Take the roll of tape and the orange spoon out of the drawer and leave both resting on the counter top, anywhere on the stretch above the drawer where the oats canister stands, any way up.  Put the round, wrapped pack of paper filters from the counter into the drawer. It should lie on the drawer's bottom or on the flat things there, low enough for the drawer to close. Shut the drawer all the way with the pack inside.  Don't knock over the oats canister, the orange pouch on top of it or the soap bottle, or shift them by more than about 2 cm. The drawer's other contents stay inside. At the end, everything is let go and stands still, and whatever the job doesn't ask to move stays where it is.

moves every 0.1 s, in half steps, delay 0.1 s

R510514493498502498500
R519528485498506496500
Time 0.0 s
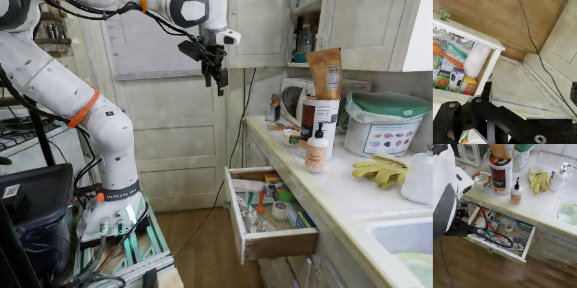C522 R498532446500595531451473583084e390471374

R535548474496510494500
R548564463494514492500
R550564461494514492500
R552568459494514492500
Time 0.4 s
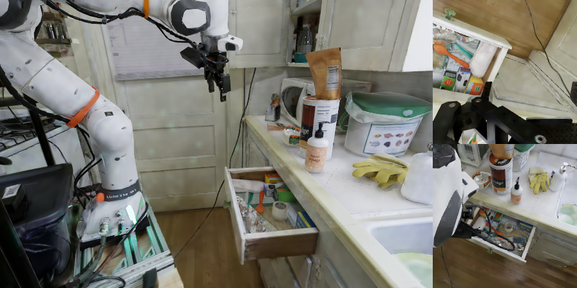C522 R502540443504596529455476586084e390471375

R556570457491514490500
R558574455491514488500
R546556463494512492500
R546558463494512492500
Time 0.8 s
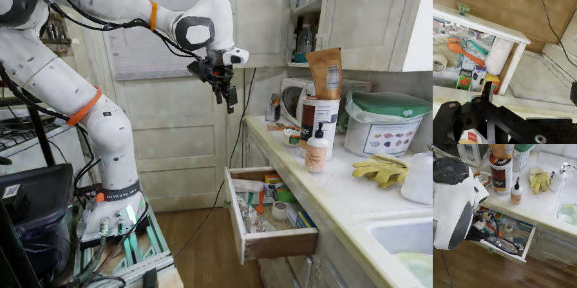C522 R509550438509596526460480589084e392469377

R550560461493512490500
R556570455491514490500
R544556464492512492500
R546560461492512492500
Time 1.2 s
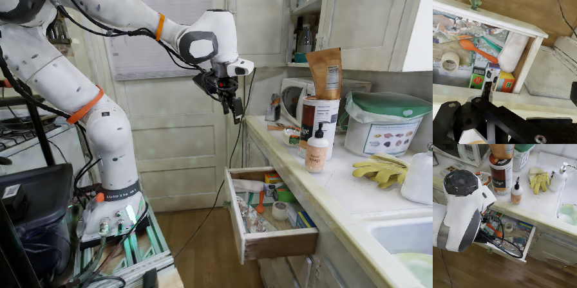C522 R514557434514596524464483592084e395468380

R552562461491514490500
R558570455491516490500
R544556464494512492500
R546560461494512492500
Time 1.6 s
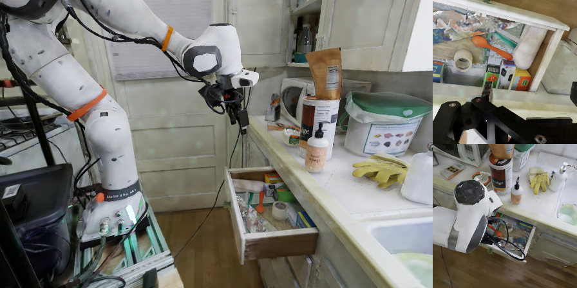C522 R521566429519596520469487594084e401466383

R550562459492514492500
R556570455491516490500
R546558463492514492500
R546562463492514492500
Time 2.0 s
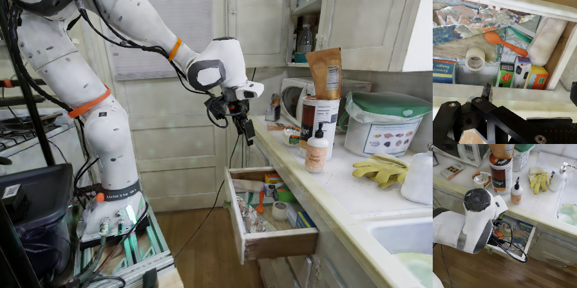C522 R527575424523596516475490596084e408464387

R550564461492514492500
R556572457491516490500
R544558466494512494500
R546564467492512494500
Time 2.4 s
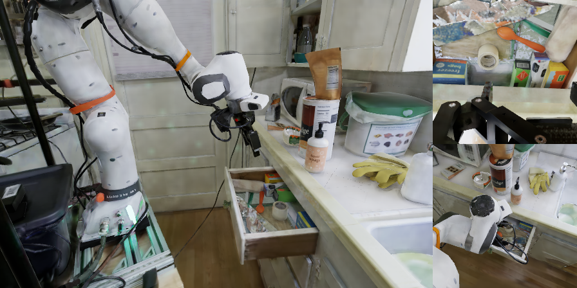C522 R533585419528595511481494598084e418463392

R550568469492514492500
R558576467491516490500
R549562475494512492500
R549568481494508494500
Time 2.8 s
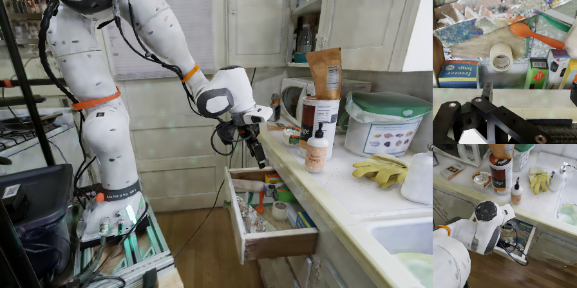C522 R538595415532595506488497599084e430464395

R553570485496506496500
R559578485496506496500
R551564487498506496500
R553572489
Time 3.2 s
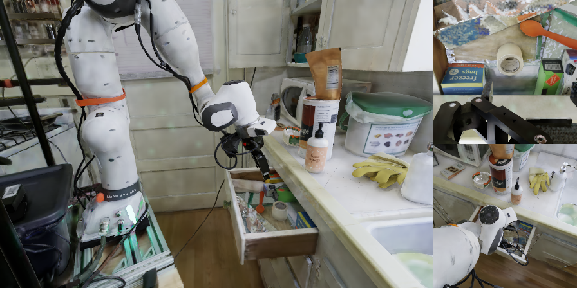C522 R542604413533594504490499600084e440466399

R554574491
R554576493
R550570493
R546562496
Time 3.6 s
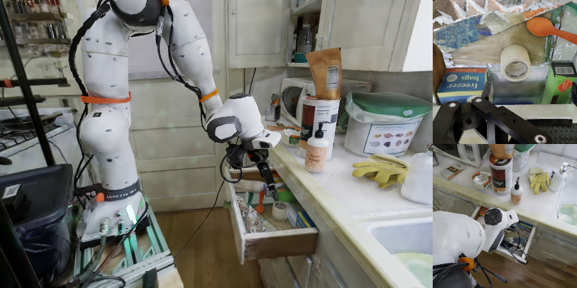C522 R546614412533594503492499600084e452470402

R540550498
R536540500
R532532500
R530526500
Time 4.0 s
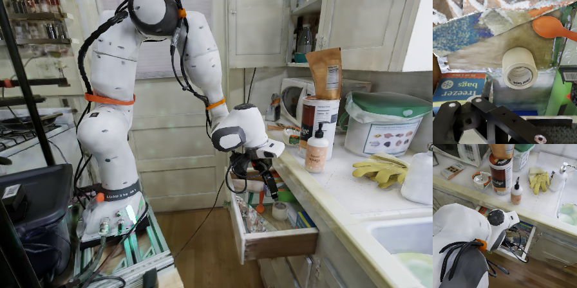C522 R550622412533594503492500600084e461475403

R528522498
R526520499
R524520499
R524518499
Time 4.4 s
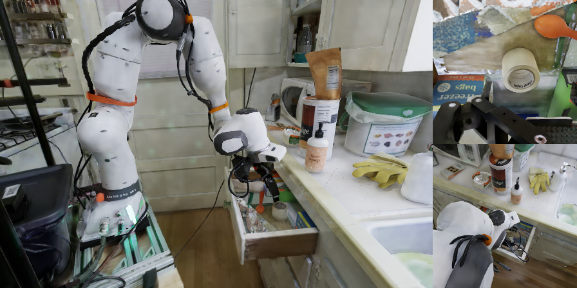C522 R551625412533594503492500600084e465477403

R522514499
R520508499
R518504499
R518500499
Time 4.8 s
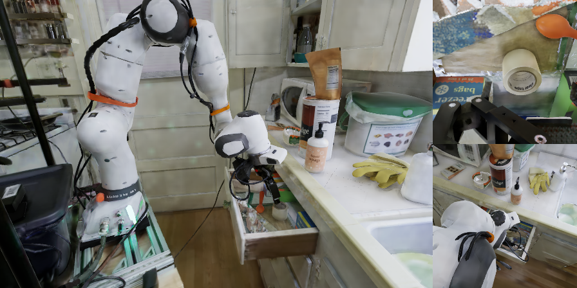C522 R552627412533594503492500600084e467479403

R516500499
R516500499
R512500499
R508502498
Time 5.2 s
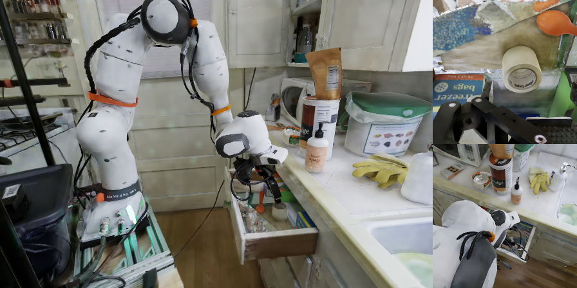C522 R553627412534594503492500600084e467479403

R504502500
hold
hold
hold
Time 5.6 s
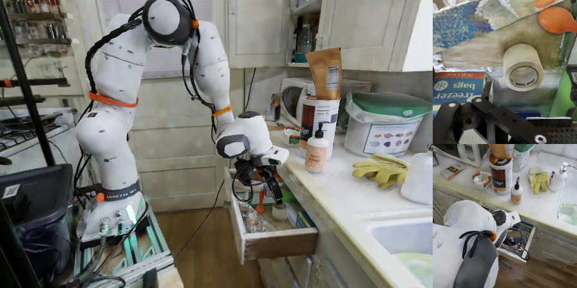C522 R554627412534594503491500600084e468480403

hold
R504514500
R510528499
R518556499
R526578499
R530582500
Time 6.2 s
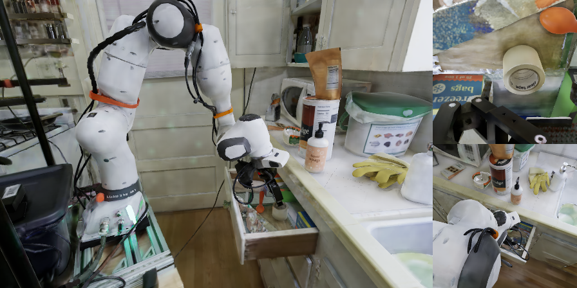C522 R555631412534594503492500600084e471482403

R530578500
R528564502
R524550503
R518530501
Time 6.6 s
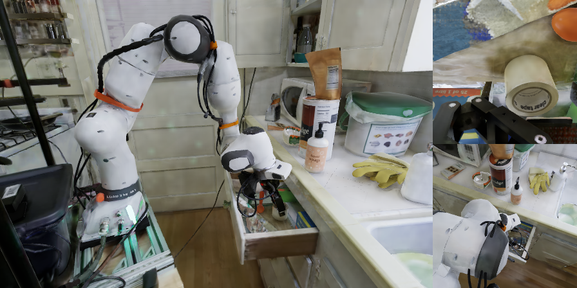C522 R558641411534594503492500600084e479490403

R512514501
R508504502
R506498502
R504496502500498500460
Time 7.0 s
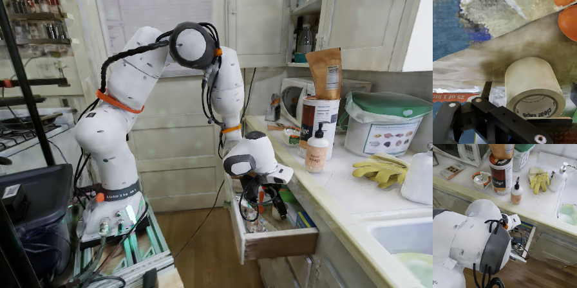C522 R560644412534594503492500600084e482493403

R502498500500498500460
R500498500500498500460
R498500500500498500460
R498500500500498500460
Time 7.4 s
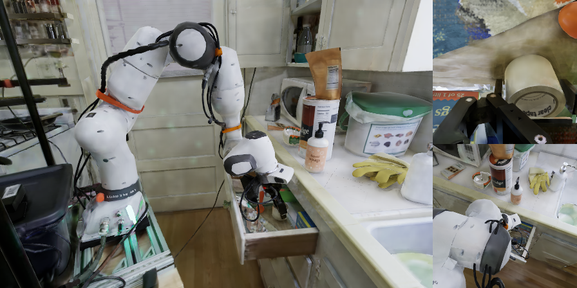C522 R560644412534594503492500600058e482493403

R498500500500498500460
R498500500500500500460
R498500500500500500460
hold
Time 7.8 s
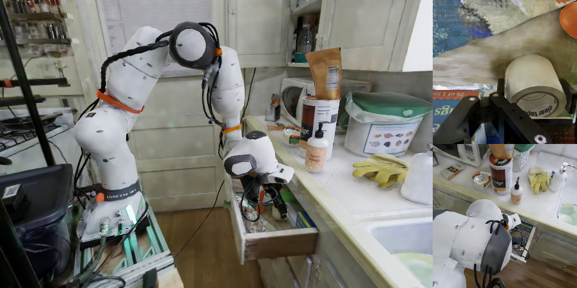C522 R560644412534594503491500600058e482493403

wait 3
R496484500
R492470500
R488444499
R484420499
R480426499
R476444497
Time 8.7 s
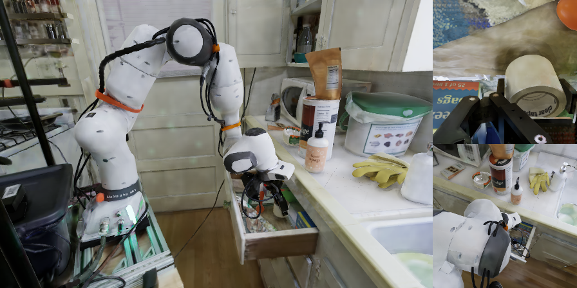C522 R561638412536593504491500600058e480490403

R476466497498502506490
R478480497498502506490
R480486497498502506490
R484488499
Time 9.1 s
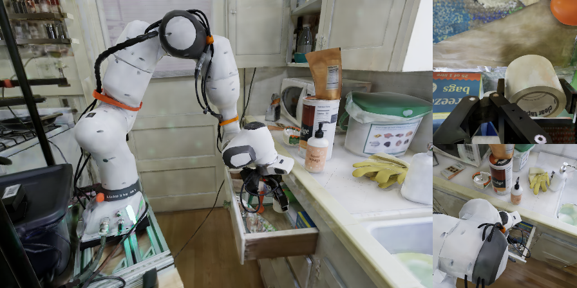C522 R560635412536593504490500600058e476487403

R488486501
R492488500
R494492500
hold
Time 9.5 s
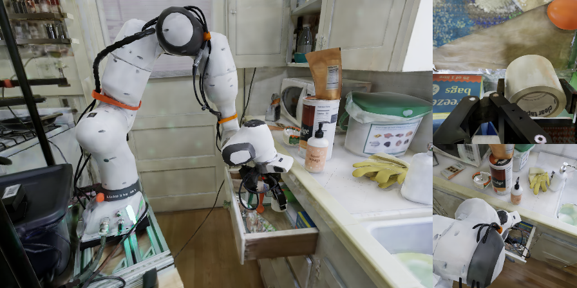C522 R558634412534594503491500600058e475486404

hold
R502504498
R504504500
R504504502
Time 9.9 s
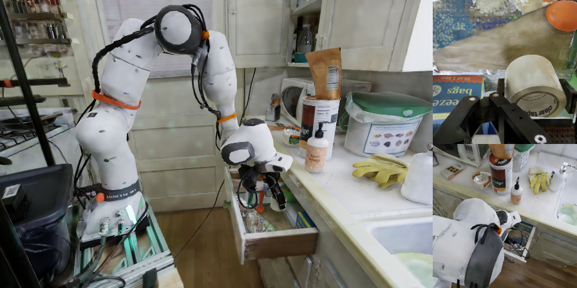C522 R558633411534594503492500600058e474485404

R504504502
R504504502
R504504500
R504504500
R504504500
R500488492
R495474482
R484444465
R473416447
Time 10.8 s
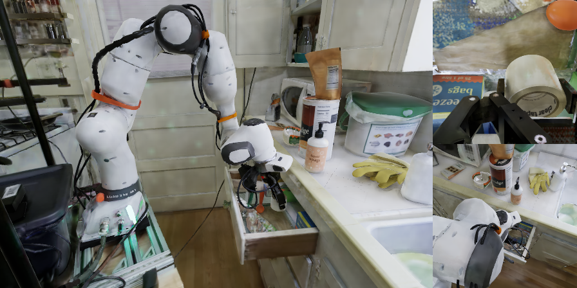C522 R558632410534594503492500600058e472483402

R466384432
R464362424
R472350421
R478346421
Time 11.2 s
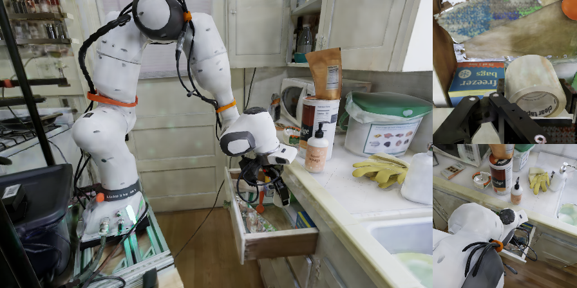C522 R557619401534594503493500600058e463476398

R484350423
R490354426
R518370433
R549384437
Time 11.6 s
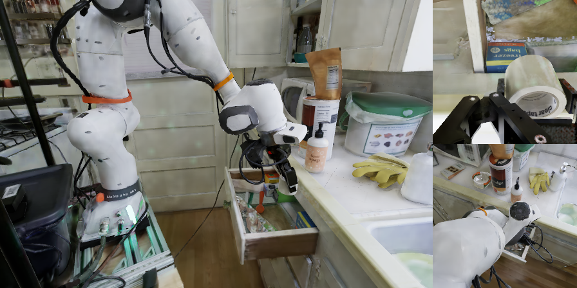C522 R557598389534594503493500600058e447468395

R576422454
R592456465
R601486474
R581506480
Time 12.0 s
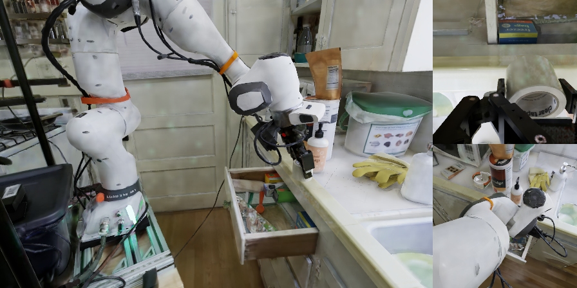C522 R566584384535594504492499600058e443467394

R587516479
R595518479
R607514480
R589512483
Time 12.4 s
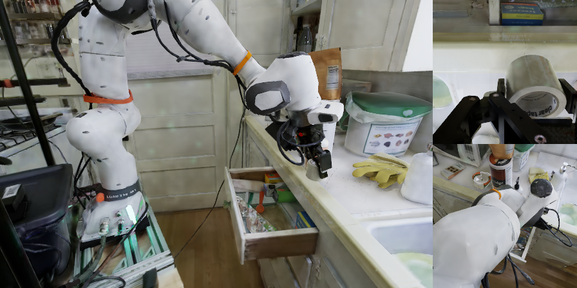C522 R577584383535594504491499600058e452470393

R593512483
R597512485
R603510486
R587510485
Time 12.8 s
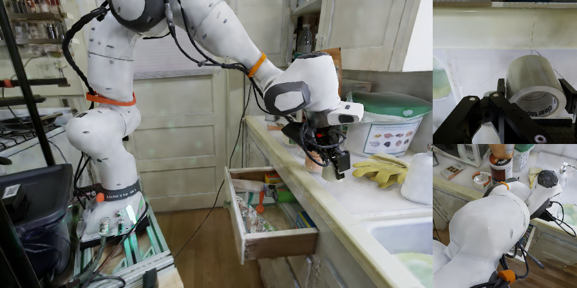C522 R590585383535594505490498600058e462475391

R577524486
R567532484
R559536485
R553534485
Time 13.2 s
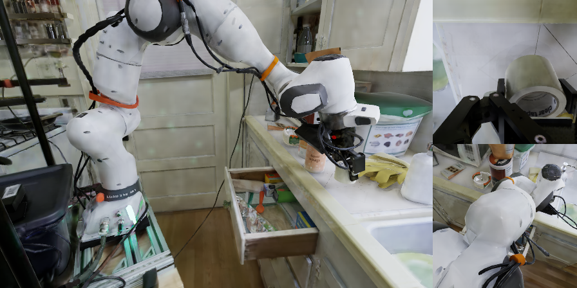C522 R598588383534594505490498600058e469480390

R541526486
R531522486
R523520487
R519522487
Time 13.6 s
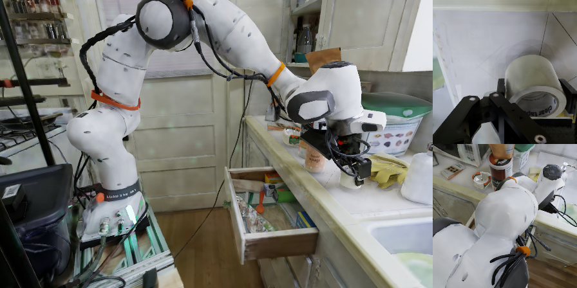C522 R602591383534594505490498600058e473483390

R517522487
R517522485
R517520485
R517518485
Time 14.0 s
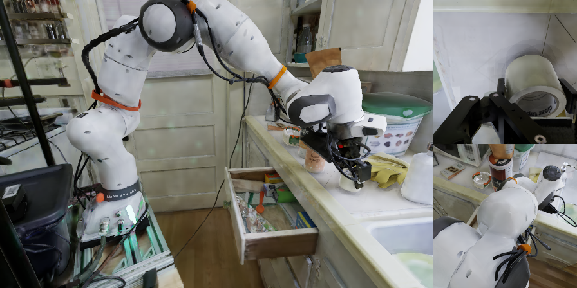C522 R602593383533594505490498599058e474484390

R517514485
R517510485
R517506485496502496519
R517504485496502496519
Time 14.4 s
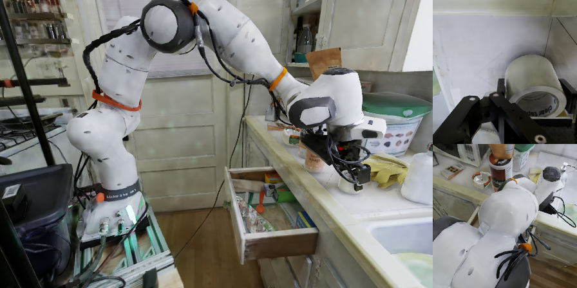C522 R602595383533594505490498600058e475485390

R515504487496502496519
R512504491498502498513
R508504496
R504502498
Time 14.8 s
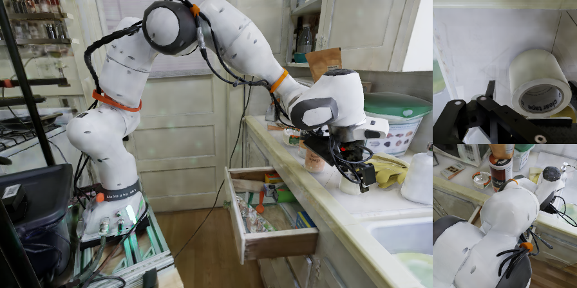C522 R604595381534594503491500600077e476486390

hold
hold
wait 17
R490482503500500500507
R484464503500500500507
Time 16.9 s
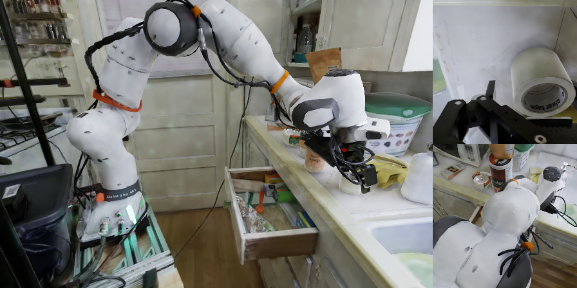C522 R604595381534594503491500600078e476486389

R456442504498494500505
R428426506496488502500
R398440510494478506500
R379458515492470508500
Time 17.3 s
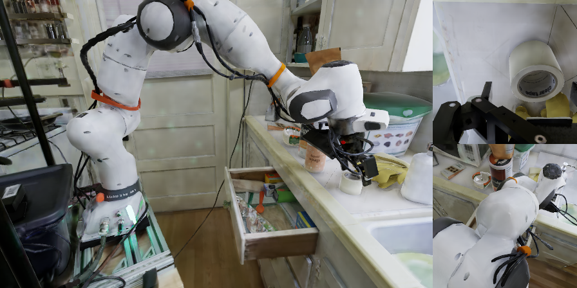C522 R602588381535593503489501599084e471482390

R371478517490466509500
R376494533490464509460
R384502548490464507460
R393504558490464505460
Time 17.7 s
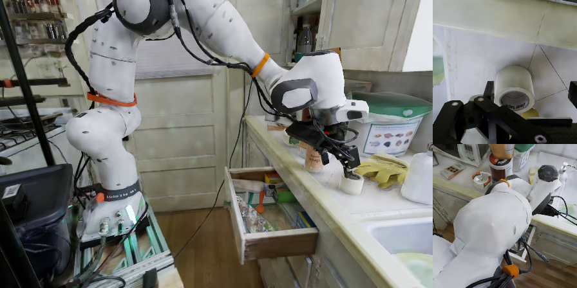C522 R588585385532595504473505596076e461475391

R420502544492472502460
R428500544492474500468
R430500548492472500477
R425502558490468501486
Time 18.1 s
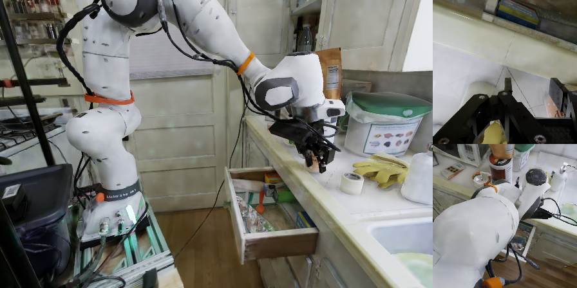C522 R576586393528596505459507591039e454471393

R439500549492474498495
R437498552492472498500
R433498552490470499500
R425500558490466501500
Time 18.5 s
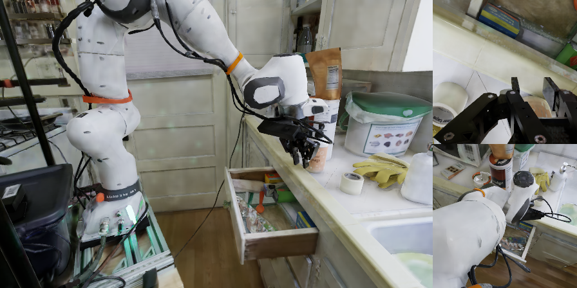C522 R568586401526596506447509584029e448468396

R438498545492474498500
R437500550492474498500
R435502550492470498500
R429504558490466499500
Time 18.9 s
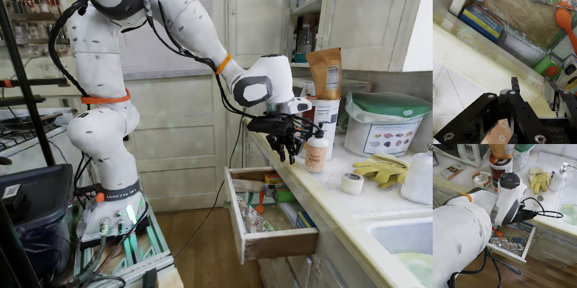C522 R559587410523597505436511576029e443466398

R444502545494474498500
R446512545492472498500
R446522547492468498500
R449530549492466498500
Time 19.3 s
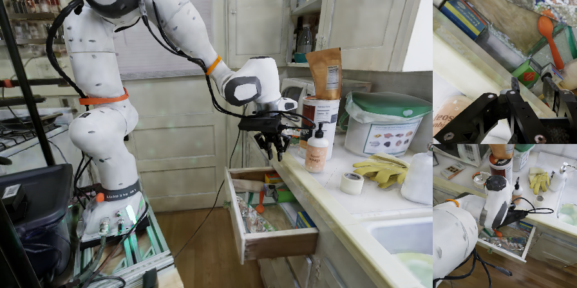C522 R551589418521598505425513565029e438465400

R453546549492464500500
R458560546490464501500
R466566542490464501500
R476580541492464500500
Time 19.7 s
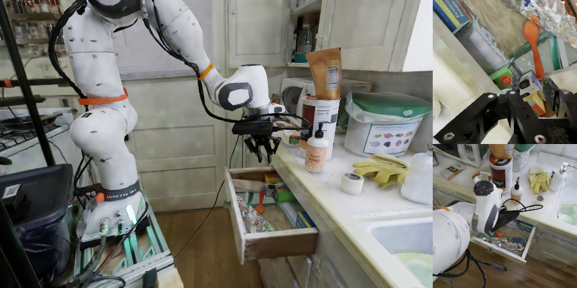C522 R543596426519598502414516549029e439466401

R484592539494464500500
R490598537494464502500
R496578528496474502500
R503582524498480502500
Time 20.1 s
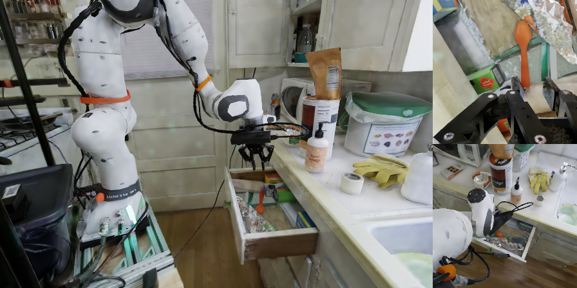C522 R539609431517598501407516533029e447468402

R511582521498484500500
R517584519498488500500
R519580517500492500500
R523572515
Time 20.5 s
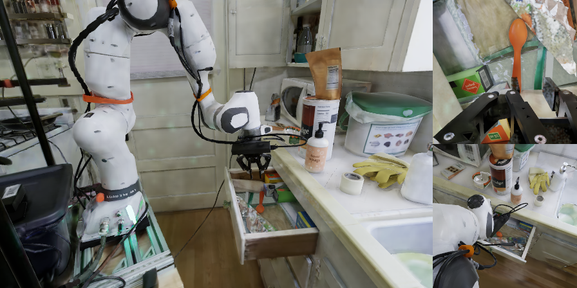C522 R538618433516599501404516525029e454471403

R525560511
R524550507
R524542505
R522536505
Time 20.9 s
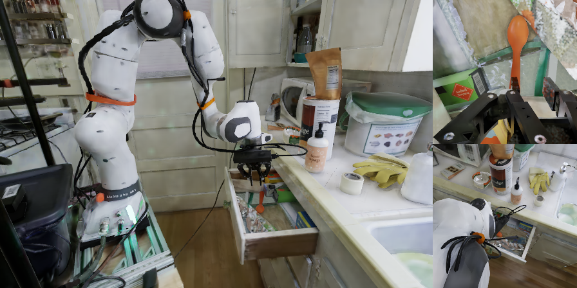C522 R539626434516599502404515523029e462476404

R520532505
R520528505
R518528503
R518528503
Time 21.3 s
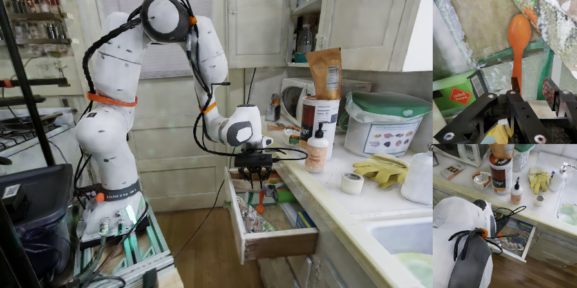C522 R540629434516599502404515524029e465478405

R518524503
R516518503
R516512503
R514508501
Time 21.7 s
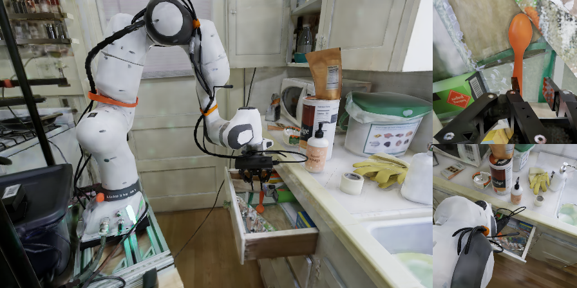C522 R540632434515599502404515524029e467479405

R514508501
R514508501
R512508501
R508506502
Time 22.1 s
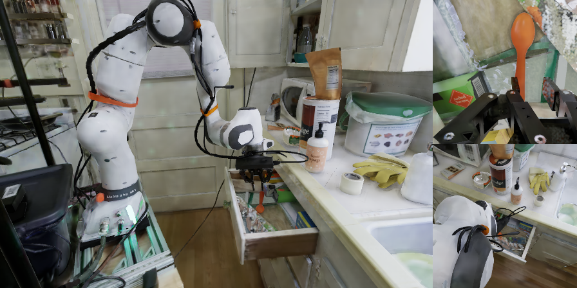C522 R541632434516599502404515524029e467480406

R504504502
hold
hold
hold
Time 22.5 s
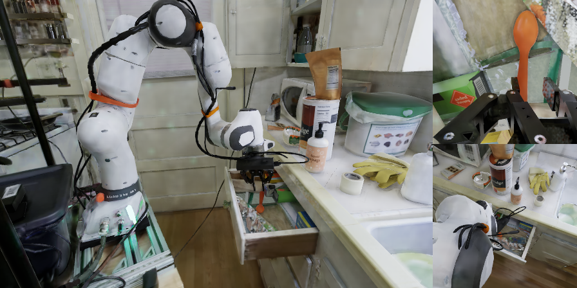C522 R542633435517599502404516524029e469481407

hold
R502512498
R506526498
R510550499
R514570501
R514574503500502500500
R514570503
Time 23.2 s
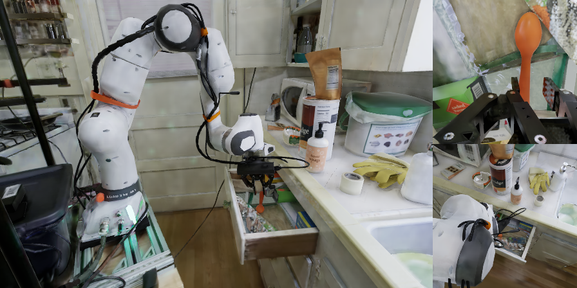C522 R543639434517599502404516524029e472484408

R512556503
R510542503
R510524501
R508512502
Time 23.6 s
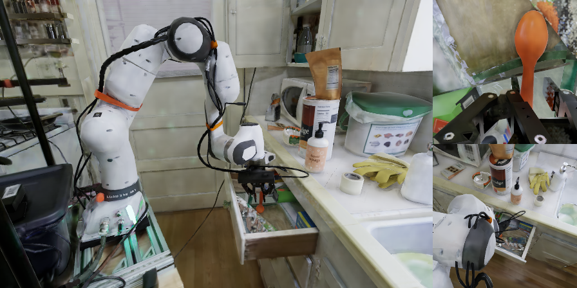C522 R544647434517599501404516525029e478490411

R506504502
R502506500
R500506500500500500470
R500506500500500500470
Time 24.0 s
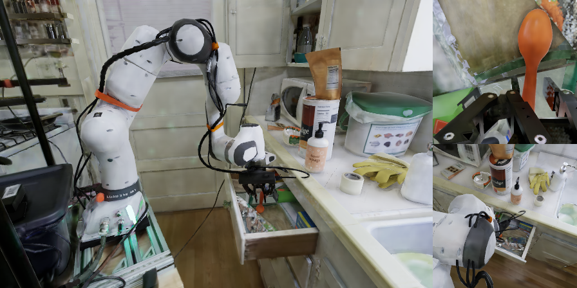C522 R545647435517599501405516525028e478491412

R500506500500500500473
R500506498500502500482
R500506498500502502485
R500506498500500502485
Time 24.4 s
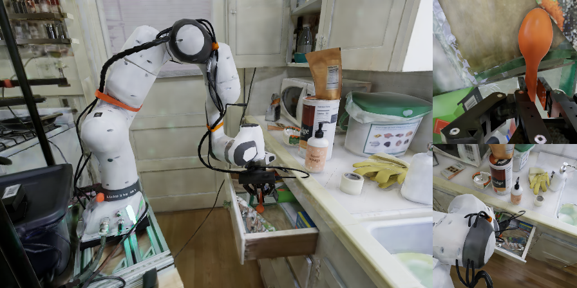C522 R545647435517598501405517525015e478491412

R500506498500500502485
R500506498
R500506498
R500506498
R500506498
R494496498
R490486499
R486472497
R482456497
R480436497
R476416497
R476422493
R473436489
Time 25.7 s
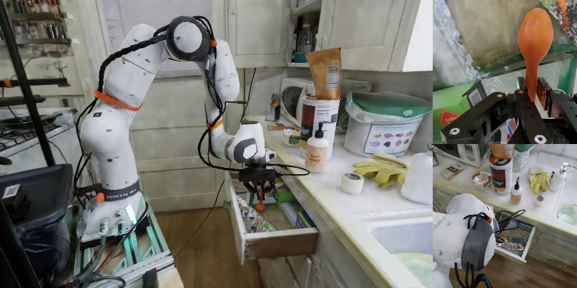C522 R545644436518598502405517526015e477489411

R473454489
R473466489
R473472491
R482472493
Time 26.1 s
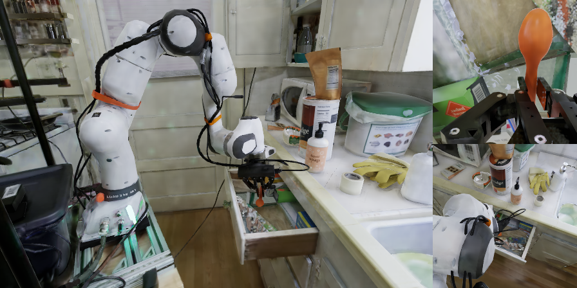C522 R544640435518598502405516526015e474486409

R490476495
R496482496
R500492500
hold
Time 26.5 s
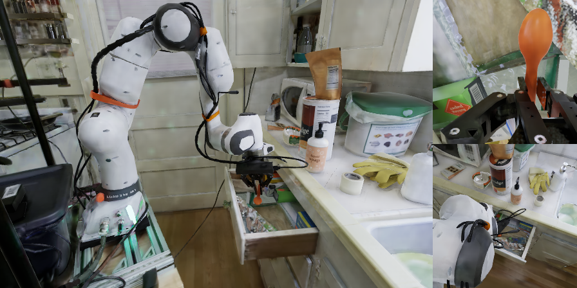C522 R542636434517599501405516525015e471483407

R502504502
R504506502
R504506502
R504506502
R504506502
R504506502
R504506502
R504506502
R506492492
R507476482
R508448462
R509418443
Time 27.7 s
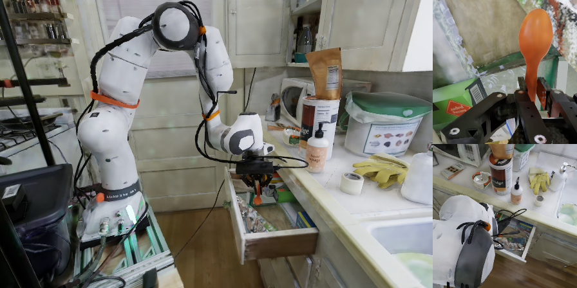C522 R542636433516599502404515525015e470482406

R506390422
R499370408498502498490
R492364398496504498490
R488366394494506498490
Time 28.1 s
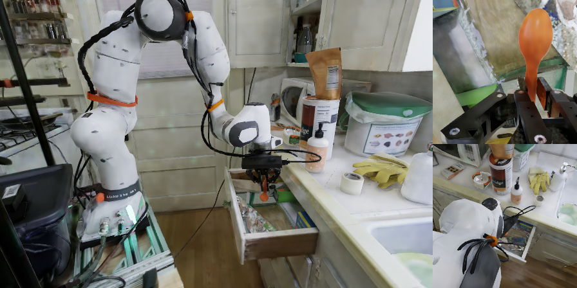C522 R547621421516599502405515527015e461475399

R486370395494508498490
R486374397494508498490
R494378396494508498490
R502380398494510496490
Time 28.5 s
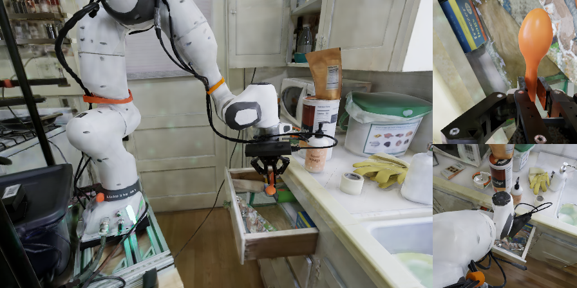C522 R548603405517599500406516531015e447468397

R525404412494510496490
R548424429494510498490
R565444442496508500490
R582468457496508500490
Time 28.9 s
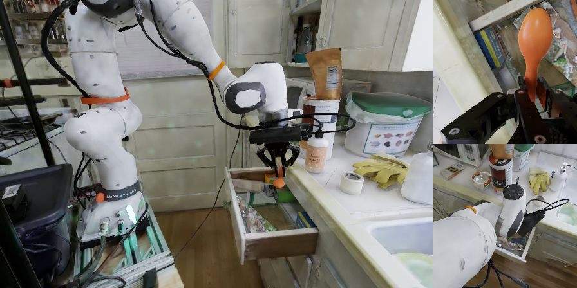C522 R552592394518598497408518535015e441466396

R596486465494506500490
R607502470494506500490
R583510477494508502490
R587512479496508502490
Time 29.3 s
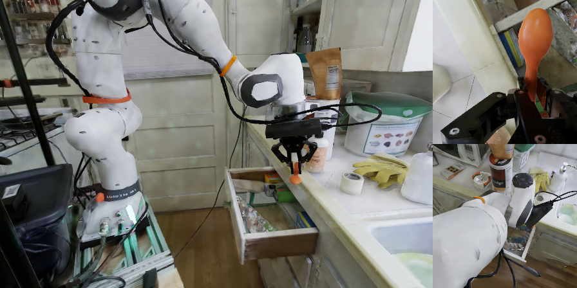C522 R563588391519598496409519536015e447468394

R593510479494510500490
R599506479494510500490
R583504481494508500490
R573516484494508500490
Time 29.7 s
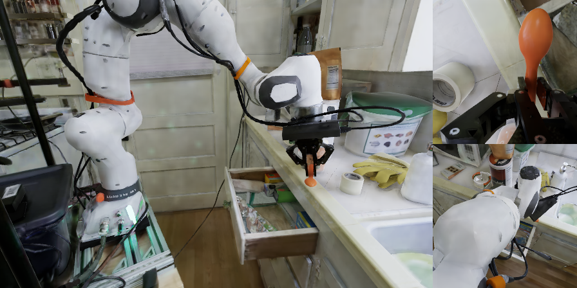C522 R574589389519598495410519539015e456472392

R561524487494508500490
R555526487494506500490
R549524487492506500490
R539516488492506500490
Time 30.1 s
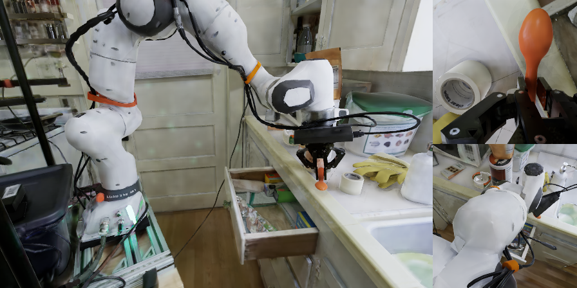C522 R581592388519598495410519540015e463476391

R529514488494506500490
R522514491494504500490
R517514489494504498490
R515516489494504498490
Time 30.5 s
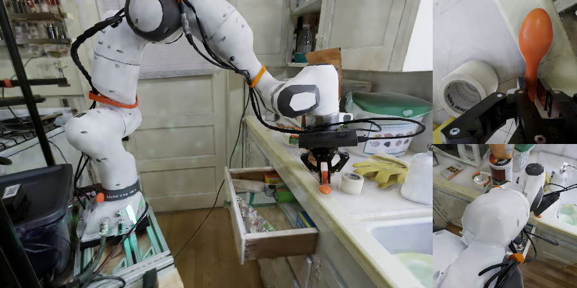C522 R584596388518598495411518541015e467478390

R516514491494504498490
R518512491494504496490
R520510491494504496490
R520506491494504496490
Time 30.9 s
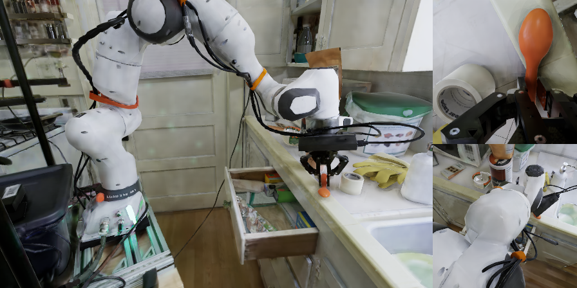C522 R583598388517598495410517541015e468479390

R518506491494504496490
R518506491494504496514
R516506491494502496513
R516506491494502496513
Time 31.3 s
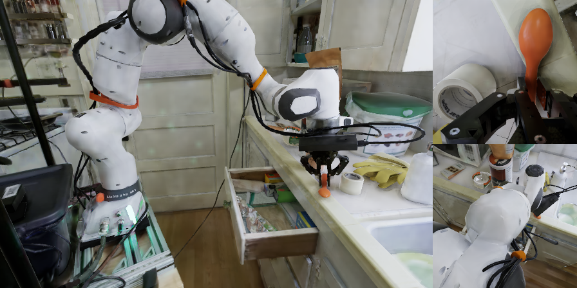C522 R584598388517598495411518541018e468479390

R516506491494502496506
R516506491494502496500
R514506493494504496500
R512506495
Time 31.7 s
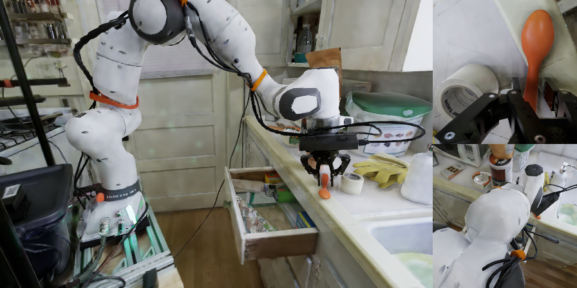C522 R584598387517598493411519541028e468480391

R510506495
R508508496
R504508498
R504508498
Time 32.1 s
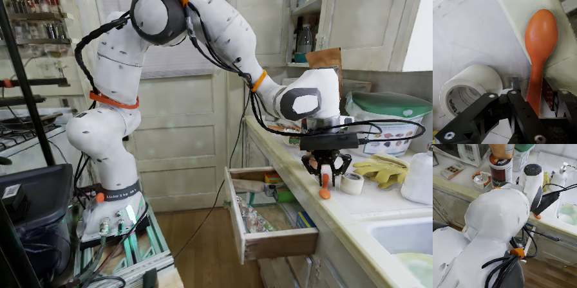C522 R586597387518598491411520542028e468479391

R502508498
R502508498
R500508500
R500508500
R500508500
R500508500
R500508500
R500508500
R500508500
R500508500
R500508500
R500508500
R500508500
R496490500
R494474502
R473448512
R453422523500504500500
R426416536500508498500
R398420544500512500500
R376432549498514500500
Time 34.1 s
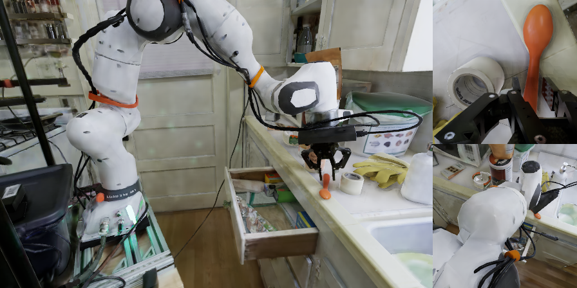C522 R585592390521597491413523543028e465477392

R392450534498510502500
R392456536498510500500
R394458538498512500500
R390456548496514498500
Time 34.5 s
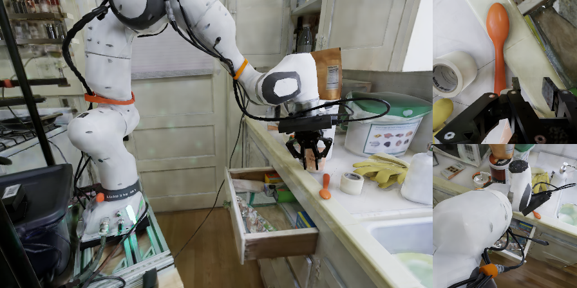C522 R573587397520597489416523549028e454471396

R410460537496510498500
R419458549496510498534
R423460556496512498534
R424460568496514498532
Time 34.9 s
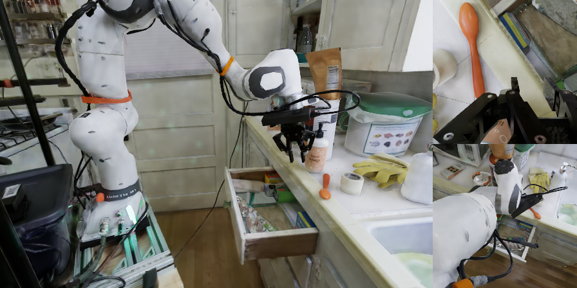C522 R565583405522597488419525554039e447468398

R433466552496510500523
R441466555496510500514
R449466559494512500506
R452464571494514500500
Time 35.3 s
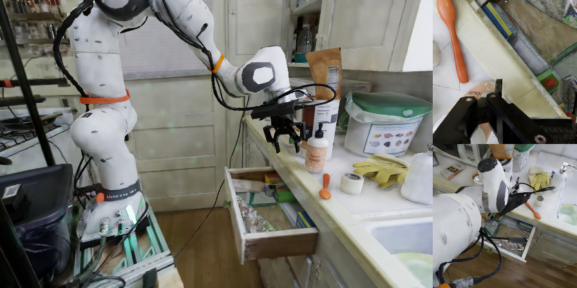C522 R561581416523596486423526558062e443467400

R459468552494510500500
R465466556494512500500
R471464558494512500500
R476462571494514500500
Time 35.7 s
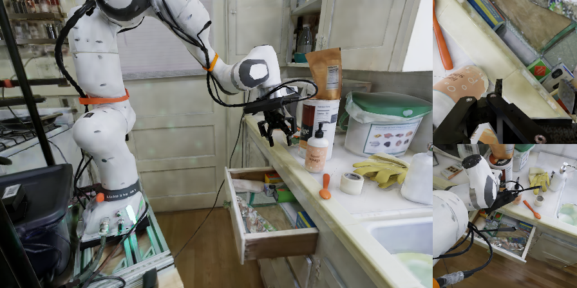C522 R558580426523596485426527561062e442466402

R479468555494510500500
R485472559494512500500
R493476562494514500500
R498478574494514500500
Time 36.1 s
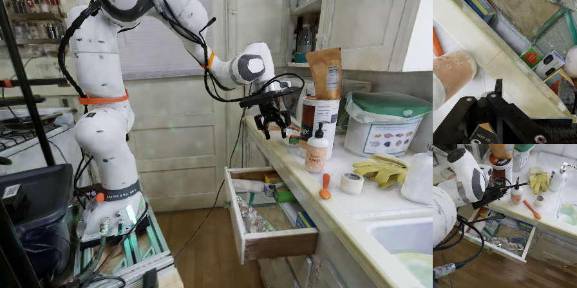C522 R557576438524595483431530566062e442467404

R499482558494510502500
R505482562494512502500
R511482563494514502500
R518480575494514500500
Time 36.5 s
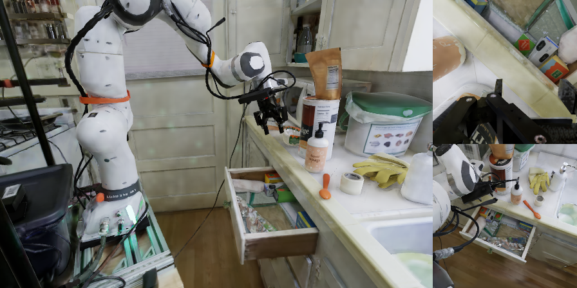C522 R558575448524595481434531569062e446468406

R511484559494510502500
R517486561494512502500
R525484563494512502500
R532482572494514500500
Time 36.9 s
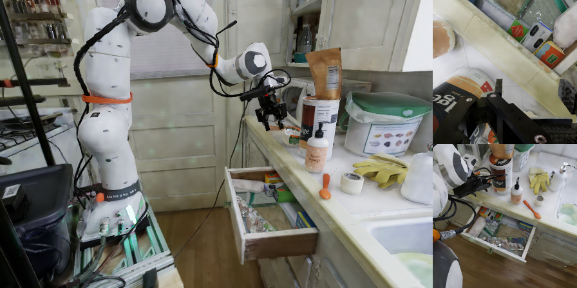C522 R561575458524595479438532572062e452471410

R523484557494510502500
R527486561494512502500
R535484562494512500500
R542482572494514500500
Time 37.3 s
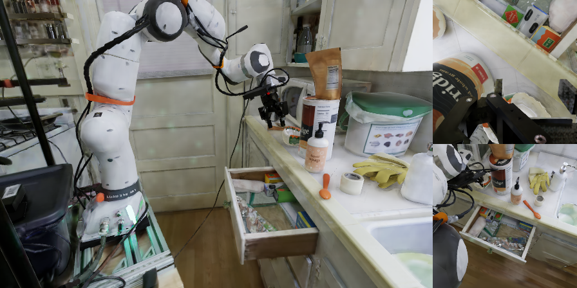C522 R566575468524594477443533575062e460476414

R531482554494510502500
R535484558496512502500
R537482558496512500500
R539480560496512500500
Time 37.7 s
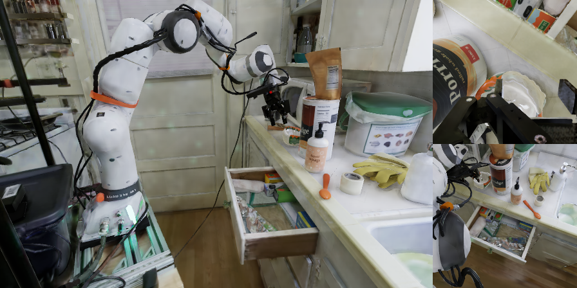C522 R573575479524594475448535578062e468485421

R535480554494510500500
R531480546494510502500
R526478539496508502500
R522476531496508502500
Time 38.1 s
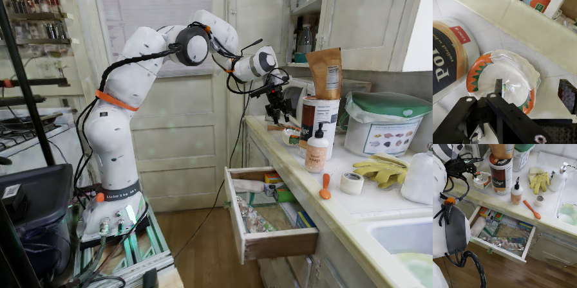C522 R577576486524593473451536579062e473492426

R515474523496506502500
R511474519496506502500
R507474516
R507472514
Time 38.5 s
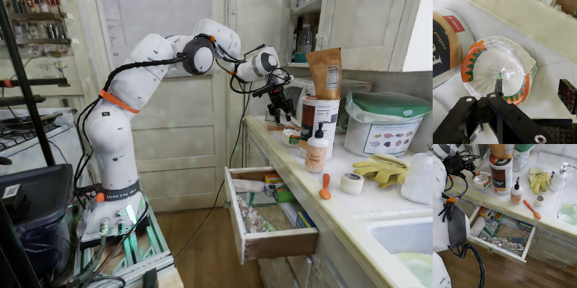C522 R581576490524593471453537580062e476498431

R505472514498504502500
R505472512
R500472506
R496474500
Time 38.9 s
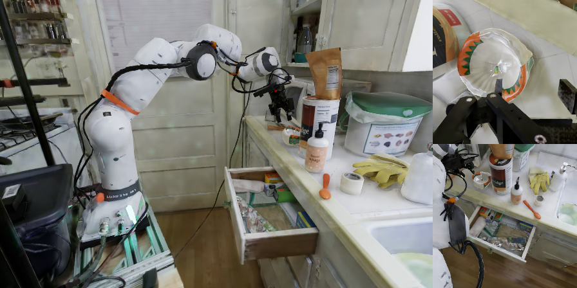C522 R583576493524593471455537581062e477502433

R494472496
R492472494
R490470493
R490472493
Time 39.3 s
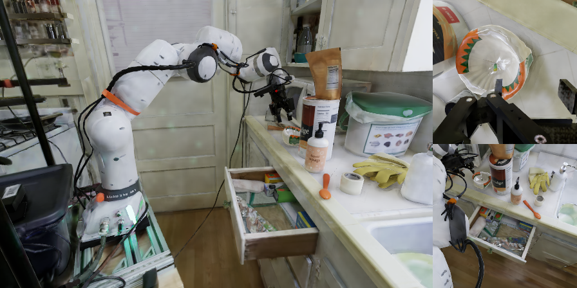C522 R583576494524593471455537581062e478503434

R492474494
R492482496
R494490498
R494496498
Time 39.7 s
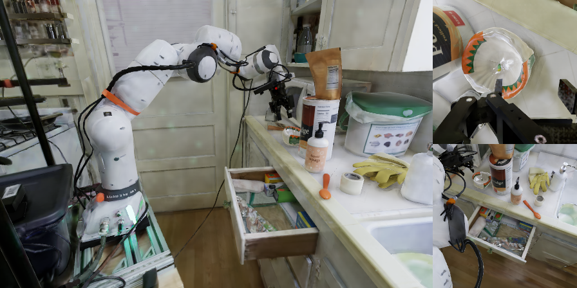C522 R582573493523593470456538581062e477503434

R496498498
R496498498
R496498498
R496498498
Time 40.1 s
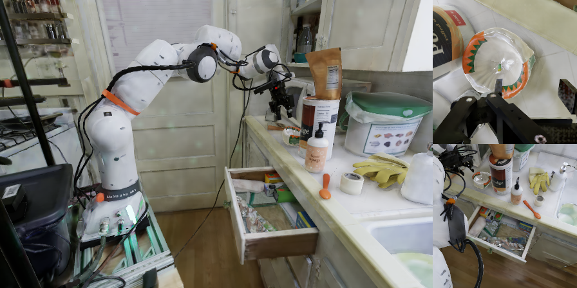C522 R582573493523593470455538581062e477503434

R496500498
R496500498
R496502498
R496502498
R496502498
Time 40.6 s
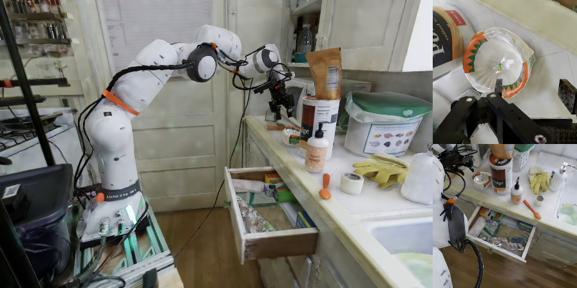C522 R582572493523593470455537581062e477503434

R498502498
R498502496
hold
hold
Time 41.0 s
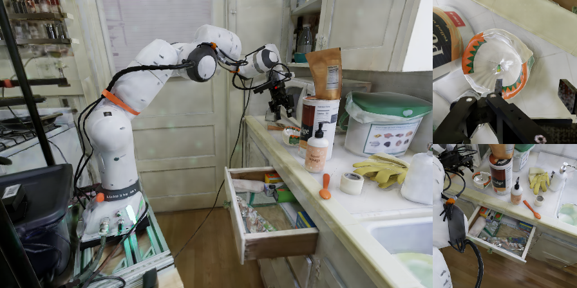C522 R582573493522593470455537581062e477503434

hold
hold
hold
R502500504
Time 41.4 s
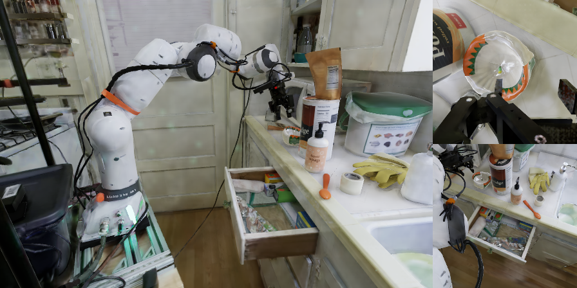C522 R581573492522593470455537581062e477502434

R502502504
R508518500
R512534495
R521560487
R527580481
R525568487
R526566491
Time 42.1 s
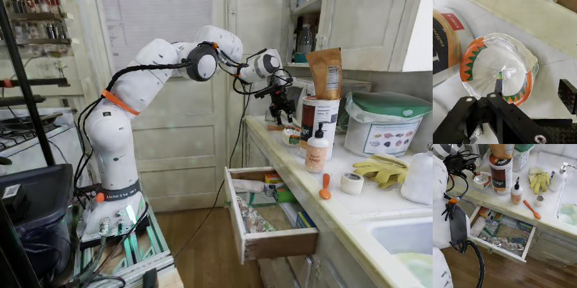C522 R583581489521593469454537580062e478503433

R524562495
R522556497
R522552497
R518536501
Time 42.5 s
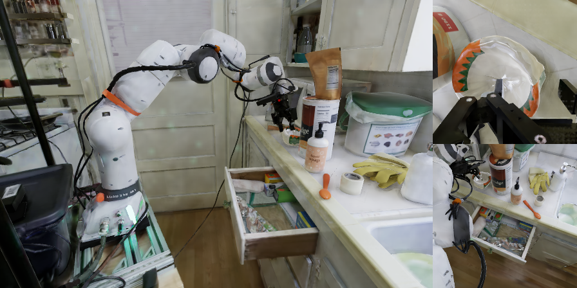C522 R585588487521593470453537580062e480504432

R516522505
R513514509
R513510511
R513510511502502496460
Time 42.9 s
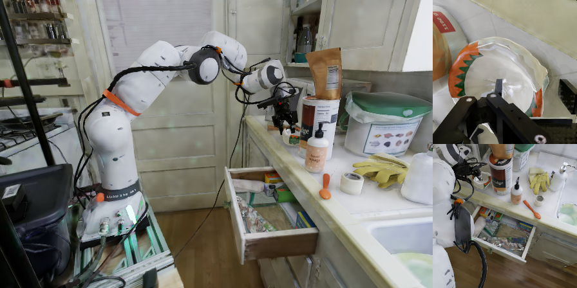C522 R585590486521593470453537580062e480505432

R513510509502502496460
R511510509500502496460
R510508507500502496460
R510504505500502496460
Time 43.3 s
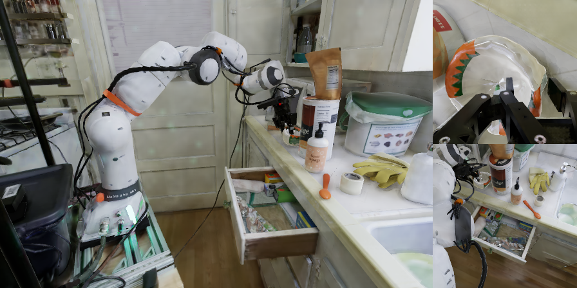C522 R586591487522593470454537581036e480505432

R506504508500500498468
R504506508500500498473
R504504506500500500475
R504504504500500500475
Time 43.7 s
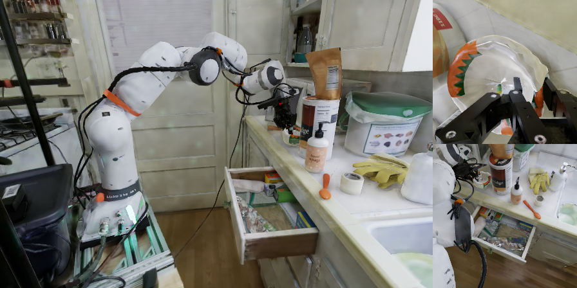C522 R587590487522593470455537581024e481506432

R502504500498500500475
R500504498
R498504496
R498504496
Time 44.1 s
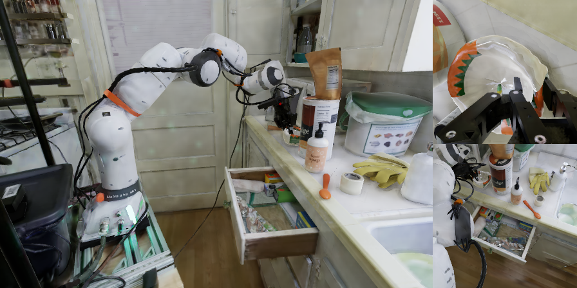C522 R587590488523593470455537581024e481507433

R498504496
R492490498
R486476503
R474454509
R467430514
R468432508
R474440499
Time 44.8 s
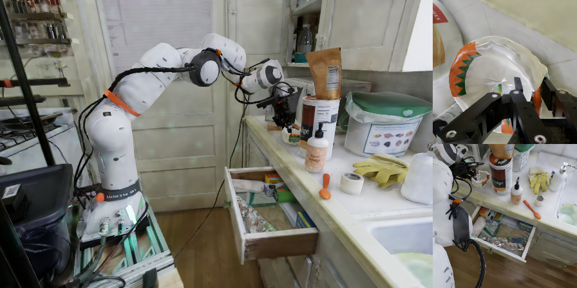C522 R586588491524592470455538581023e480507434

R479450489
R481460485
R481464483
R481464483
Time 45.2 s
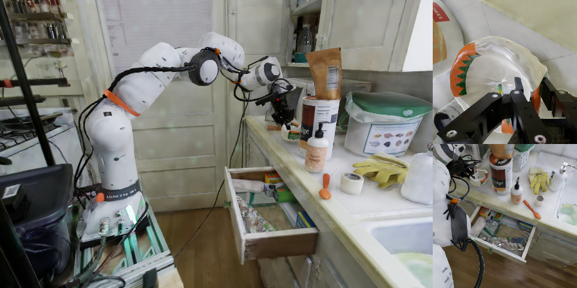C522 R585586492524592470455538581022e479506434

R483468487
R485476491
R490490493
R492502494
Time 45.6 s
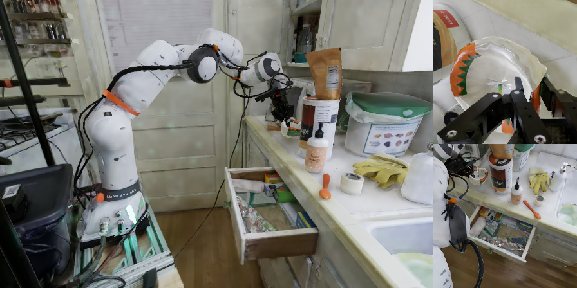C522 R584581491523592469456538581022e478504434

R496508494
R498508498
R500504502
R502500504
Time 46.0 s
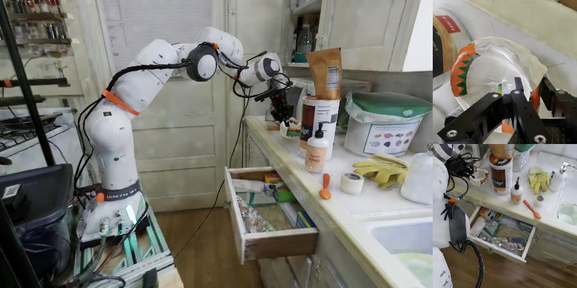C522 R583582489522592468456538581022e478503433

R504498506
R504498506
R504500504
R504500504
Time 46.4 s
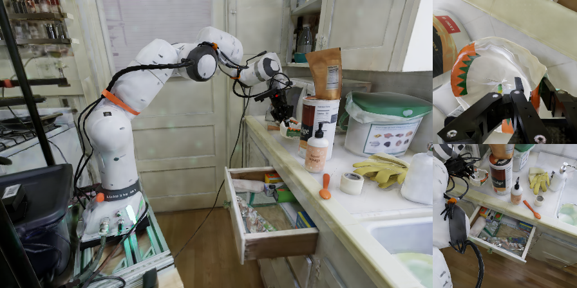C522 R583581490522592469455538581022e478503433

R504502502
hold
hold
hold
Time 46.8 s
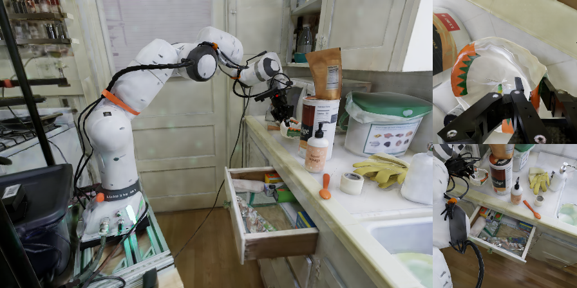C522 R583581490522593469455538581022e478502433

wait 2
R482500495500498500490
R465500490
R437498479500494500490
R416494471500494500490
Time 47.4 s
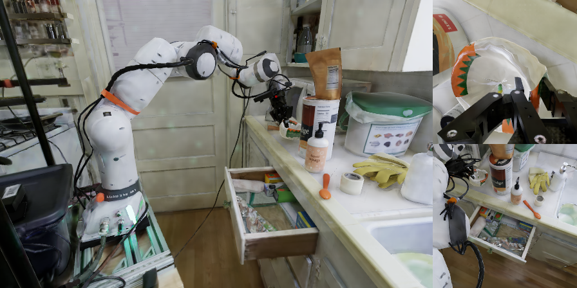C522 R581582490523593470453537580021e477500432

R408490467
R400490459500496498490
R396490458500496498490
R391492454500496498490
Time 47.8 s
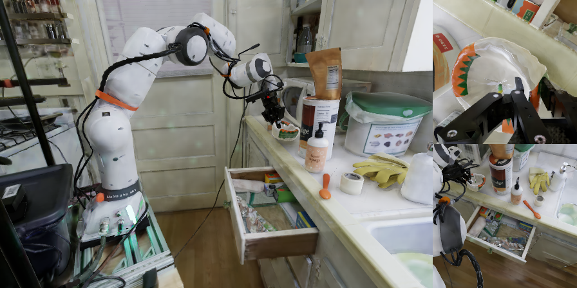C522 R569582487524593472449537578021e469489427

R412492461
R412494459500498498490
R412494457500496498490
R407496455502496496490
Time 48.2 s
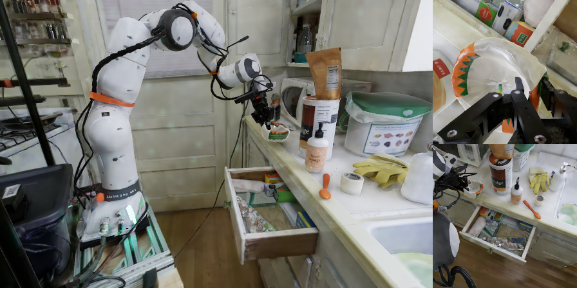C522 R556582483524593472446537575021e460479422

R424494462
R429500452502498496490
R433504442502498498490
R432512434502496498490
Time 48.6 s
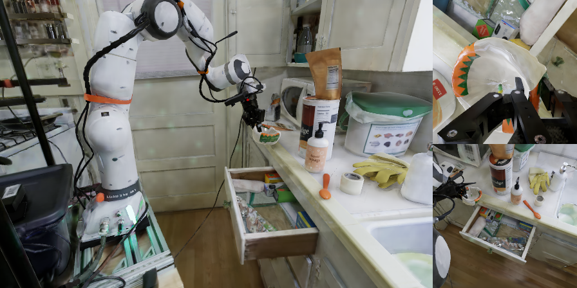C522 R546583478525593473443537574021e452474418

R447506445
R459512438
R470516430
R478524419
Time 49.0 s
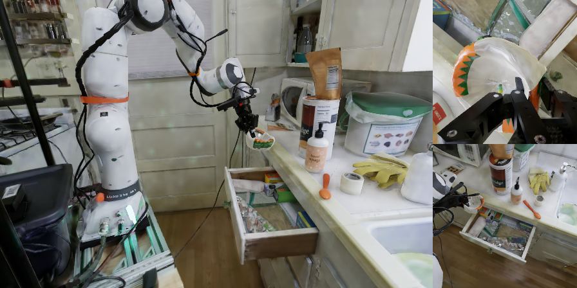C522 R537587469526593474442537573021e445469413

R486518433
R498518430
R506520428
R512526419498498494490
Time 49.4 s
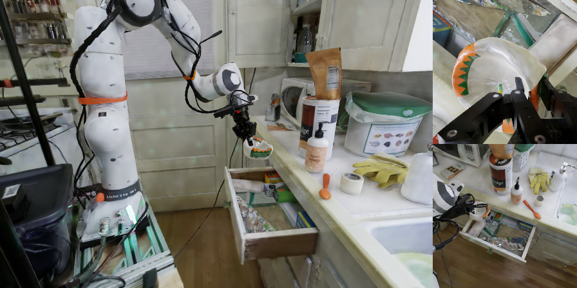C522 R534592458524594474443535574021e442468410

R514520433498498494490
R514522431
R516522431
R516526421500496494490
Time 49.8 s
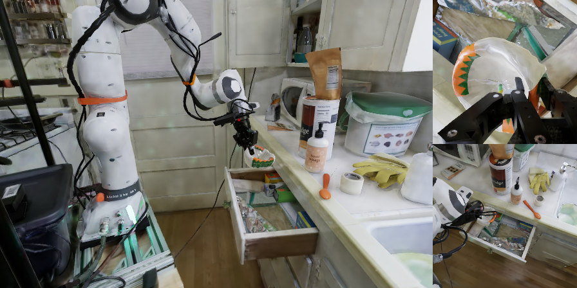C522 R534599446525593474443536574021e441467408

R516520435
R516522433
R518526433
R520532425
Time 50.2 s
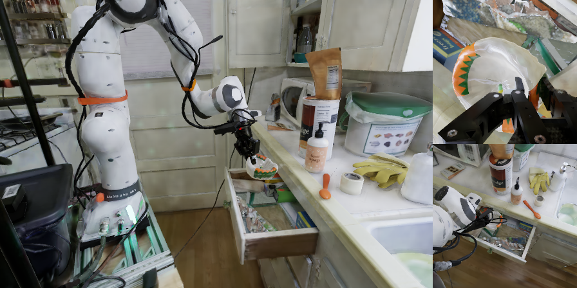C522 R534604437525593474443536574021e442467406

R521526439
R527540446
R536554456
R542566460
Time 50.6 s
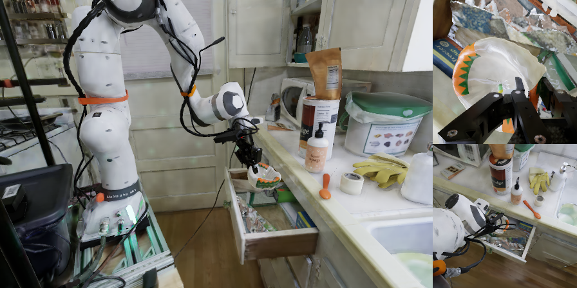C522 R535609426526593474442536573020e445468404

R551580471
R561590483
R570584494
R572580502
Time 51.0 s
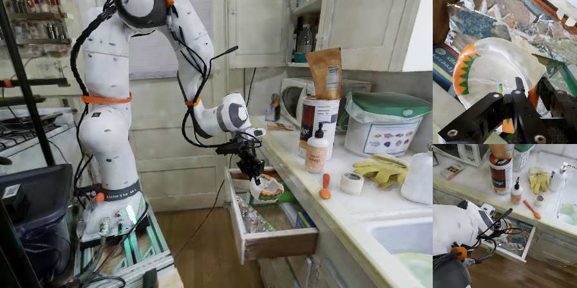C522 R536618421526593475442536573020e453471404

R570574504
R566564504
R560554505
R554546505
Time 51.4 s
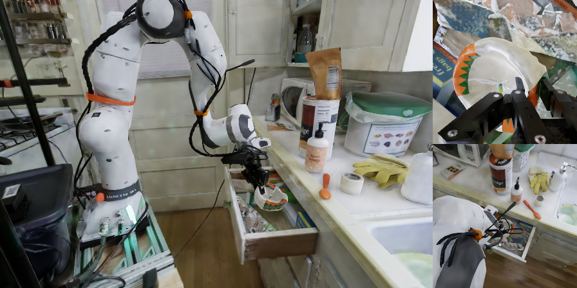C522 R541629421525594475442535574020e464477406

R548538505496500494490
R544532506496500494490
R542528506496500494490
R540526506498500494490
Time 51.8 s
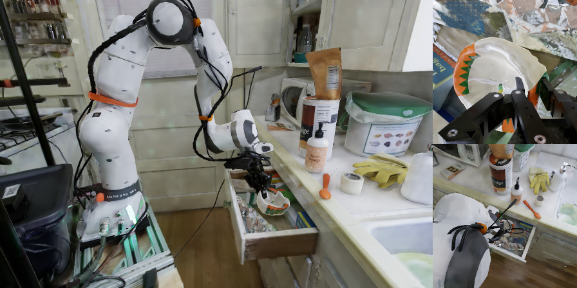C522 R543633421525594475442535573020e468480407

R538522504498500494490
R538522502498500494490
R536522502496500494490
R534518502496500494490
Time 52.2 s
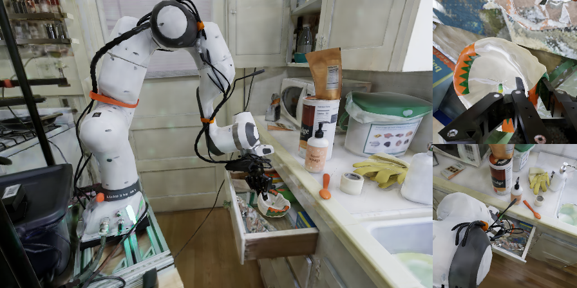C522 R544635421525594475442535574020e470482408

R534514502496500494490
R532514502496500494534
R532512502496500494534
R532512502496500494534
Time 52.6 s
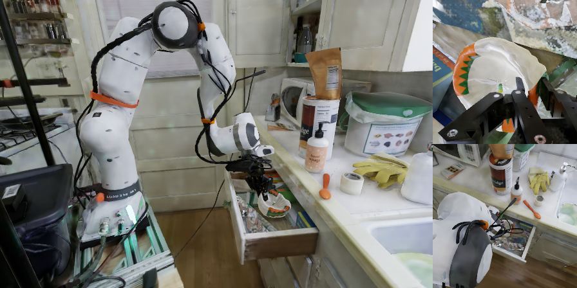C522 R544636422525594475442535574024e470482408

R532512500496500494525
R526512501498500496516
R516510499498500498508
R508506500
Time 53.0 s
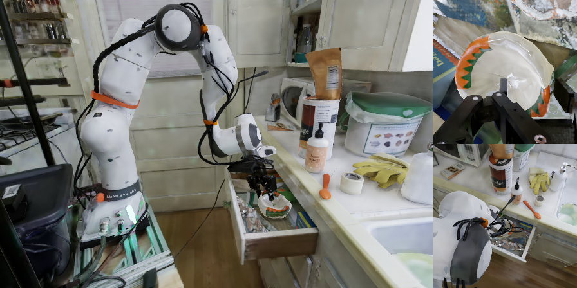C522 R548637422527593474443537573053e472484409

hold
hold
R498496498
R496496498
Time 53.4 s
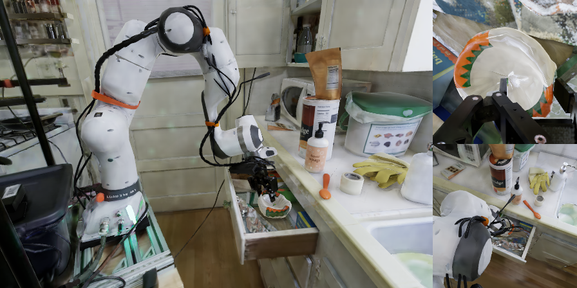C522 R549638422527593474443537573053e473485410

R496496498
R496496498
R496496498
R496496498
R496496498
R496496498
R496496498
R496496498
R496496498
R496496498
R496496498
R496496498
R498498498
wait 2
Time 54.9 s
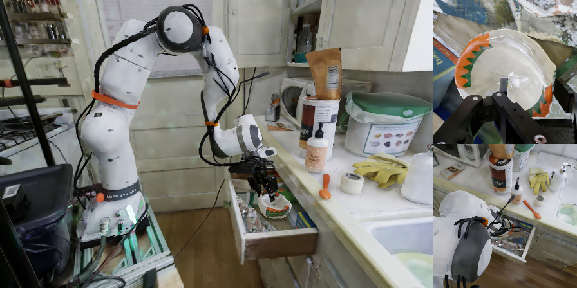C522 R548637422527593474443537573053e472484410

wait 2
R496484504
R490466509
R473436514502504502500
R455412518504508504500
R426402510512520507500
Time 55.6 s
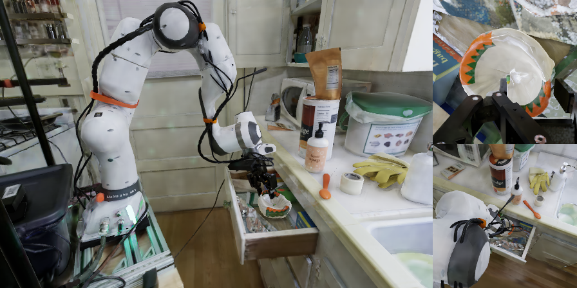C522 R547633423527593474444537574053e469481409

R404400495519530511500
R393418482523532513500
R391436476523532513500
R403454477519528511500
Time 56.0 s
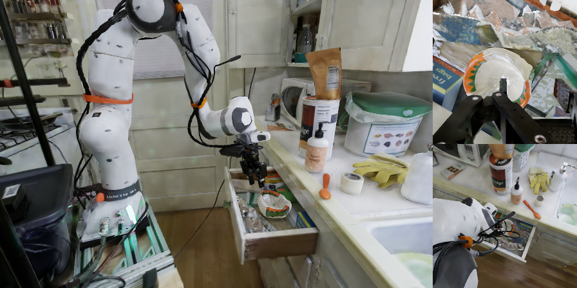C522 R534619423518596480457527586053e453471405

R405472483519526511530
R405482485521528511530
R411490487521526509528
R411492489520526507519
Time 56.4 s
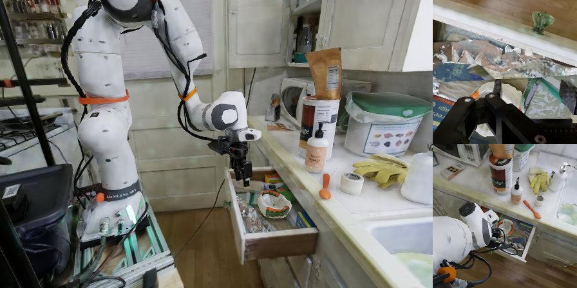C522 R519617420509599486470516594073e442467402

R411494489522528507510
R419494492520526505500
R430512494520524501500
R436532497520522497500
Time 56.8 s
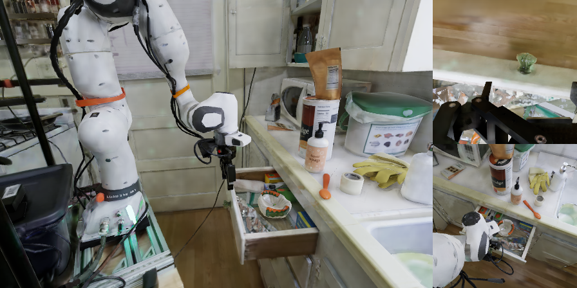C522 R507617418502600492482508598084e434465400

R454536499518518495500
R476556497512510493500
R500572500507504490500
R512584501505500490500
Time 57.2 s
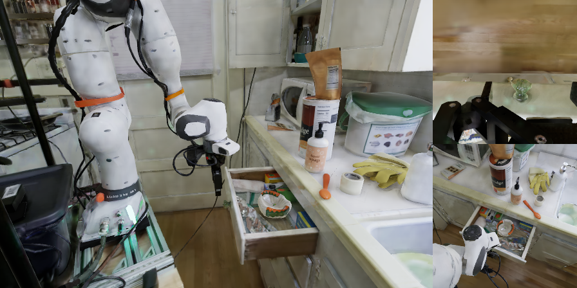C522 R498622417503600499491501600084e434465400

R526588503503500488500
R542586504501500488500
R558566505501502486500
R577548508501502484500
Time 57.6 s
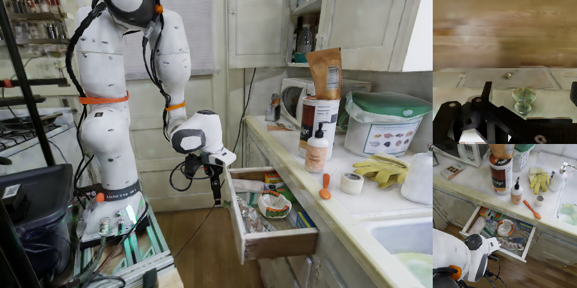C522 R498633417509600501491500600084e448469404

R587532509501502482500
R591522507501500482500
R601516507501500480500
R611516508501500478500
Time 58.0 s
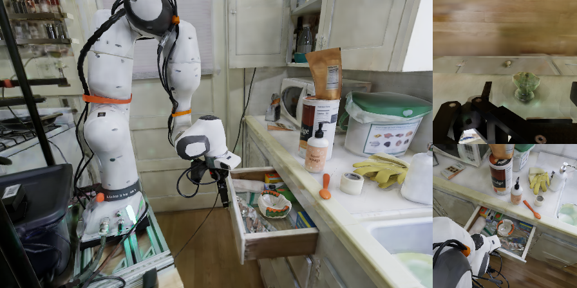C522 R508635419517599502491499600084e456473408

R619516508501500476500
R639512508500500472500
R645512510500500472500
R651512510500500470500
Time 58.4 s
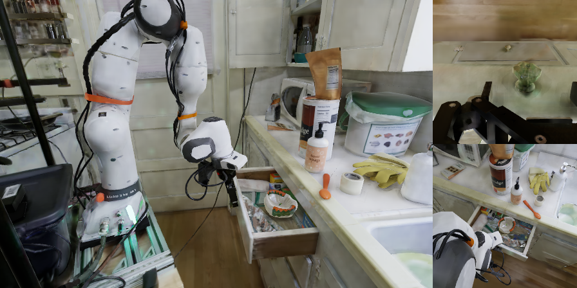C522 R518635420525597503491499600084e461476410

R653512510500500470500
R647512510500500470500
R647510508500500470500
R647510508500498470500
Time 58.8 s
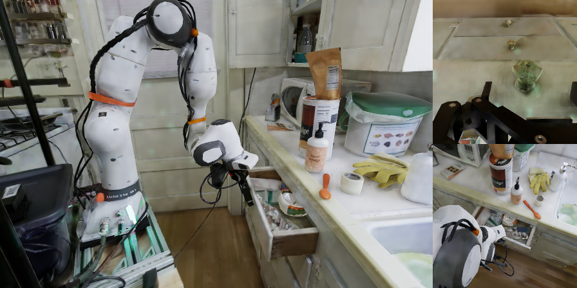C522 R534635421535594504492499600084e467481412

R641510508500498472500
R641510508500498472500
R635510507500498472500
R612510504499498476500
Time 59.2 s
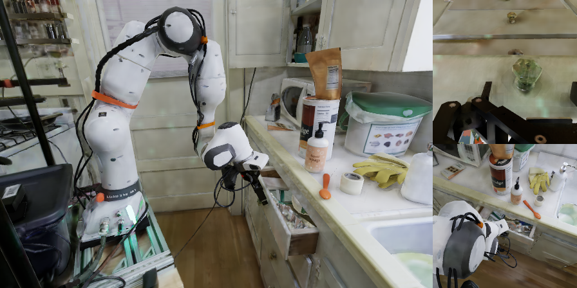C522 R546635422543590505492499600084e472486414

R600510503499498480500
R590510501499500482500
R582510498499500484500
R576510496497500486500
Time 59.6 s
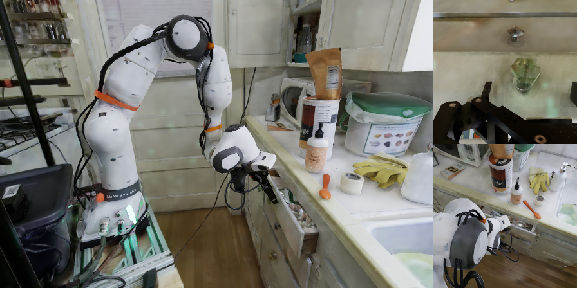C522 R556635424548587505492498600084e476490415

R570510496497498488500
R564510497497498490500
R558510495498498492500
R556510495498498492500
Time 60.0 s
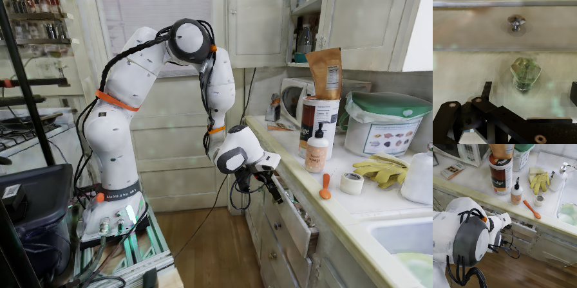C522 R561635424550586505492499600084e478492415

R552510495498498494500
R552510495498498494500
R550510493
R550510493
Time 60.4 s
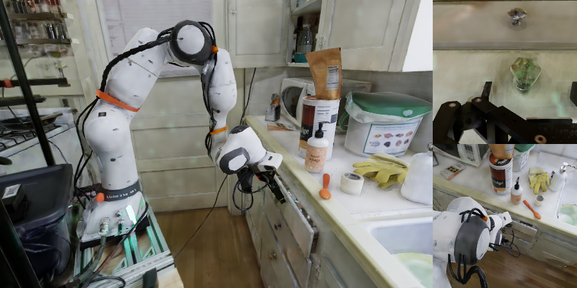C522 R563635424551586505492499600084e478493416

R546510494
R542510494
R538510494
R536510492
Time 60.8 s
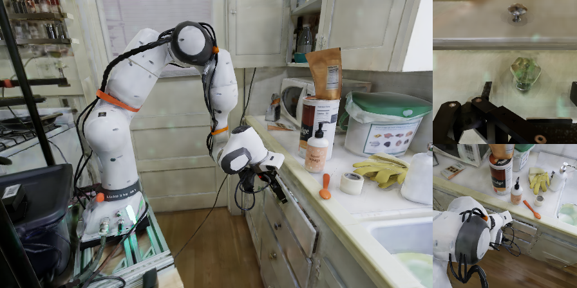C522 R564635424551586505492499600084e479493416

R532510492
R524508495
R514506497
R504504500
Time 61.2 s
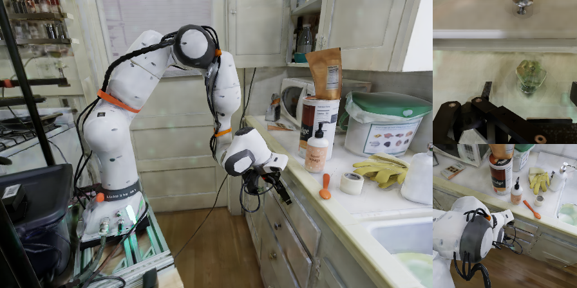C522 R568637423552585505491500600084e481495415

R500500500
R500500500500500500500
hold
hold
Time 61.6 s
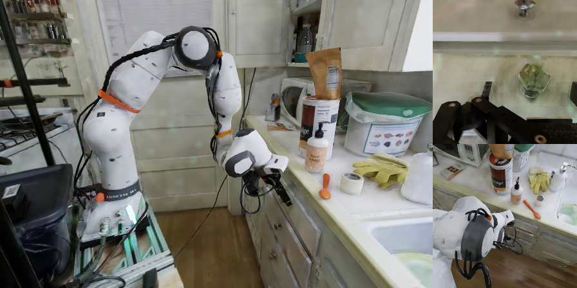C522 R568638423552586505491500600084e481495415

R500496502
R500496502
R500496502
R492486502
R482476501
R464458500
R446438497
R422414496
R397398494
R383400490
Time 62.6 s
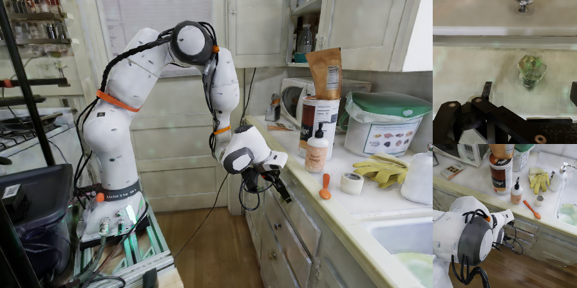C522 R567632423553585505490500600084e478491414

R377406491
R397434492
R417460492500502506500
R435482491500502506500
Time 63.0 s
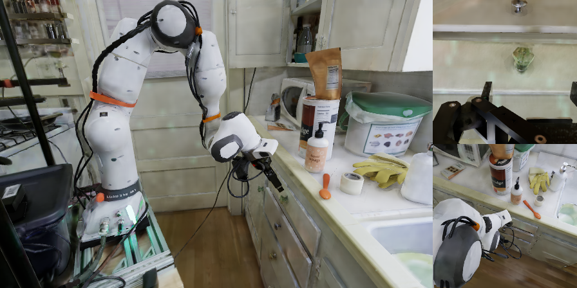C522 R558620423554584505490500600084e468482413

R445494491498502506500
R451498491498502506500
R456498494498502506500
R460496496
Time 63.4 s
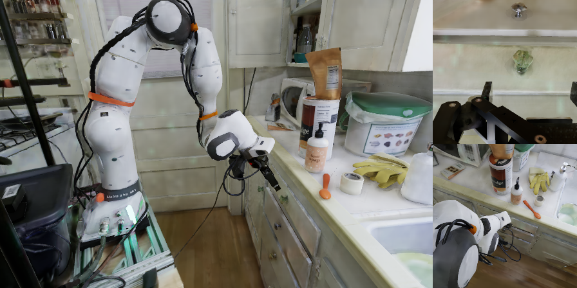C522 R555619422554584505490500600084e465479412

R470496498
R482496497
R494498496
hold
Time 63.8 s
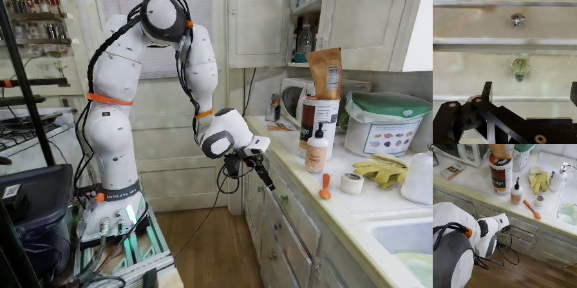C522 R550618422552585504491500600084e462477412

R504502500
R506504502
R506504502
R506504502
R506504502
R506504502
R506504502
R506504502
R506504502
R504504502
R504504500
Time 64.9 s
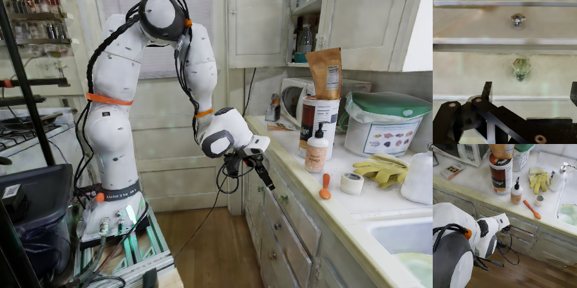C522 R550618421552585504491500600084e462477412

R502504500
hold
hold
hold
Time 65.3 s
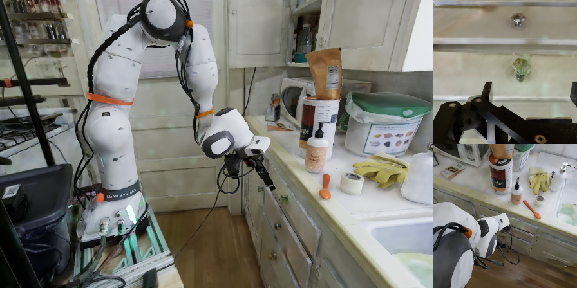C522 R551619421552585504491501600084e462477412

hold
hold
hold
hold
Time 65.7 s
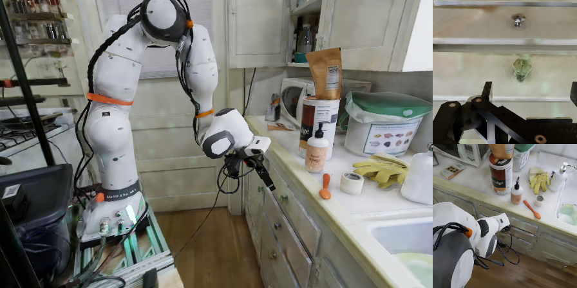C522 R551619421552585504491501600084e462478412

done
